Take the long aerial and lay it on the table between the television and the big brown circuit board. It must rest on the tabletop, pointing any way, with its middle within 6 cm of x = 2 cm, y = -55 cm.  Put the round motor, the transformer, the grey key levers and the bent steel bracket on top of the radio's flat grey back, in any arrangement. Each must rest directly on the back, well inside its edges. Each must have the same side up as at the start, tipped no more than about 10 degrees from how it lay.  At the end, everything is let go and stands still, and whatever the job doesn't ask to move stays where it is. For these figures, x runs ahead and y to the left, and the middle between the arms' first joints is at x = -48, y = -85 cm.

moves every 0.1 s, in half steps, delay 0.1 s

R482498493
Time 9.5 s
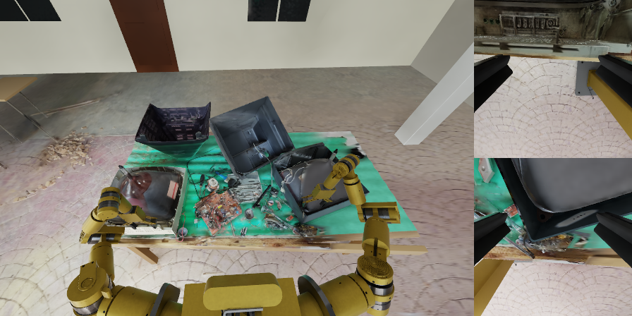C549 R615755378499600504600501504092e654705343 L380757345501600502600499504092e342711321

R464496492
R439494487502486500460
R423492480502476500460e469480519
R413496478502460502460e471474519
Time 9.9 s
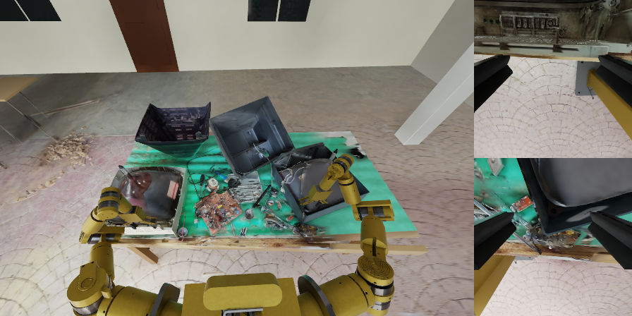C549 R607755374499600503600500509072e649705346 L380757345501600502600499503092e341711321

R417496478502448500474
R415506478502446502491
R417512480502446502500e463490514
R427526483502450500500e474492509
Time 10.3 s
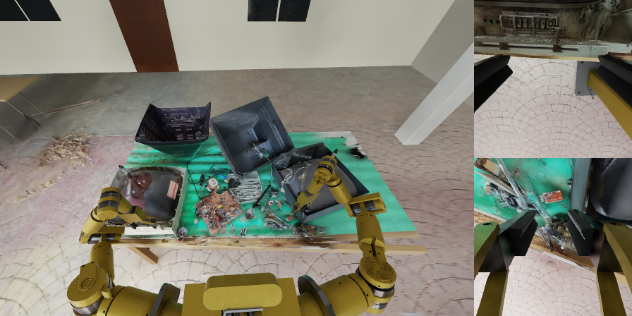C549 R590756369498600503590500543036e641703349 L380757345501600502600499503092e341711321

R437534487502454500500
R450546490500462502500
R464552494502468502500
R482550495502480500500
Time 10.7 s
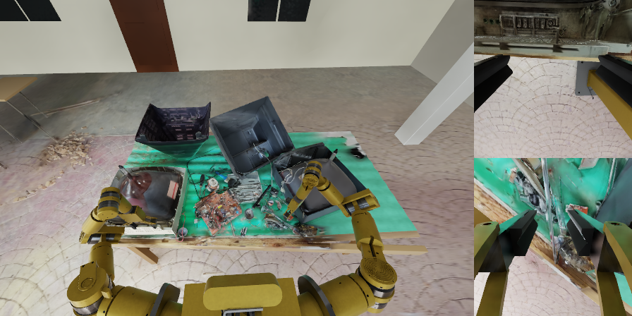C549 R578763366497600503572500570036e636704350 L380757345501600502600499503092e341711321

R492542498500488500500
R496522500e512506495
R500506502e510498498
R500498504
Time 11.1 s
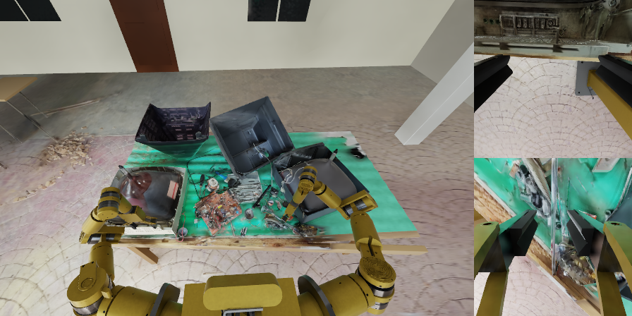C549 R576771365497600503566500576036e636707349 L380757345501600502600499503092e341711321

R498500504
R496500504
R498498504
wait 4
R500514500
R498528502500502502500
R500540500
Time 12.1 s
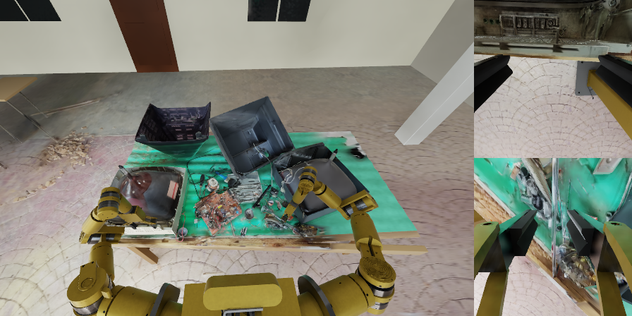C549 R576772366496600503566501575036e637708349 L380757345501600502600499503092e341711321

R502548500
R500542500
R500536498
R500528498
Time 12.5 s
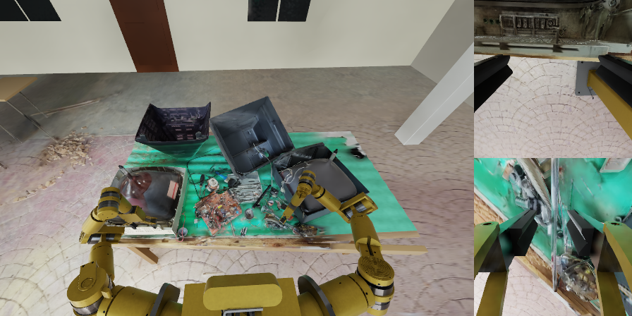C549 R575780366495600503566501575036e639712347 L380757345501600502600499503092e341711321

R500522498
R500516500
R502512500
R500506498502500500493
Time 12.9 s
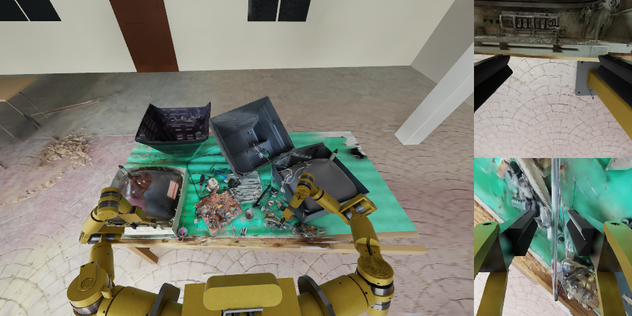C549 R575784366495600503566501575036e639714346 L380757345501600502600499503092e341711321

R500502498502500500493
R502502500500500500486
R502502500500500500486
R500500500500500500486
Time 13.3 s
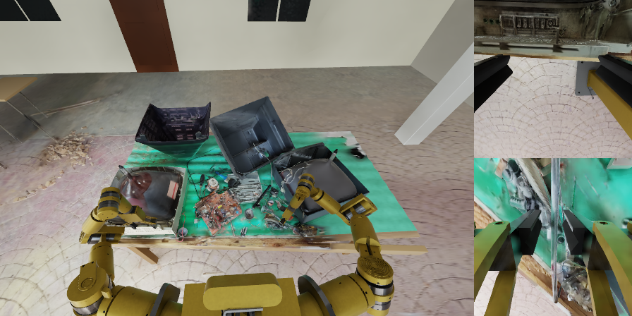C549 R575785366495600504566501575022e640714345 L380757345501600502600499503092e341711321

R500500500500500500489
R500500500500500500491
R500500500500500500493
R500500500500500500494
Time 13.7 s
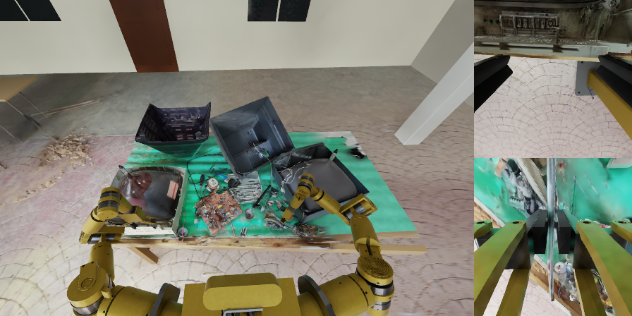C549 R575785366495600504566501575009e640714345 L380757345501600502600499503092e341711321

R500500500500500500495
R500500500500500500495
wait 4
R502486500 L504486502500500500493
R506472500 L506474504498500498493
R508458504 L518472511498500498486e493458512
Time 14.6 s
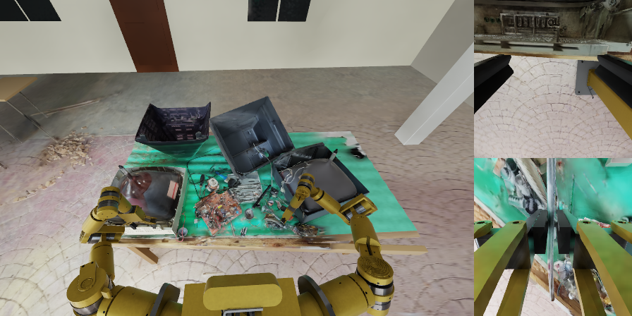C549 R576784366496600503566500575009e640714346 L380756345501600501600499504088e342710322

R508452502500502502492 L525476515498498498486e493452512
R502434506496508508492 L521478519498496498486
R498422508493514512492 L529480519498498498486
R479416513493518518492 L543480522498498498486e515462523
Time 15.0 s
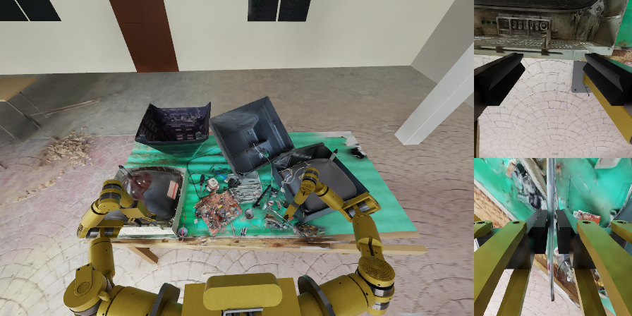C549 R577770366491600500570506572009e640708348 L386751348503600499600497505065e343702326

R463418514491520522492 L551478524498498496486e517454523
R441424517487524525492 L562474535502494496486
R423428518483528527492 L584470542506494494488
R405438516479528529492 L604470545510496490493
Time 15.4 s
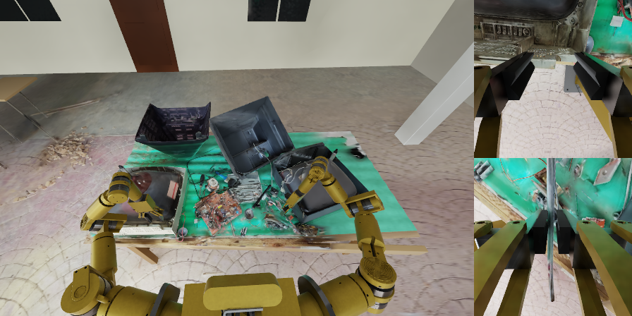C549 R569757369477597495578522559009e639704350 L397747353506600499599494508045e348696330

R393448515477528531492 L610472545517494489500e551470530
R389466511477526527492 L612474543517494489500e549474526
R390480507477524525492 L610474543517494489500
R404494501481516519492 L614478539515492487500
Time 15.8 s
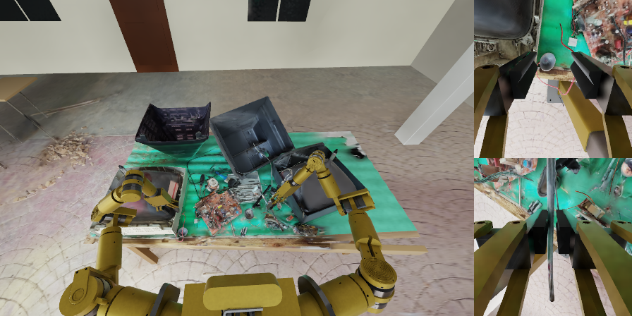C549 R547747373456589488581546536009e630704352 L420741363514599510598485513041e359692337

R420504498485510513492 L616480536515492485500
R438506495490506508492 L617482532513492485500
R452504494494504506492 L615482531511494484500
R474502497 L617484530511494484500
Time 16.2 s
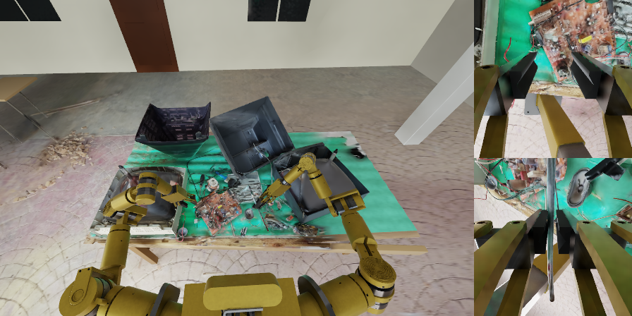C549 R531747372446582483579557525009e622707352 L447737372525594523594471518041e373690342

R492502498 L617486528511492484500
L619488524509494484500
L619488522509494486500
L619490520507494486500
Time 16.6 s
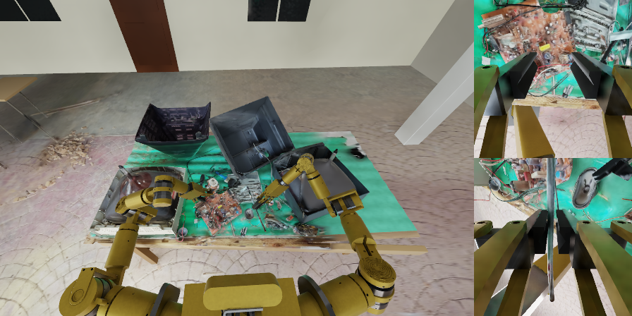C549 R530747372446582483578557524009e621708352 L468733378533589531589459521041e384690344

L621492518507496486500
L621496518507494486500e580510498
L621498514507496488500e582510494
L616504507504498490500
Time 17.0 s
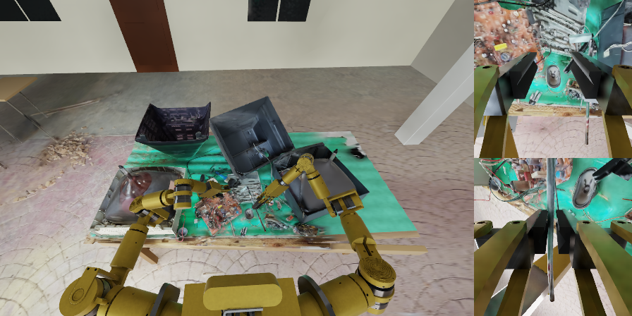C549 R530747372446582482578557524009e621708352 L493731383541583538583449523041e399690344

L608506509504496490500
L586510508502498494500
L568514505502500496500
L546518506
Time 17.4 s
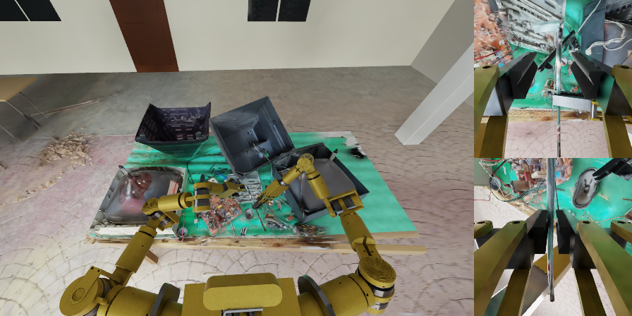C549 R530747372446582483578557524009e621708352 L514732386545579541579443523041e412691342

L532522506
L516514503
L504506500
hold
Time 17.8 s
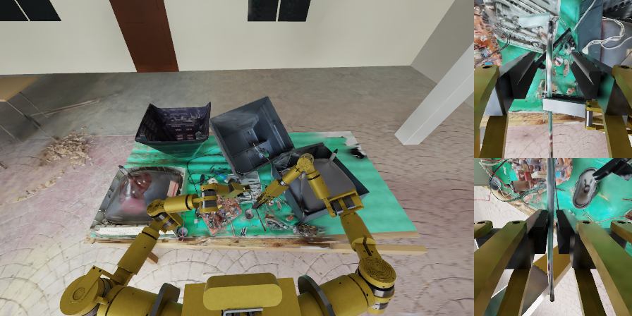C549 R530747372446582483578557524009e621708352 L518735387546579541578443523041e416692341

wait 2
L504510504
L510522508
L511536513
L511544515
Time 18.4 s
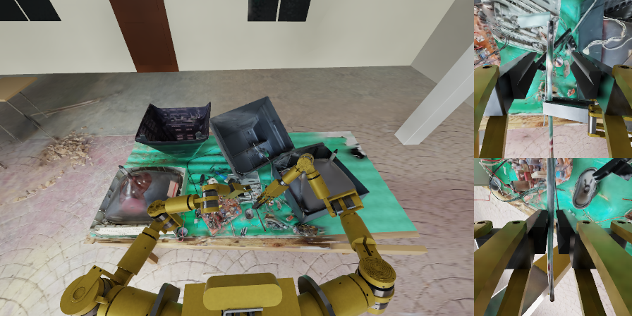C549 R530747372446582482578557524009e621708352 L520739389546579541578442523041e417694340

L509540512
L512532511
L512522509
L508518506e498494502
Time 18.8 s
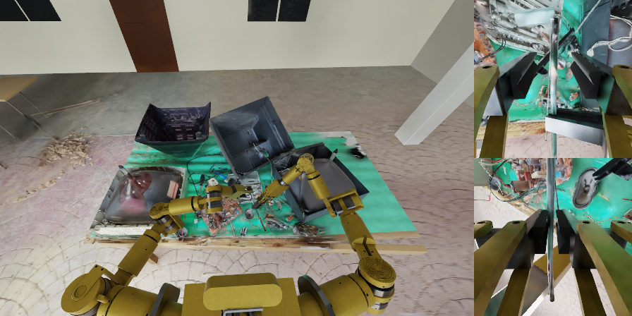C549 R530747372446582482578557524009e621708352 L522745391546579541578443523041e418697339

L506512504e496490504
L502508508
L502504504500498498493
L500502502500498498493
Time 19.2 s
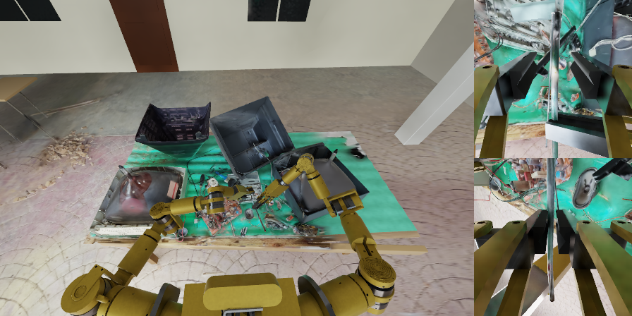C549 R530747372446582483578557524009e621708352 L523747392546579541578443523040e418696339

L500500502500500500486
L500500500500500500486
L500500500500500500486
L500500500500500500487
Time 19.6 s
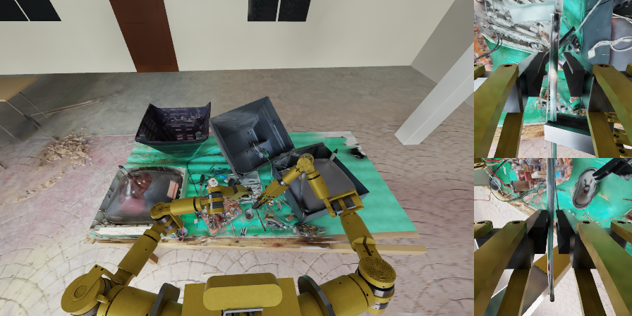C549 R530747372446582483578557524009e621708352 L523747392546579541578442524020e418696339

L500500500500500500489
L500500500500500500492
L500500500500500500493
L500500500500500500495
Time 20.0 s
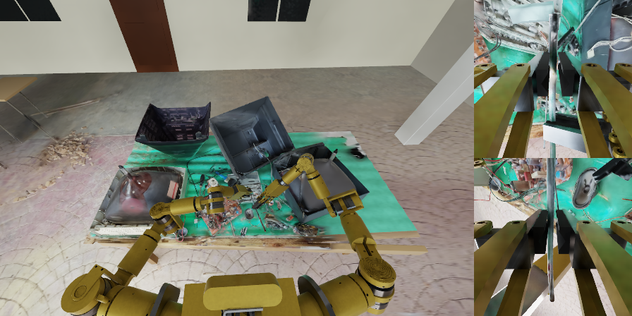C549 R530747372446582483578557524009e621708352 L524747392546578541578442523010e418696339

L500500500500500500495
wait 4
R500500500500500500525
R500500500500500500525
R500500500500500500521
hold
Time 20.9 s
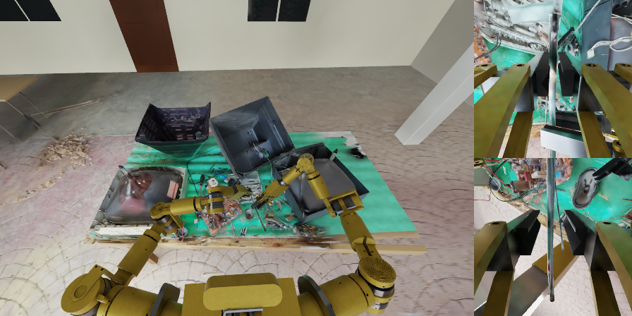C549 R530747372446582483578557524031e621708352 L524747392546578541578442523010e418696339

hold
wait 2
R510486502
R520472505
R524468511502500500520 L486488503
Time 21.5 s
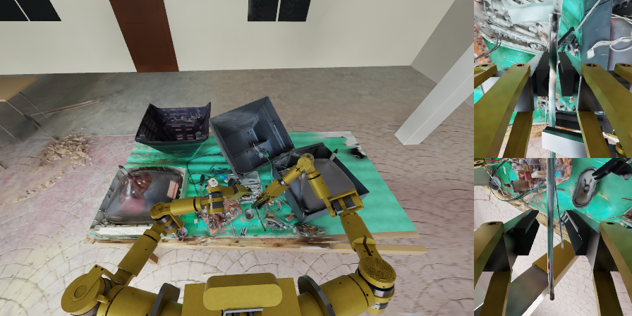C549 R530746372446582482578557525032e621707352 L524747392546578541578442523010e418696340

R523470515502498500520 L474476507500500502492
R523490529506494498513 L457464514500502504491
R522508541512490499500 L445454519500502506492
R530528551520482499500 L422450532500502510491
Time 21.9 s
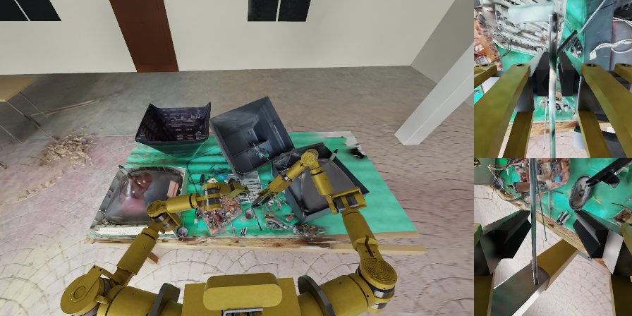C549 R535742377446583484577556531051e623703353 L515742394544581540580445523010e413692341

R537540562528474497500 L406446542501502512491
R545548560532470496500 L394456549501502514491
R549550554534468496500 L387472551499504516491
R554554547532466494500 L383490551499504516492
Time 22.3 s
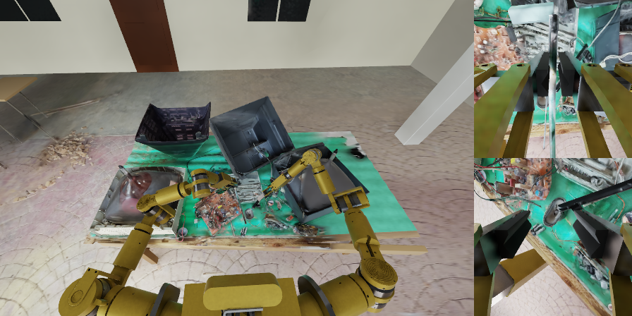C549 R543751390450586492566544561051e627703353 L495734402536585538587455519010e405685344

R554556541532466492500 L382502548499504518491
R556556535533464490500 L382520542497504520491
R561558531533464490500 L384530537497506518492
R565562525531466489500 L387544529497506520491
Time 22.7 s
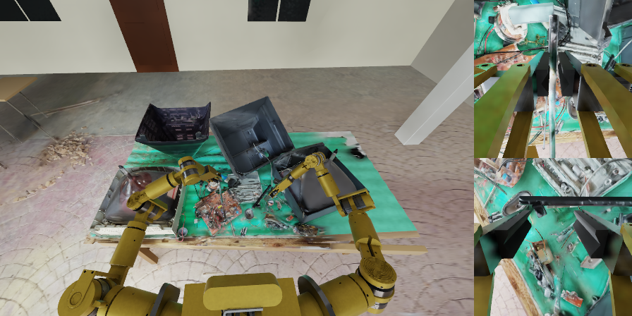C549 R552761397455589500550525583051e633705351 L474736410527589536593466515010e397682344

R569566519529468487500 L387556525497504520492
R562558511521476489500 L395568515497506520492
R552550504512482493500 L398576507495506520491
R532542504508488496500 L404586499495506518492
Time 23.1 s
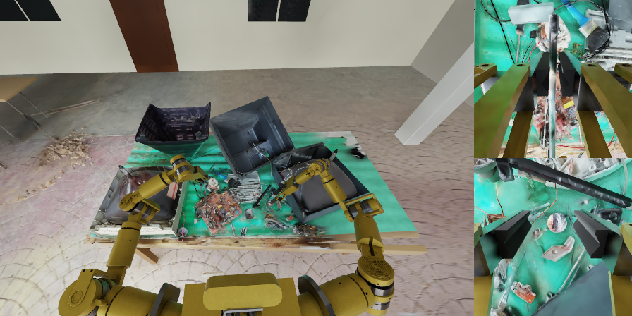C549 R564772401461592509532505595051e643710346 L452748414516593533597480511010e388686344

R518536501504494496500 L410592496495506518491
R508520498 L422600490495506516491
R502506498 L432602489495506514491
L449596488495504512491
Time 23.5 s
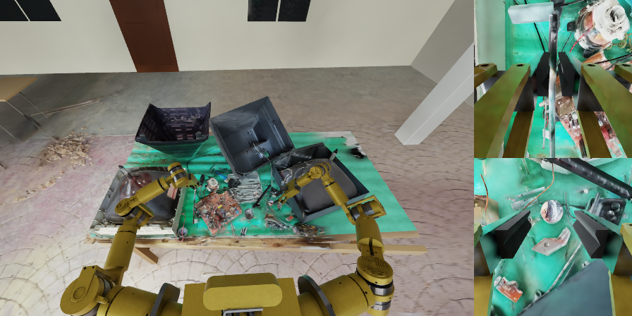C549 R567778401462592510527501596051e645712344 L435767413506595530600492506010e381695343

L465584488498502510491
L480570491498502508491
L488564491498502506491
L494552496
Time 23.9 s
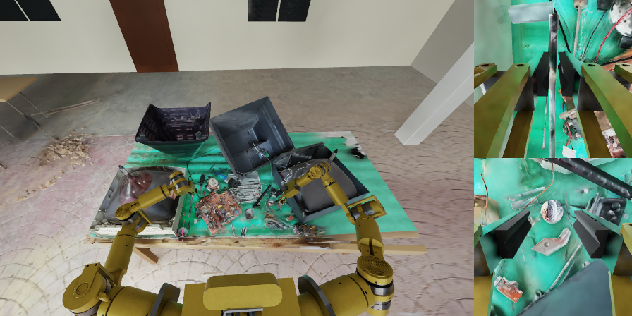C549 R567778401462592510527501596051e645712344 L429783412500596529600499504010e378702341

L496542496
L498530498
L500524498
L500518498
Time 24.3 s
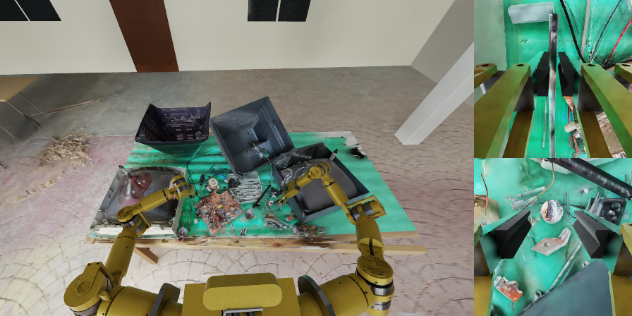C549 R567778401462592510527501596051e645712344 L428790411500596529600499504010e378706340

L498514498
L500508500500500500514
L500502500500500500513
L500500500500500500512
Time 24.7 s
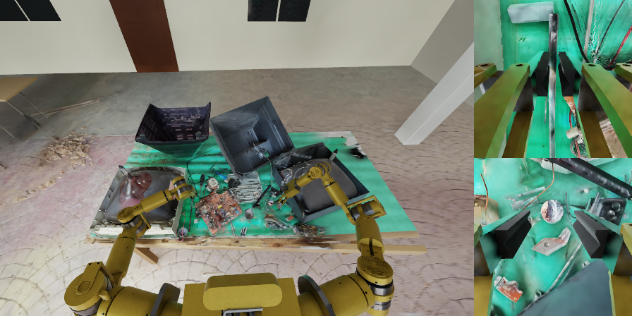C549 R567778401462592510527501596051e645712344 L428793411499596529600499504015e378707339

hold
hold
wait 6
R494514504500502500500 L500488498
R490526508 L498476496
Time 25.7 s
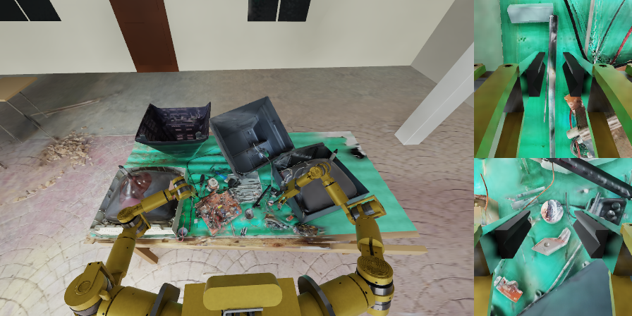C549 R568778402462592511528500596051e645712344 L428793411499596528600500504022e378706340

R488532505 L500464494
R486534503500502500500 L500450494
R486534501 L502442494
R486536501 L502438496
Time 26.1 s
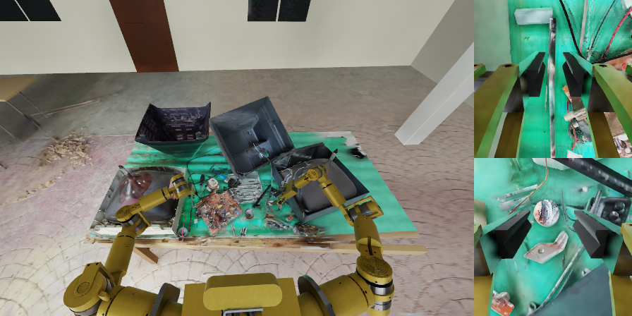C549 R566784404463592511529500596051e644715344 L428785409499596528600500503022e378704340

R488530501 L502446496
R488526499 L502456498
R490520500 L500476500
R492516500 L500492502
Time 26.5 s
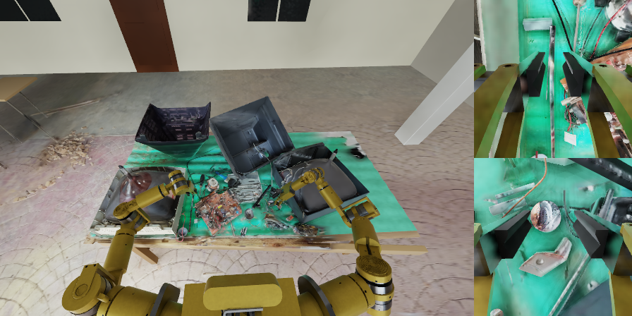C549 R564790404463592511530500596051e642717343 L428775409499596528600500503022e377699341

R496508500500500500494
R500502500500500500494
R500500500500500500489
R500500500500500500489
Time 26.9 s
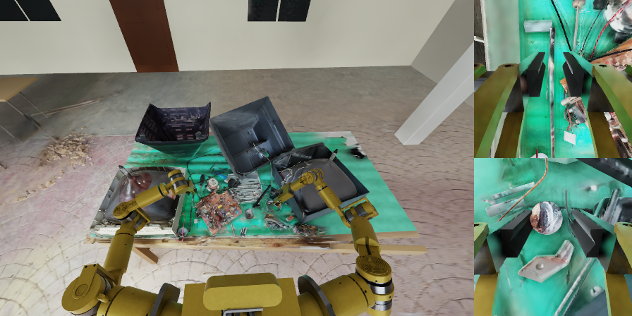C549 R563791404463592511529500596045e641718343 L428775409499596529600500503022e377699341

R500500500500500500489
R500500500500500500489
R500500500500500500489
R500500500500500500489
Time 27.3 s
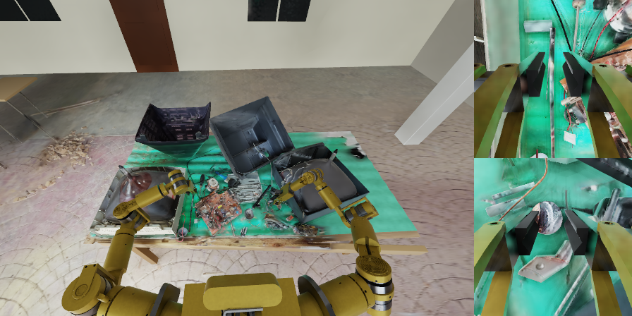C549 R563792404463592511529500596028e641718343 L428775409499596529600500503022e377699341

R500500500500500500489
R500500500500500500489
R500500500500500500494
R500500500500500500494
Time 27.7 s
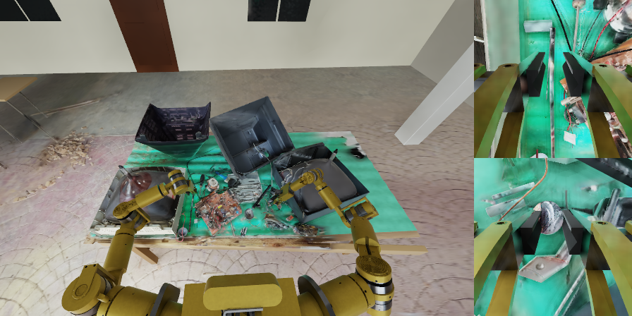C549 R563791404463592511529500596024e641718343 L428775409499596529600500503022e377699341

R500500500500500500494
R500500500500500500504
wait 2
R500486500
R500472500
R498448504500506500500
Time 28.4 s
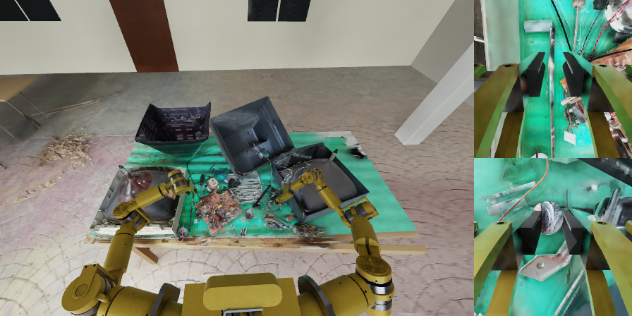C549 R563791404463592511529501596024e641717344 L428775409499596529600500503022e377699341

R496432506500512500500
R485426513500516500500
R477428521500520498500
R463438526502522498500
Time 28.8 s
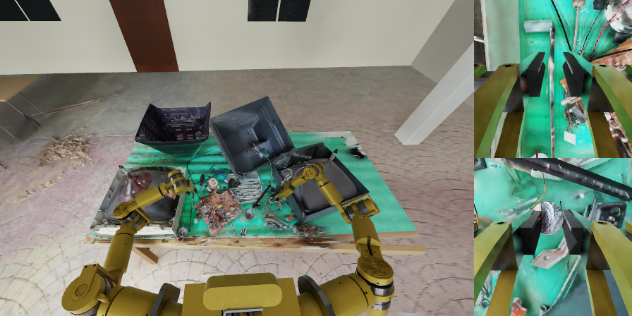C549 R562777406466593514542502591021e638711347 L428775409499596529600500503022e377699341

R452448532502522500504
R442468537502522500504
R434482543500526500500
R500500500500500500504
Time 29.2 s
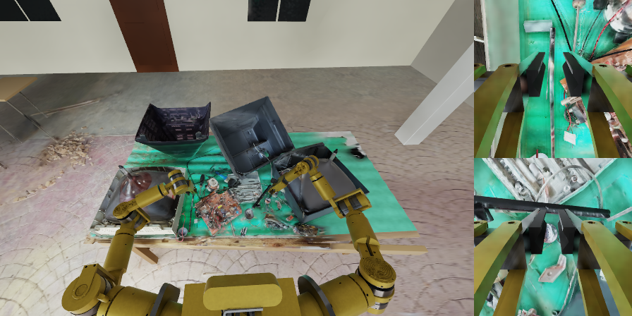C549 R553770413470593520556500583013e629707351 L428775409499596529600500503022e377699341

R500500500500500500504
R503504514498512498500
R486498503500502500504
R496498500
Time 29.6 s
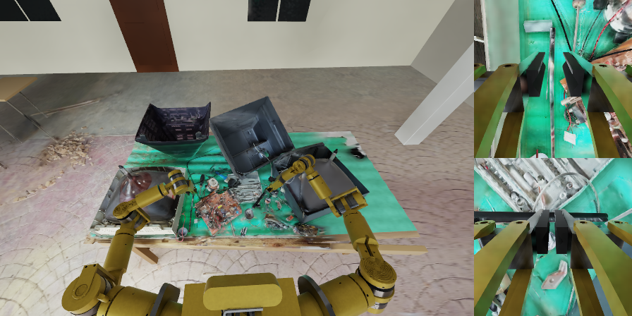C549 R551770414471593521559501581005e625707352 L428775409499596529600500503022e377699341

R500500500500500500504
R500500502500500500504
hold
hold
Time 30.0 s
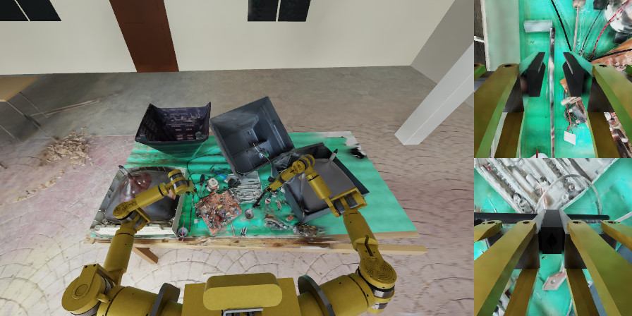C549 R551770414471593521559500581000e626707351 L428775409499596529600500503022e377699341

hold
R511502488500504500540
R519506477502508502540
R534514464506522504538
R544520454508536506519
R546528456508534504506
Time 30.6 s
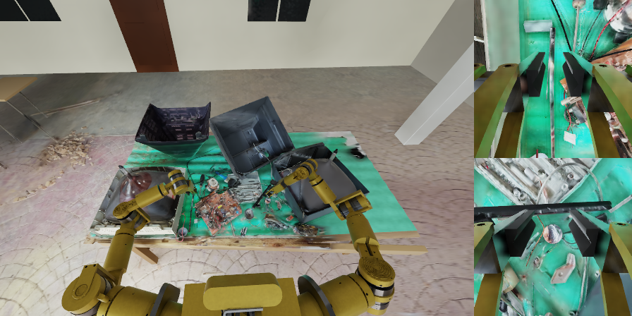C549 R555771408471592527569500572044e633711349 L428775409499596529600500503022e377699341

R540532462508528504500
R521534479506518504500
R510536494502510502500
R502522500
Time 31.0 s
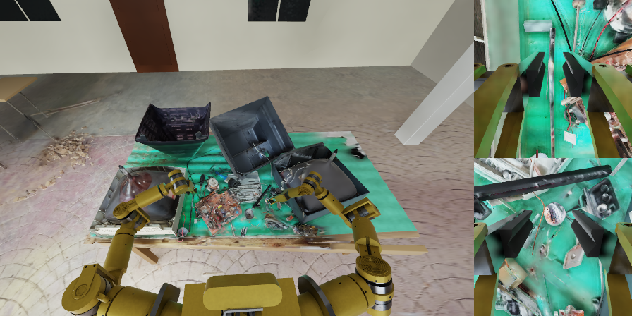C549 R561777402473589536581500559047e643717343 L428775409499596529600500503022e377699341

R502508498
hold
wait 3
R498510506500506500500
R497520512500512500500
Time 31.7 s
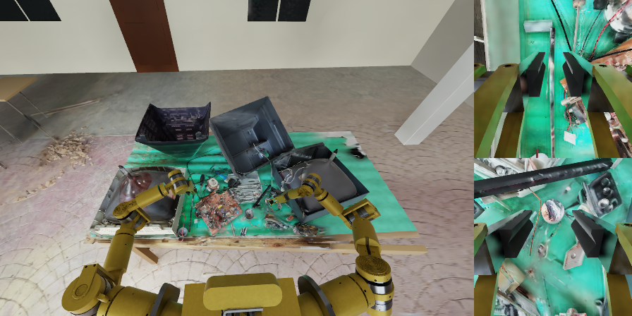C549 R562779403474589537582500557047e643719342 L428775409499596529600500503022e377699341

R493526514500512500500
R491530516498514500500
R491530512498508500500
R488528509
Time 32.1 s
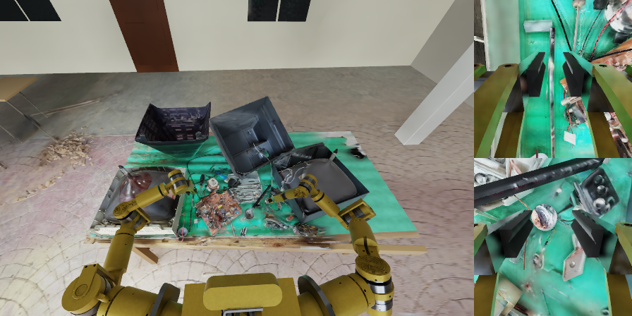C549 R561784407478589540588500548047e640721342 L428775409499596529600500503022e377699341

R492526510
R494526508
R494522506
R496520506
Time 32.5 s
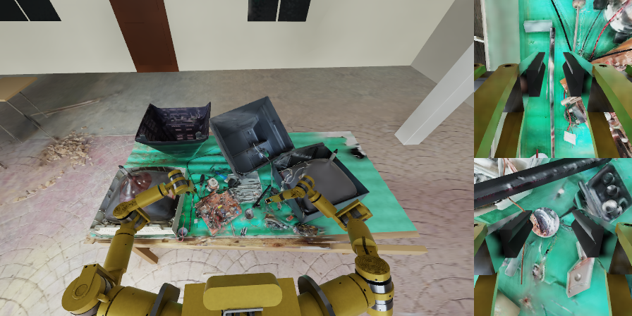C549 R560789409478589540588501548047e638724341 L428775409499596529600500503022e377699341

R496514504
R496512502
R498506502500500500494
R500502500500500500494
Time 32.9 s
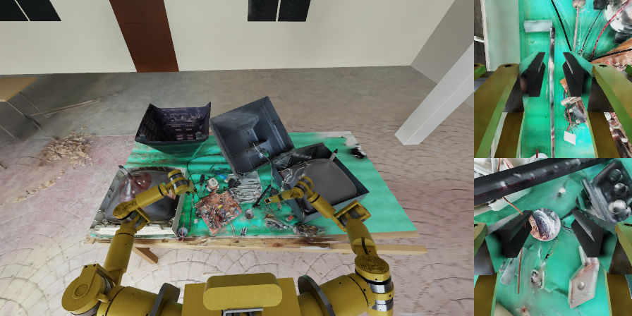C549 R559792410478589539588501548046e637725341 L428775409499596529600500503022e377699341

R500500500500500500489
R500500500500500500489
R500500500500500500489
R500500500500500500489
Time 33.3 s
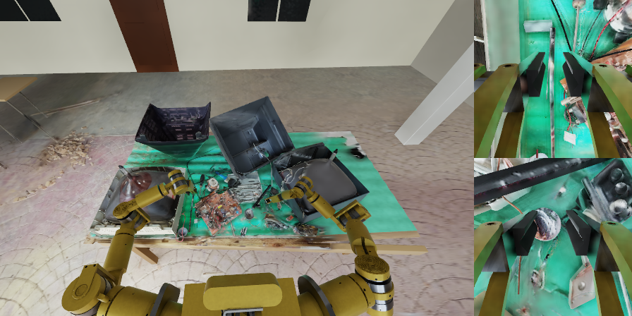C549 R559792410478589539588501548032e637725341 L428775409499596529600500503022e377699341

R500500500500500500489
R500500500500500500489
R500500500500500500494
R500500500500500500494
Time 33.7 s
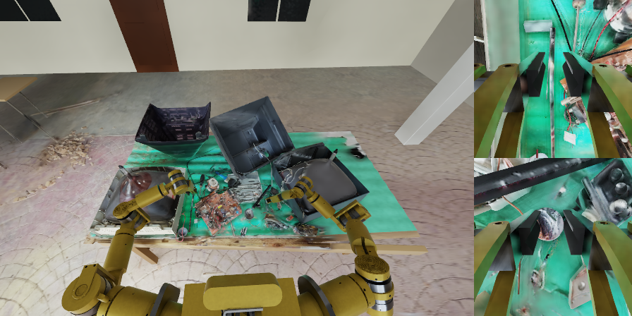C549 R559792410478589539588501548026e637725341 L428775409499596529600500503022e377699341

R500500500500500500494
R500500500500500500504
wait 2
R502486494
R507474488
R511452486
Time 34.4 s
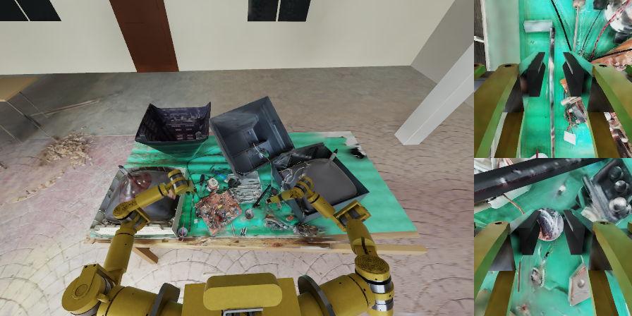C549 R559790408478589539587501548026e637724341 L428775409499596529600500503022e377699341

R515436485
R510432498
R505438512
R493448526
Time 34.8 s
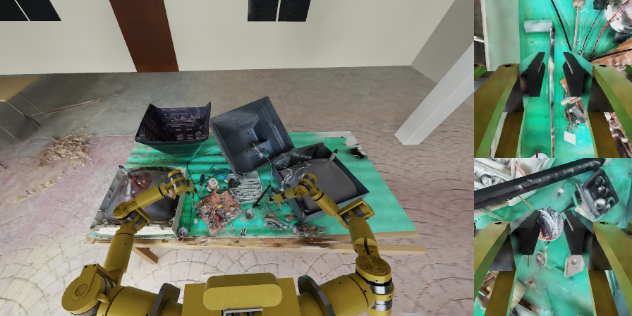C549 R561780406478590539587500549026e638719343 L428775409499596529600500503022e377699341

R484456535
R466470546500502500500
R453480556
R429494557500502502500
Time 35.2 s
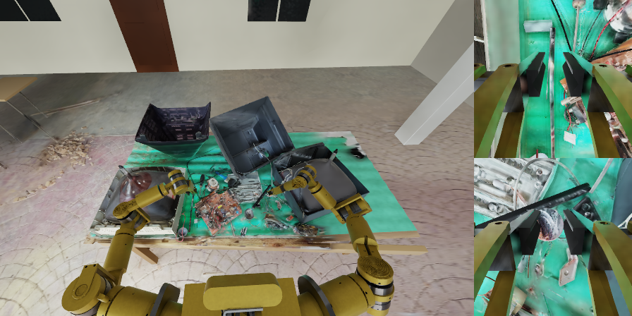C549 R558773414479590539588500547026e631715347 L428775409499596529600500503022e377699341

R415508558
R404520544
R404526532500502500500
R419528516
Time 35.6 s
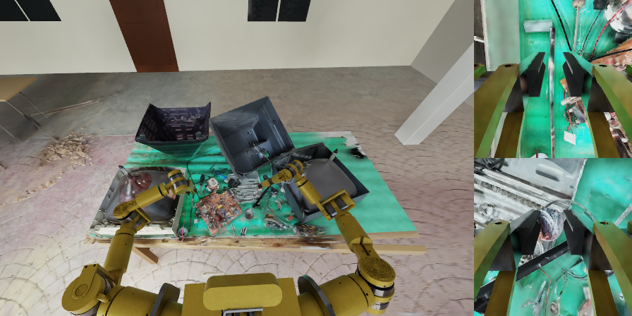C549 R543775426480589540589500545026e614712350 L428775409499596529600500503022e377699341

R432526507
R460526506
R474526503
R490524502
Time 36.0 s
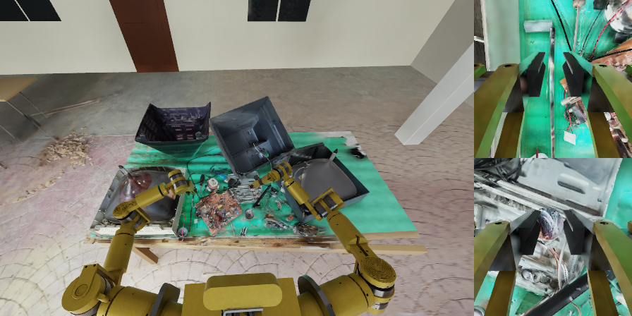C549 R531781429480589540589500545026e602711349 L428775409499596529600500503022e377699341

R494520502
R498514502
R498510500
R498506500500500500519
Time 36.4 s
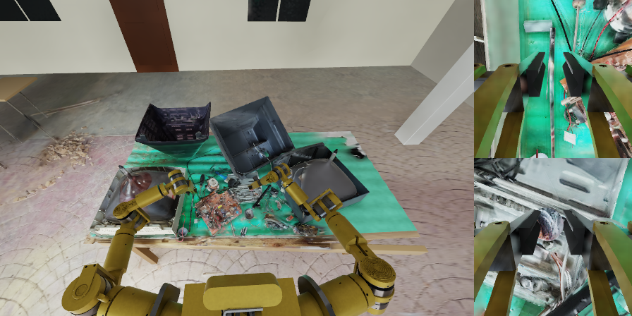C549 R530784430480589540589500545026e601712349 L428775409499596529600500503022e377699341

R500502500500500500519
R500500500500500500515
hold
hold
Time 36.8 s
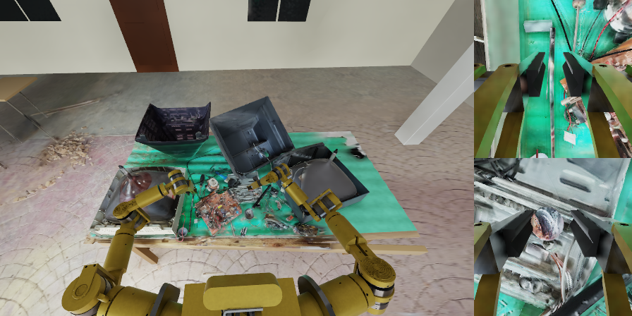C549 R530784430480589540589500545044e601712349 L428775409499596529600500503022e377699341

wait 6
R504488494
R507474488
R509464484500500500512
R511460484500502500512
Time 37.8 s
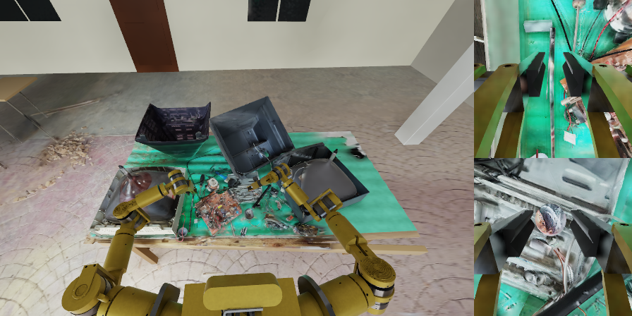C549 R530782427480590540589500545046e601712349 L428775409499596529600500503022e377699341

R513452473500508500508
R516444459498512500500
R515444439496516500500
R516448423496520500500
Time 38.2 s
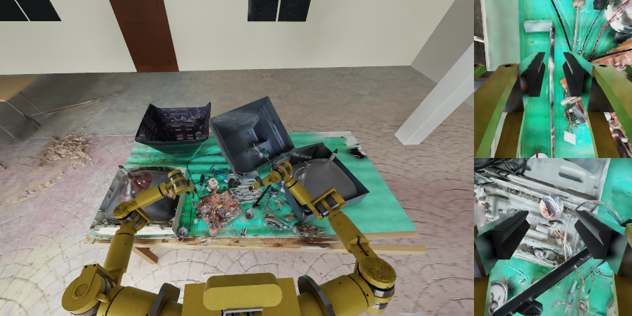C549 R534772419483590539592501538055e604710350 L428775409499596529600500503022e377699341

R507462404496526500500
R501474390496530500500
R486488381496532498500
R476500381496534498500
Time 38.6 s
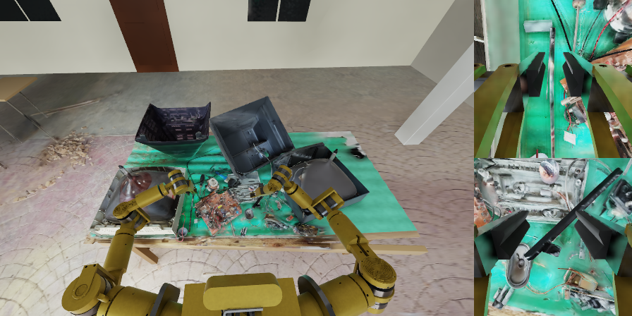C549 R537765396494592538599501512055e598711348 L428775409499596529600500503022e377699341

R460510380498534500500
R454518380498534500500
R444526381498532500500
R437532385498532498500
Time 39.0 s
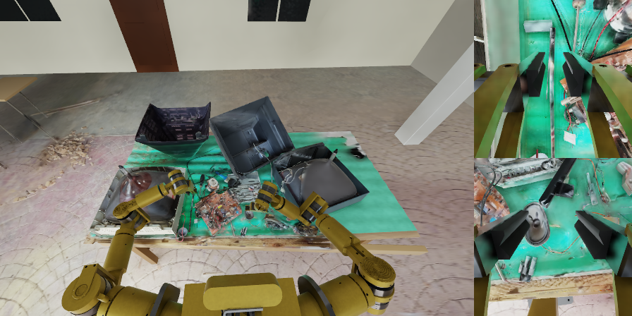C549 R531767375505592538599501486055e583714342 L428775409499596529600500503022e377699341

R435536393498528498500
R433536403500522498500
R442534423500516500500
R449530438500510500500e454492460
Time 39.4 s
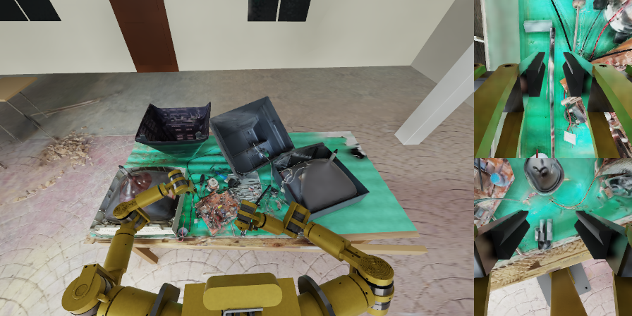C549 R517775354514592536594500465055e565717329 L428775409499596529600500503022e377699341

R468528462500506500500e473490479
R483524487500502498500
R492516496
R498506496
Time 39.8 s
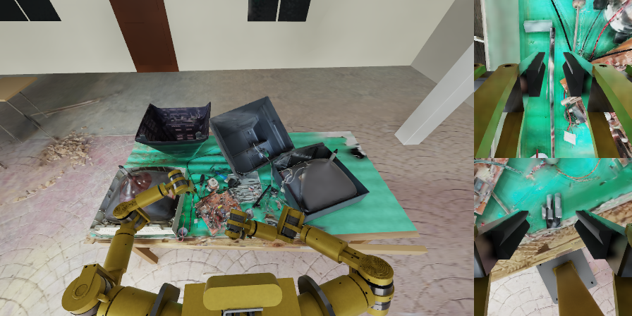C549 R513780350516592536592499461055e560716324 L428775409499596529600500503022e377699341

hold
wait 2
R502512504
R504524510
R507538516
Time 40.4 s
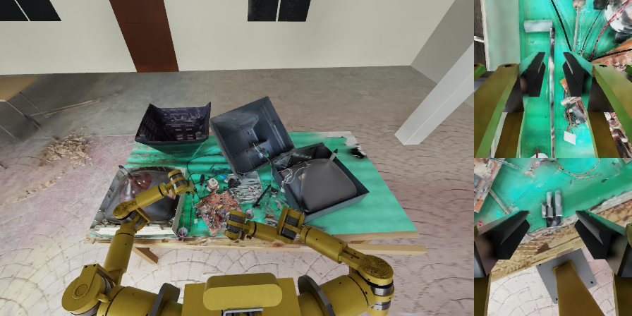C549 R512782349515592535592499462055e560717324 L428775409499596529600500503022e377699341

R507546520
R509542518
R509534514
R508526510e512502509
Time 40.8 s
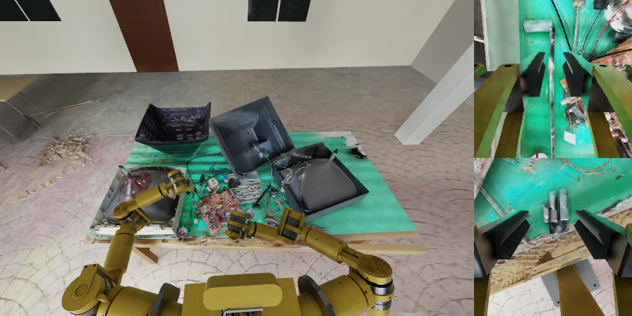C549 R513789353515592536592500462055e563720324 L428775409499596529600500503022e377699341

R506520506e510498510
R506512508
R504510506
R502506504500500500494
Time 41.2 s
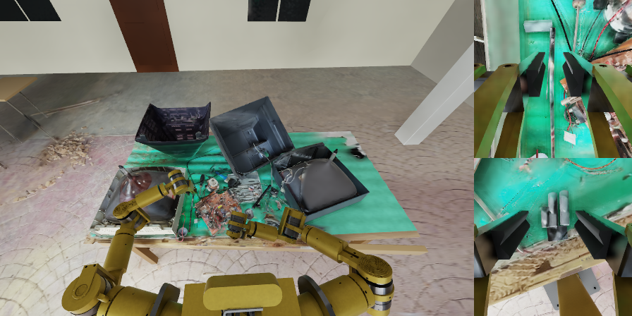C549 R514793355515592536592500462055e564721325 L428775409499596529600500503022e377699341

R502502502500500500494
R502502500500500500489
R500502500500500500489
R500500500500500500489
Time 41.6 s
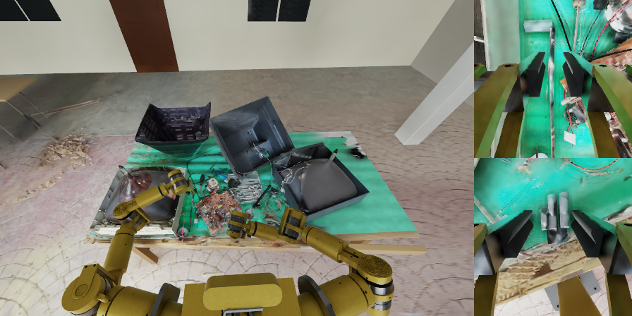C549 R514794355515592536592500462044e565721325 L428775409499596529600500503022e377699341

R500500500500500500489
R500500502500500500489
R500500500500500500489
R500500500500500500489
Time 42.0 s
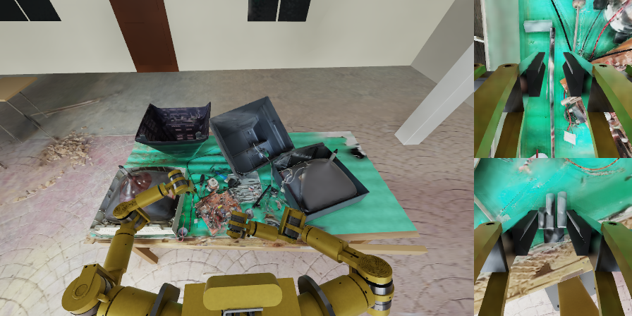C549 R514794355515592536592500462034e565721325 L428775409499596529600500503022e377699341

R500500500500500500494
R500500500500500500494
R500500500500500500494
R500500500500500500504
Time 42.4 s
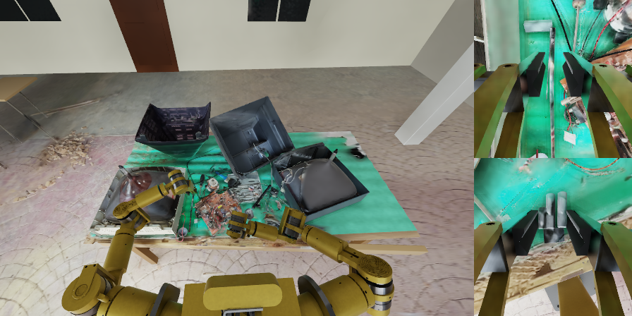C549 R514794355515592536592500462034e564721325 L428775409499596529600500503022e377699341

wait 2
R498486496
R496472490
R491452488500498500500
R489436487500494500500
R488430501500492502500
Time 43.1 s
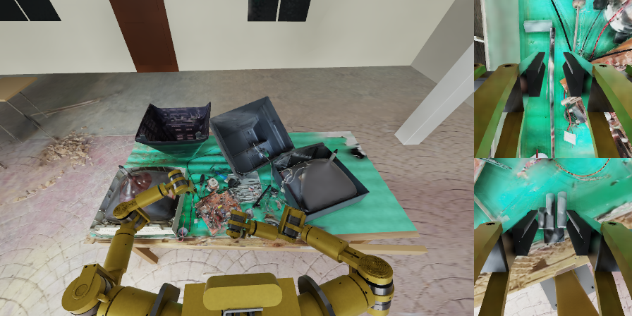C549 R515788354517592536592498462034e564718326 L428775409499596529600500503022e377699341

R491432516500490502500
R496436536502490502500
R500442550502488502500
R507450574500486500500e528450547
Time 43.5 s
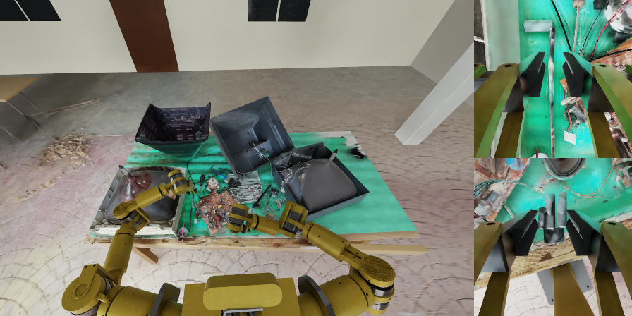C549 R512773358512592537596499472034e564710331 L428775409499596529600500503022e377699341

R512456595500484500500e538448552
R519466615502480500500
R520478619502478500500
R522492621502480500500
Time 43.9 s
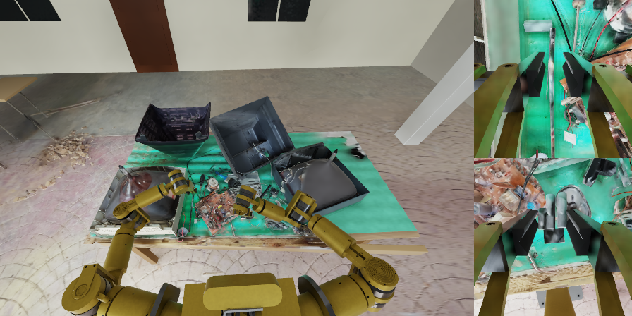C549 R514767375506592538599499486034e570703339 L428775409499596529600500503022e377699341

R522502621502480500500
R525518615500482500500
R525530613500484500500
R522540593500486500500
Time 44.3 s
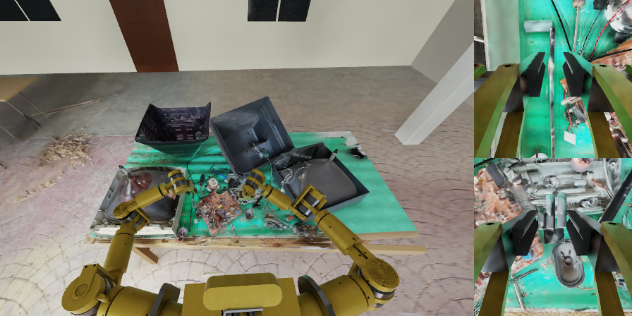C549 R517769400500592539600499503034e579700345 L428775409499596529600500503022e377699341

R518546575500490500500
R512550551500492500500
R506550532
R503544516500498500500
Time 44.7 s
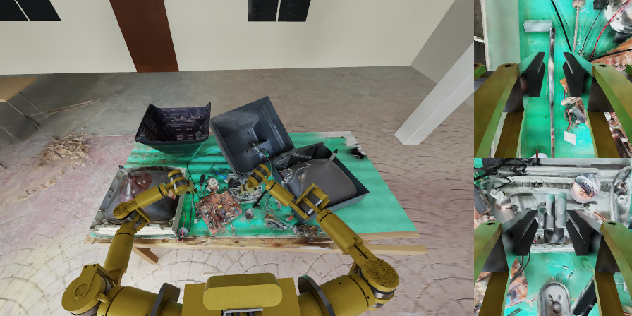C549 R519779415496592539599500511034e582701346 L428775409499596529600500503022e377699341

R502536506
R502528504
R500520502
R500514500
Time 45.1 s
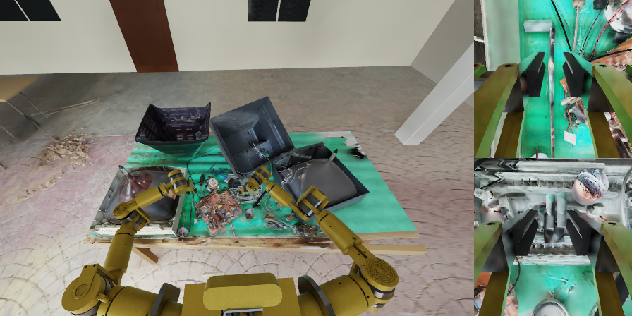C549 R520785416496592539599500512034e582703346 L428775409499596529600500503022e377699341

R500510502
R500506502500498500516
R500502500500500500516
R500502498500500500512
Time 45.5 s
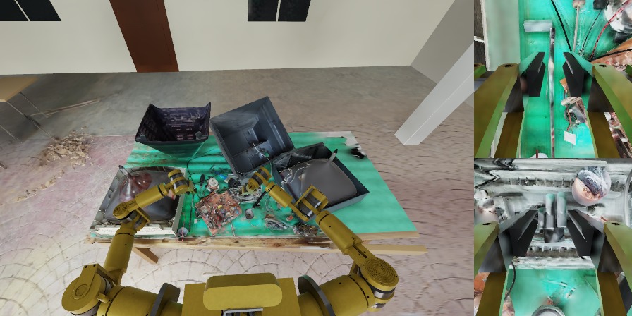C549 R520786417496592539599500512042e582704345 L428775409499596529600500503022e377699341

hold
hold
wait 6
R502484494
R503470488
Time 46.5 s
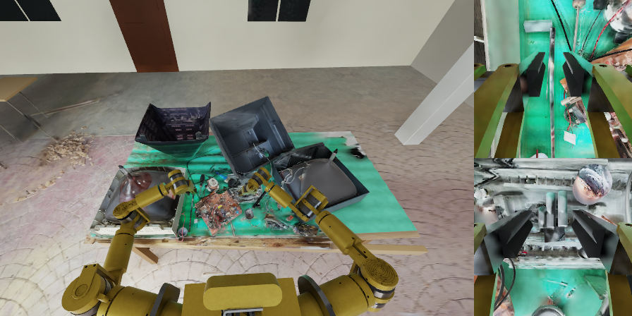C549 R519786416495592538599500512048e582703346 L428775409499596529600500503022e377699341

R499458486
R503454484
R503446482
R505440480
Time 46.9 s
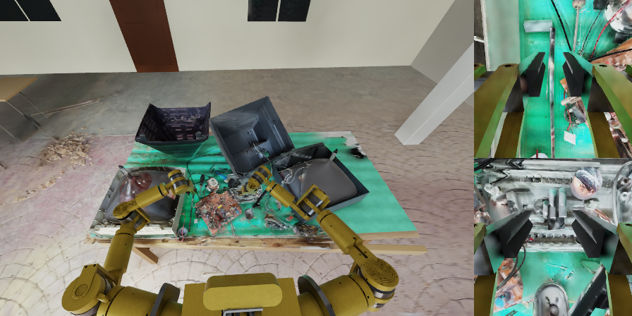C549 R520778412496592538599500512048e584702347 L428775409499596529600500503022e377699341

R513444485502502500500
R521452489504502500500
R536464496506502500500
R552472498506502500500
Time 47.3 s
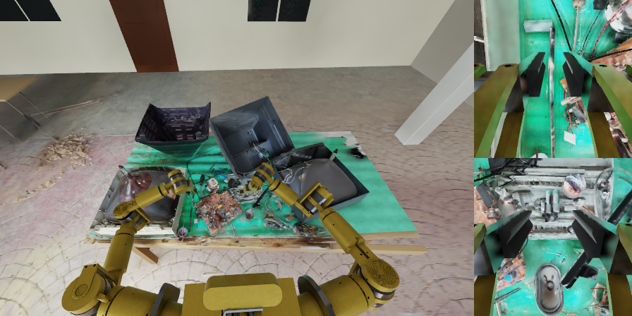C549 R523767408496592540599500511048e588700349 L428775409499596529600500503022e377699341

R574486499506506500500
R592496500508508500500
R608512497512508499500
R615522491514508499500
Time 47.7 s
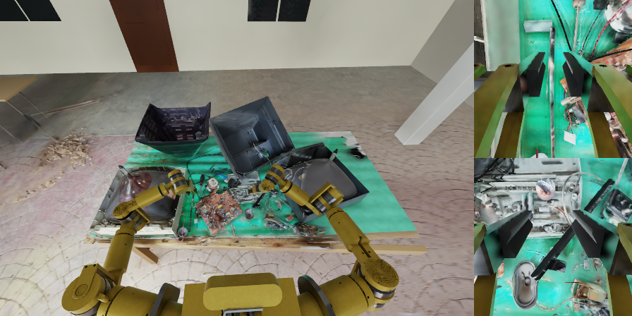C549 R538764408497589545600500507048e602703351 L428775409499596529600500503022e377699341

R615534481508508496500
R615540475506510494500
R601542471500510492500
R588542466494508492500
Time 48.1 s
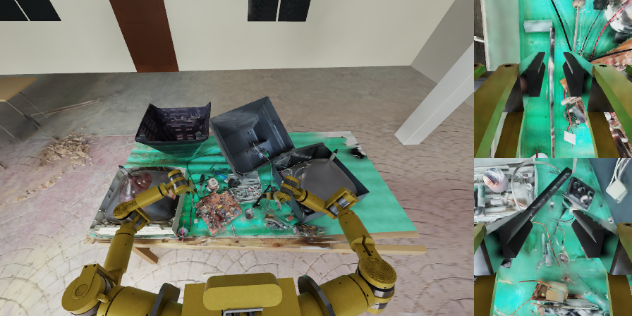C549 R562771403503586550600497500048e623710350 L428775409499596529600500503022e377699341

R565536471504504500500
R551534474514500505500
R539534484512500505500
R524532493510500504500
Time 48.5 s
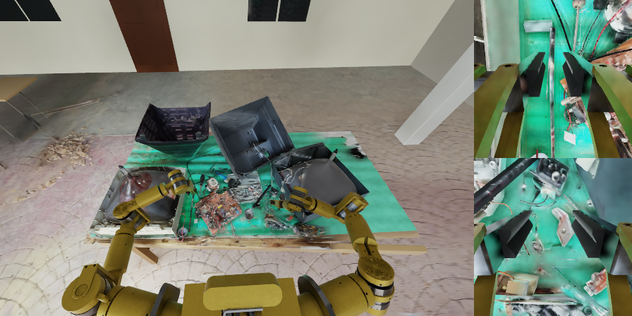C549 R571777398502584554600499498048e633714347 L428775409499596529600500503022e377699341

R512518499
R506508496
hold
hold
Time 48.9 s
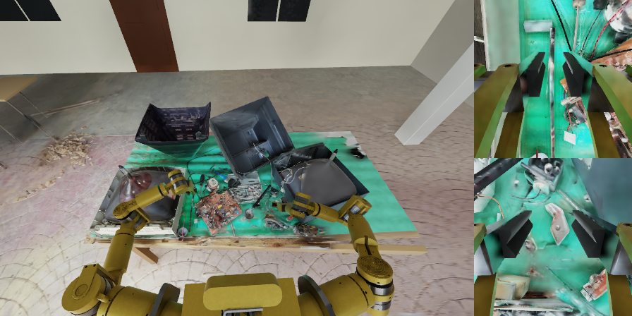C549 R574781397501582557600500498048e638717344 L428775409499596529600500503022e377699341

R502512510
R501522518
R503534524
R503540528
R505536524e504500498
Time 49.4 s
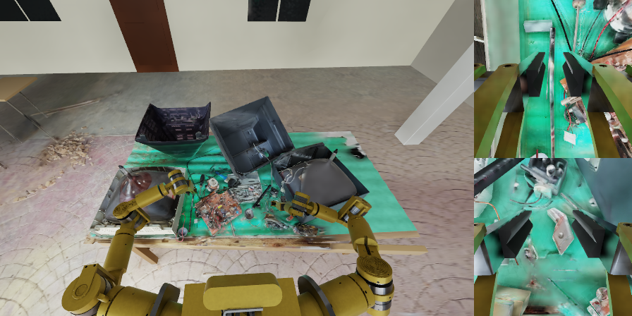C549 R573785401500582557600501498048e639718343 L428775409499596529600500503022e377699341

R503530518e504496500
R503520516
R501518512
R502514508
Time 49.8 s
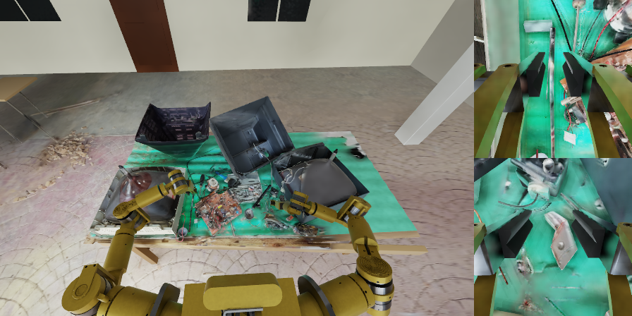C549 R573791405500582557600501498048e640719343 L428775409499596529600500503022e377699341

R502512506
R500506504500500498494
R500502500500500500494
R498500498500498500489
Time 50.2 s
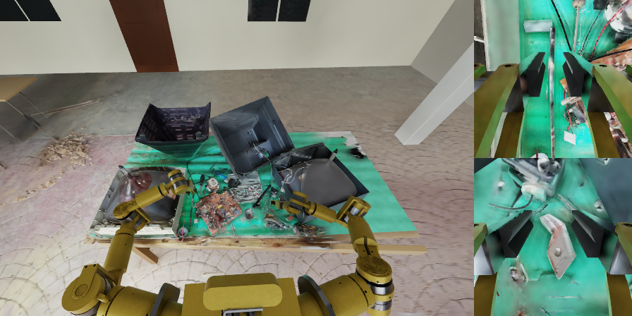C549 R575793407501582557600500497045e640719342 L428775409499596529600500503022e377699341

R502500500500500500489
R500500500500500500489
R500500500500500500489
R500500500500500500489
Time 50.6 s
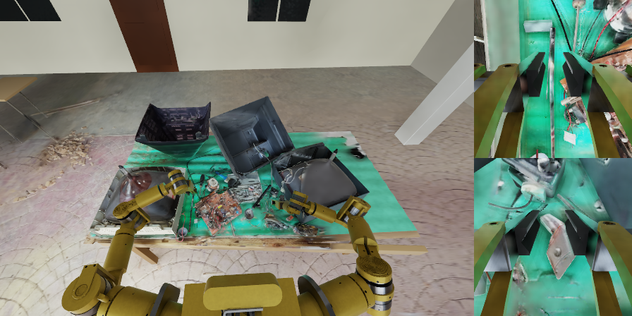C549 R575793407501582557600500498030e640719342 L428775409499596529600500503022e377699341

R500500500500500500489
R500500500500500500494
R500500500500500500494
R498500500500500500494
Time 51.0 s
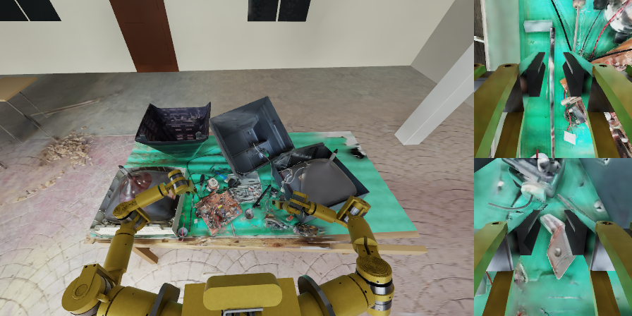C549 R575793407501582557600500498029e640719342 L428775409499596529600500503022e377699341

R500500500500500500504
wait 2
R500484496
R500470490
R498446492494496498500
R498428492486492495500
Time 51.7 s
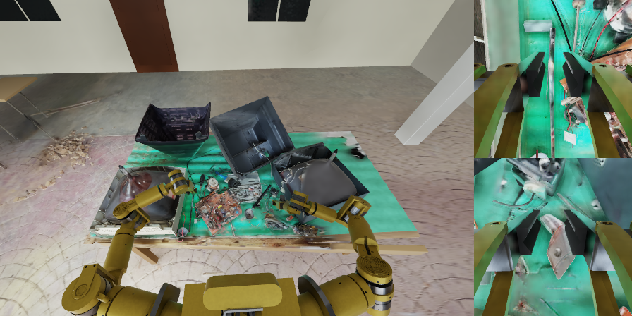C549 R575790404502583556600498499029e639717343 L428775409499596529600500503022e377699341

R496416510488490495500
R495416522490490498500
R492428538498488502500
R488436551506484506500
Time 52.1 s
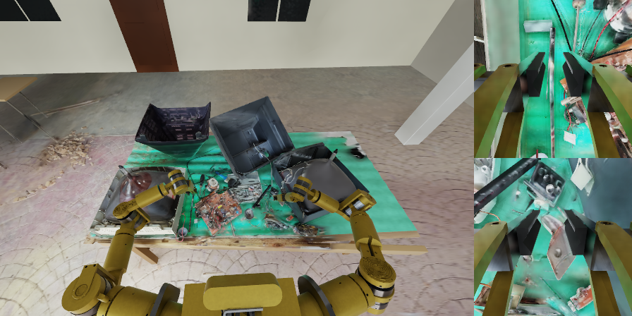C549 R574775406500587548600496508029e638708348 L428775409499596529600500503022e377699341

R483456565508482506500
R478468577510482506500
R464488580506480504500
R450500584502476502500
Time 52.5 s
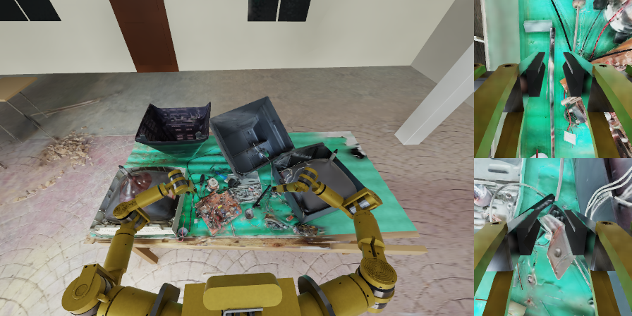C549 R569767422488585552597499525029e638704349 L428775409499596529600500503022e377699341

R428516579502474502500
R415526572500472502500
R401540555500472502500
R394544545500474504500
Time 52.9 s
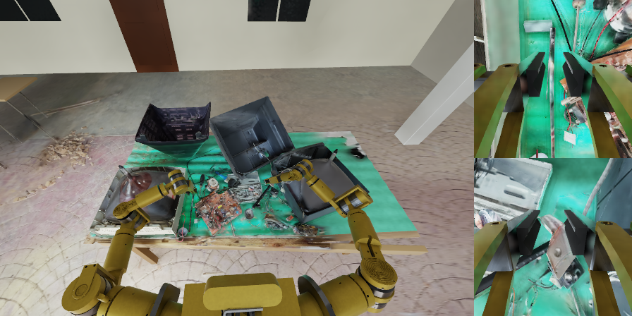C549 R555770437478584550590498543029e630705351 L428775409499596529600500503022e377699341

R397548527500476504500
R399548515502480504500
R418542504500486502500
R434536497500492502500
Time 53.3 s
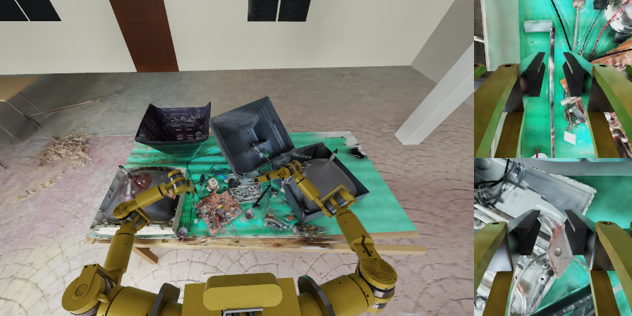C549 R535779443468582547582499557029e614707352 L428775409499596529600500503022e377699341

R454528498500494502500
R472528499
R486524501
R492520502
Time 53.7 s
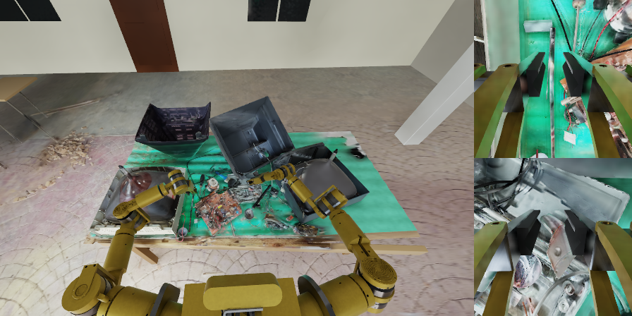C549 R527785444466582545580500560029e606709351 L428775409499596529600500503022e377699341

R496514502
R498512502
R498506500500500500514
R500504500500500500514
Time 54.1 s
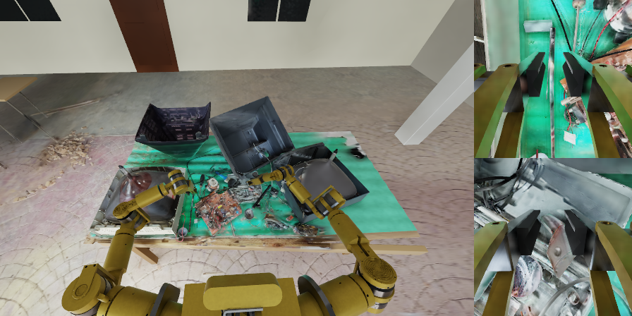C549 R526787444466582545580500560031e604709350 L428775409499596529600500503022e377699341

R500502500500500500511
hold
hold
hold
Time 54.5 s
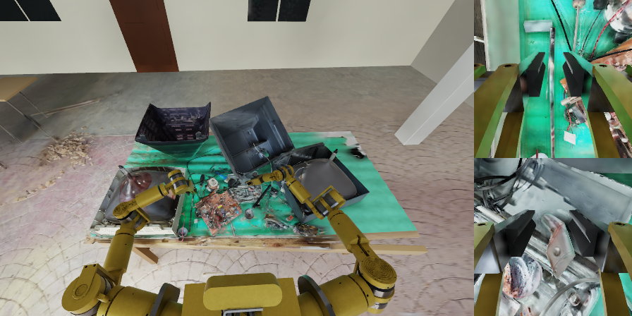C549 R526788444466582545580500560041e604709350 L428775409499596529600500503022e377699341

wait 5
R502486496
R504472492
R506466492500500500540
R510464492500500498540
R515462481500504498529
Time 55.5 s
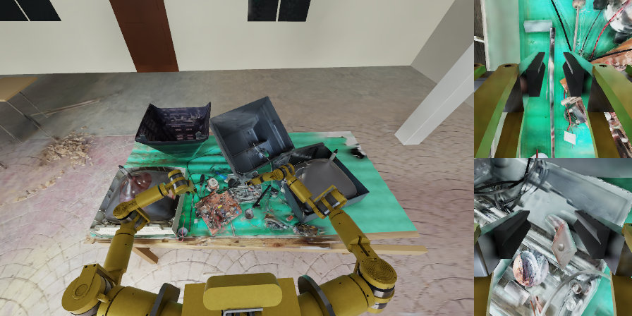C549 R526783442466583545580501560062e606709351 L428775409499596529600500503022e377699341

R517462471498506500510
R528464451494510498500
R535466434492516498500
R538466418490520498500
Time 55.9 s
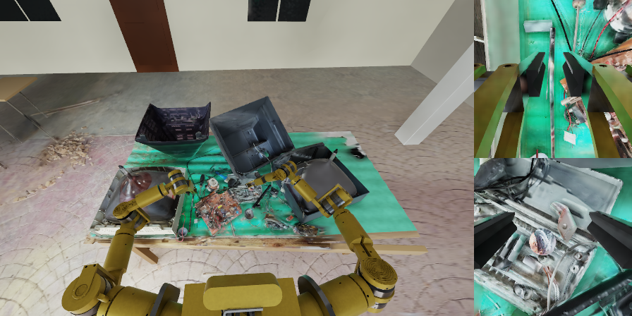C549 R530776433469585543584503554081e613707352 L428775409499596529600500503022e377699341

R544470406486526495500
R545472402488528495500
R541476402488530495500
R543482400488530493500
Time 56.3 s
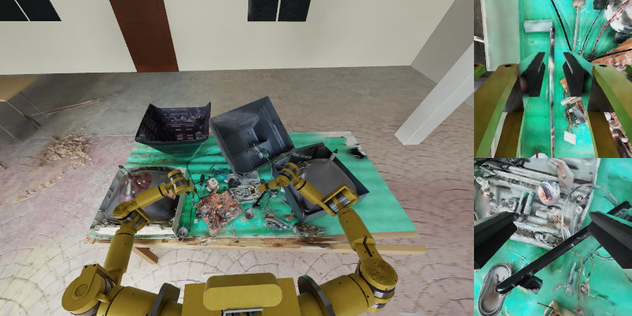C549 R539770412480590539594506534081e618705352 L428775409499596529600500503022e377699341

R541484398488530493500
R539490398490530494500
R537494398492528494500e478514497
R532502409492522494500e480520495
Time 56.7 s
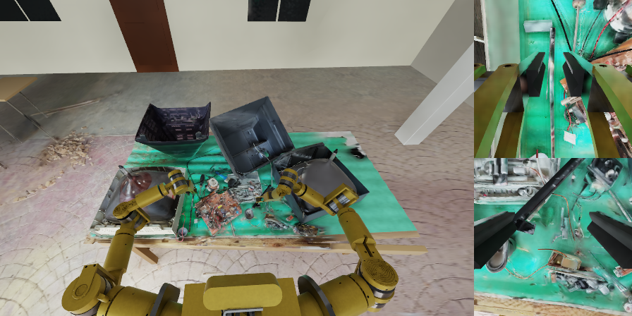C549 R550768391495594535600502509081e617704352 L428775409499596529600500503022e377699341

R528510419492518496500
R523516439496512498500
R516522455500506498500
R511528476
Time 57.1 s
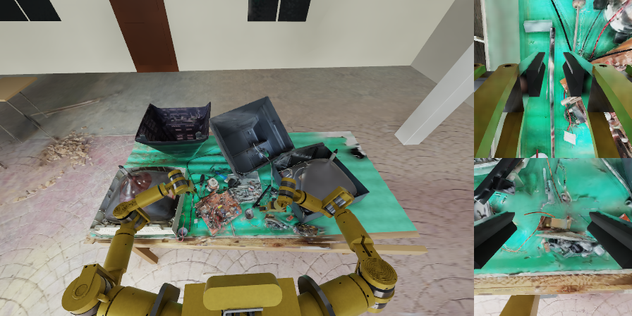C549 R556770376502595532600499496081e614708351 L428775409499596529600500503022e377699341

R504530492500502500500
R504518498
R502506498
R500500500
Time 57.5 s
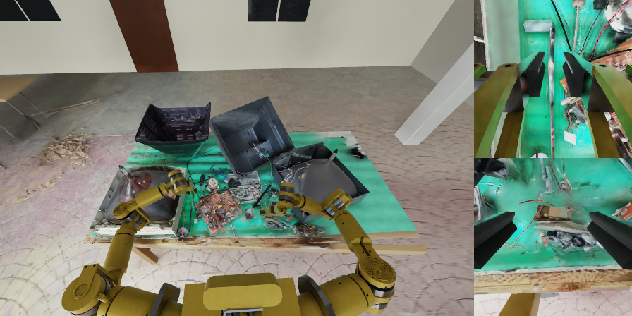C549 R556774373502595532600499495081e615711350 L428775409499596529600500503022e377699341

hold
R502514502500502500500
R502526502500504500500
R502528502
R502526506
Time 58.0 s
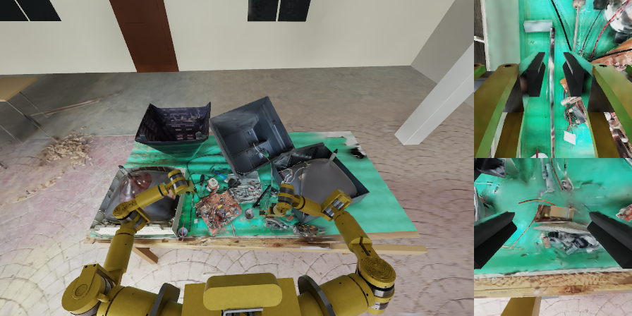C549 R556777374502595532600500494081e615713350 L428775409499596529600500503022e377699341

R504526508
R504524506
R502524506
R502524506
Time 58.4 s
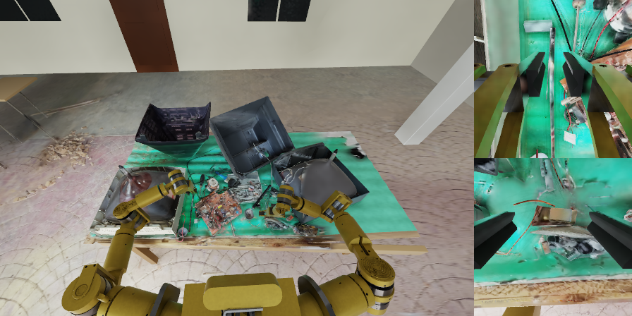C549 R556782375502595532600500494081e617715348 L428775409499596529600500503022e377699341

R504524506
R504524508
R502524506
R502522504
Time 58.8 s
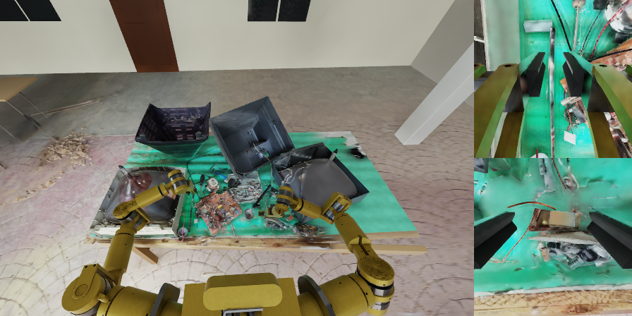C549 R556787377502595532600500494081e618717348 L428775409499596529600500503022e377699341

R502516504
R502512504
R502506502500500500494
R502504500500500500494
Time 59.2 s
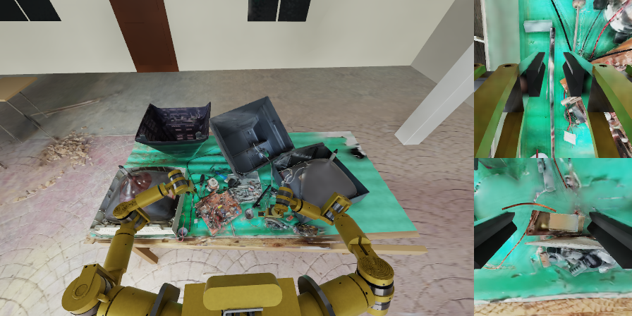C549 R556789378502595532600500493081e618719347 L428775409499596529600500503022e377699341

R500502500500500500489
R500500498500500500489
R500500500500500500489
R500500500500500500489
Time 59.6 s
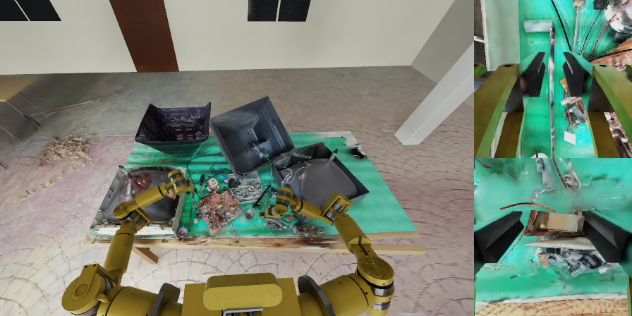C549 R556790378502595532600500493066e618719347 L428775409499596529600500503022e377699341

R500500500500500500489
R500500500500500500489
R500500500500500500494
R500500500500500500494
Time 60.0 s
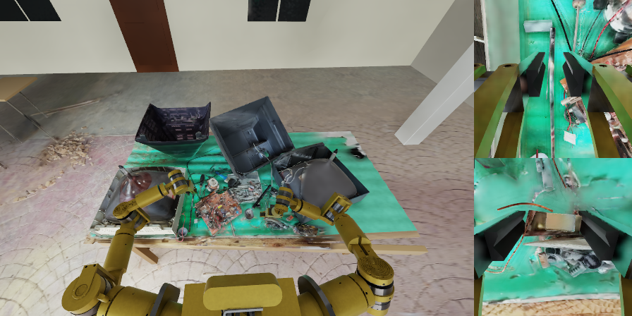C549 R556790378502595532600500493061e618719347 L428775409499596529600500503022e377699341

R500500500500500500494
R500500500500500500504
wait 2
R500484502
R500468504
R500452508
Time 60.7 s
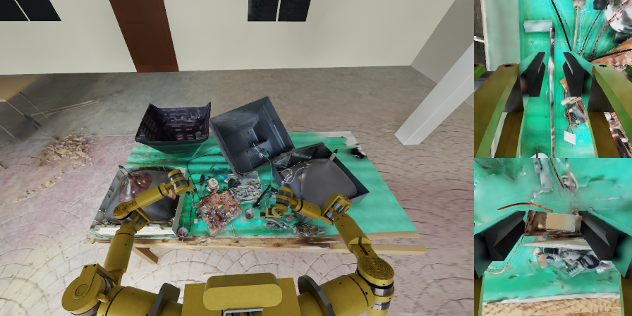C549 R557789378503595532600499493061e618718347 L428775409499596529600500503022e377699341

R500444510
R499436520502496502500
R499430528500490502500
R498430548500486500500
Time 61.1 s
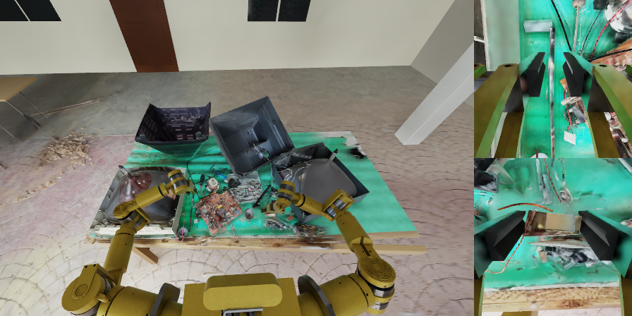C549 R557778380502595531600499497061e617711350 L428775409499596529600500503022e377699341

R499434566500484500500
R488444582500480502500
R480454591502478502500
R466472588500476500500
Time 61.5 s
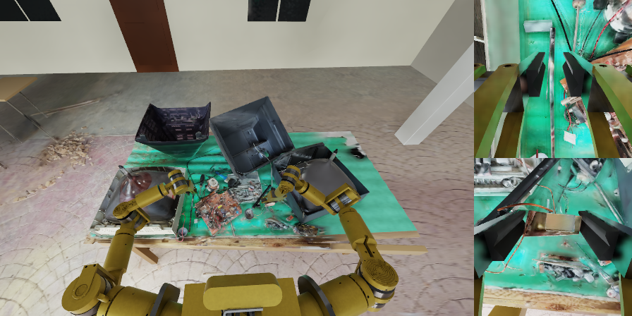C549 R555766394497595531599499512061e618702353 L428775409499596529600500503022e377699341

R454486584500474500500
R438504573500476502500
R433518565500476502500
R432534547500478502500
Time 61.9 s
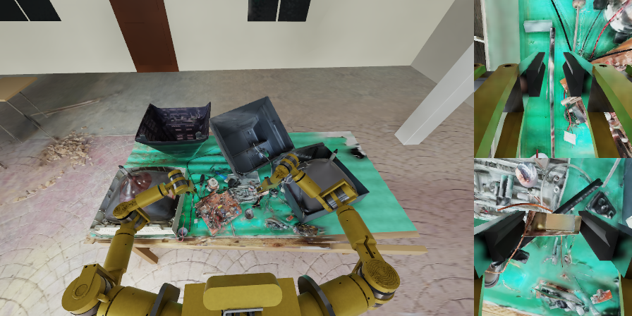C549 R544766413490595529594499534061e609697354 L428775409499596529600500503022e377699341

R436546535500482500500
R451552522500486500500
R463552510500490502500
R482546505500494500500
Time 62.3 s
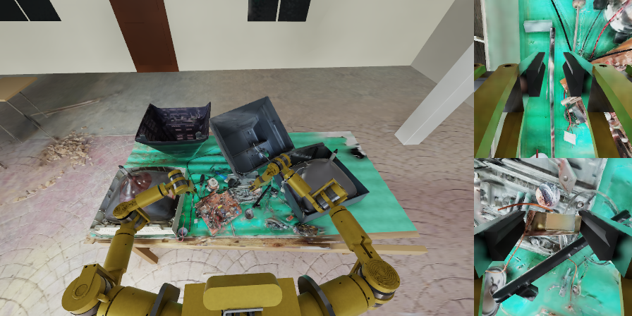C549 R535774419486595529590500543061e601698353 L428775409499596529600500503022e377699341

R492540502
R496528500
R498522500
R498516502
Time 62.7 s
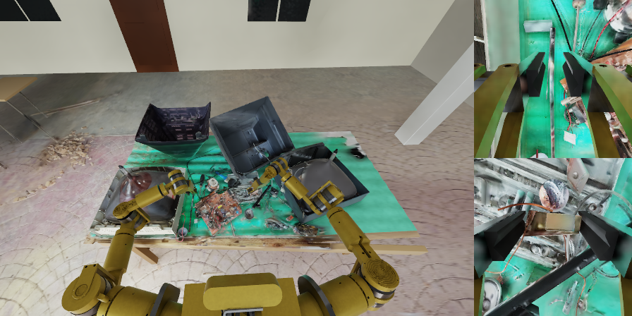C549 R533781420486595529590500544061e599701352 L428775409499596529600500503022e377699341

R498512500
R500506500500498500515
R500502500500498500515
R500502500500500500512
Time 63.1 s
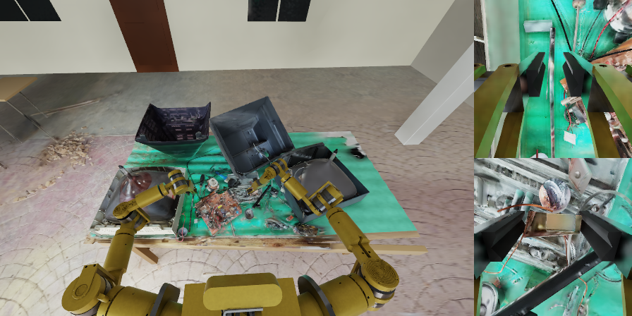C549 R532782421486595529589500545068e599701352 L428775409499596529600500503022e377699341

hold
hold
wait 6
R502488498
R502476496
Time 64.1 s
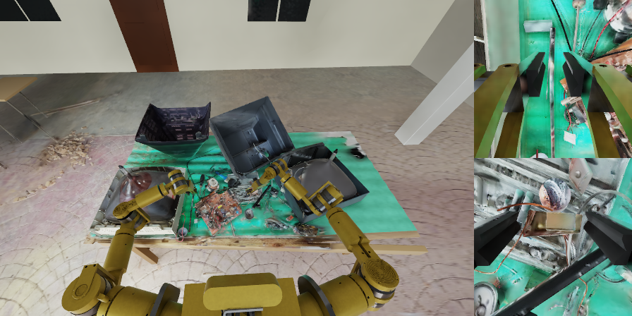C549 R533783420486595529589499545074e599701352 L428775409499596529600500503022e377699341

R502460494
R504450494
R504442496
R504438496
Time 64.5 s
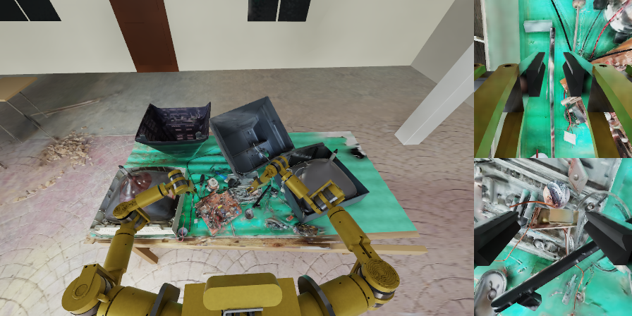C549 R533774418486595528589499546074e599698352 L428775409499596529600500503022e377699341

R502446496
R502456498
R502476500
R502490502
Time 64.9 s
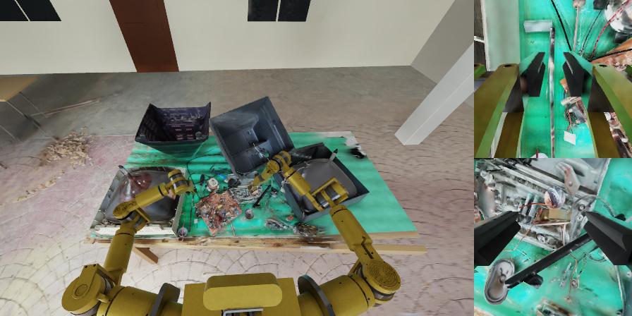C549 R534766417486595529589499546074e600694353 L428775409499596529600500503022e377699341

hold
hold
hold
hold
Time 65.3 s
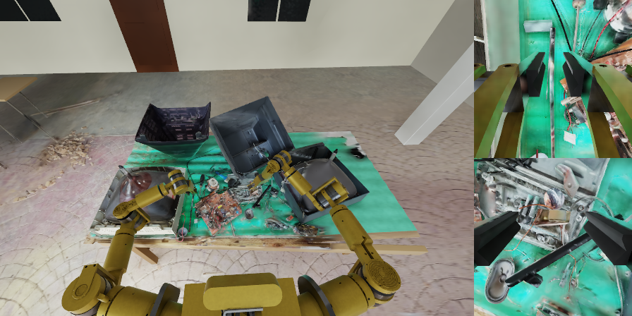C549 R534765417486595529589499546074e600694353 L428775409499596529600500503022e377699341

hold
hold
hold
hold
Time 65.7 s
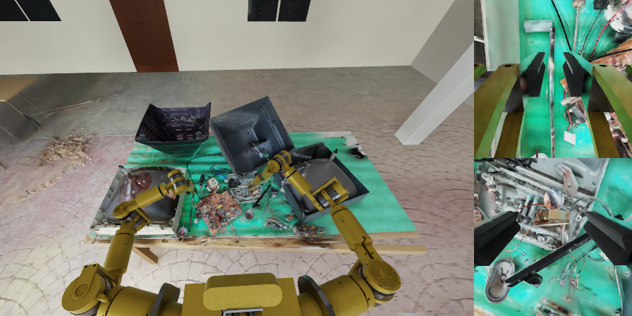C549 R534765417486595529589499546074e600693353 L428775409499596529600500503022e377699341

hold
hold
hold
hold
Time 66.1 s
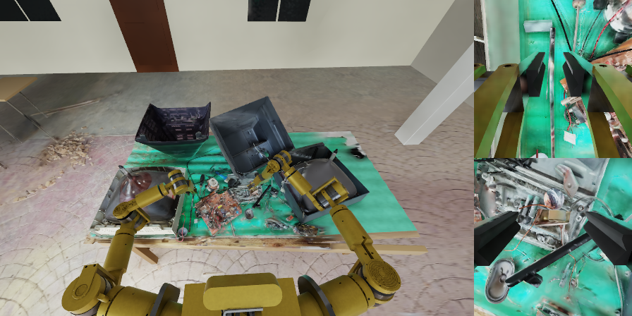C549 R534765417486595529589499546074e600693353 L428775409499596529600500503022e377699341

done
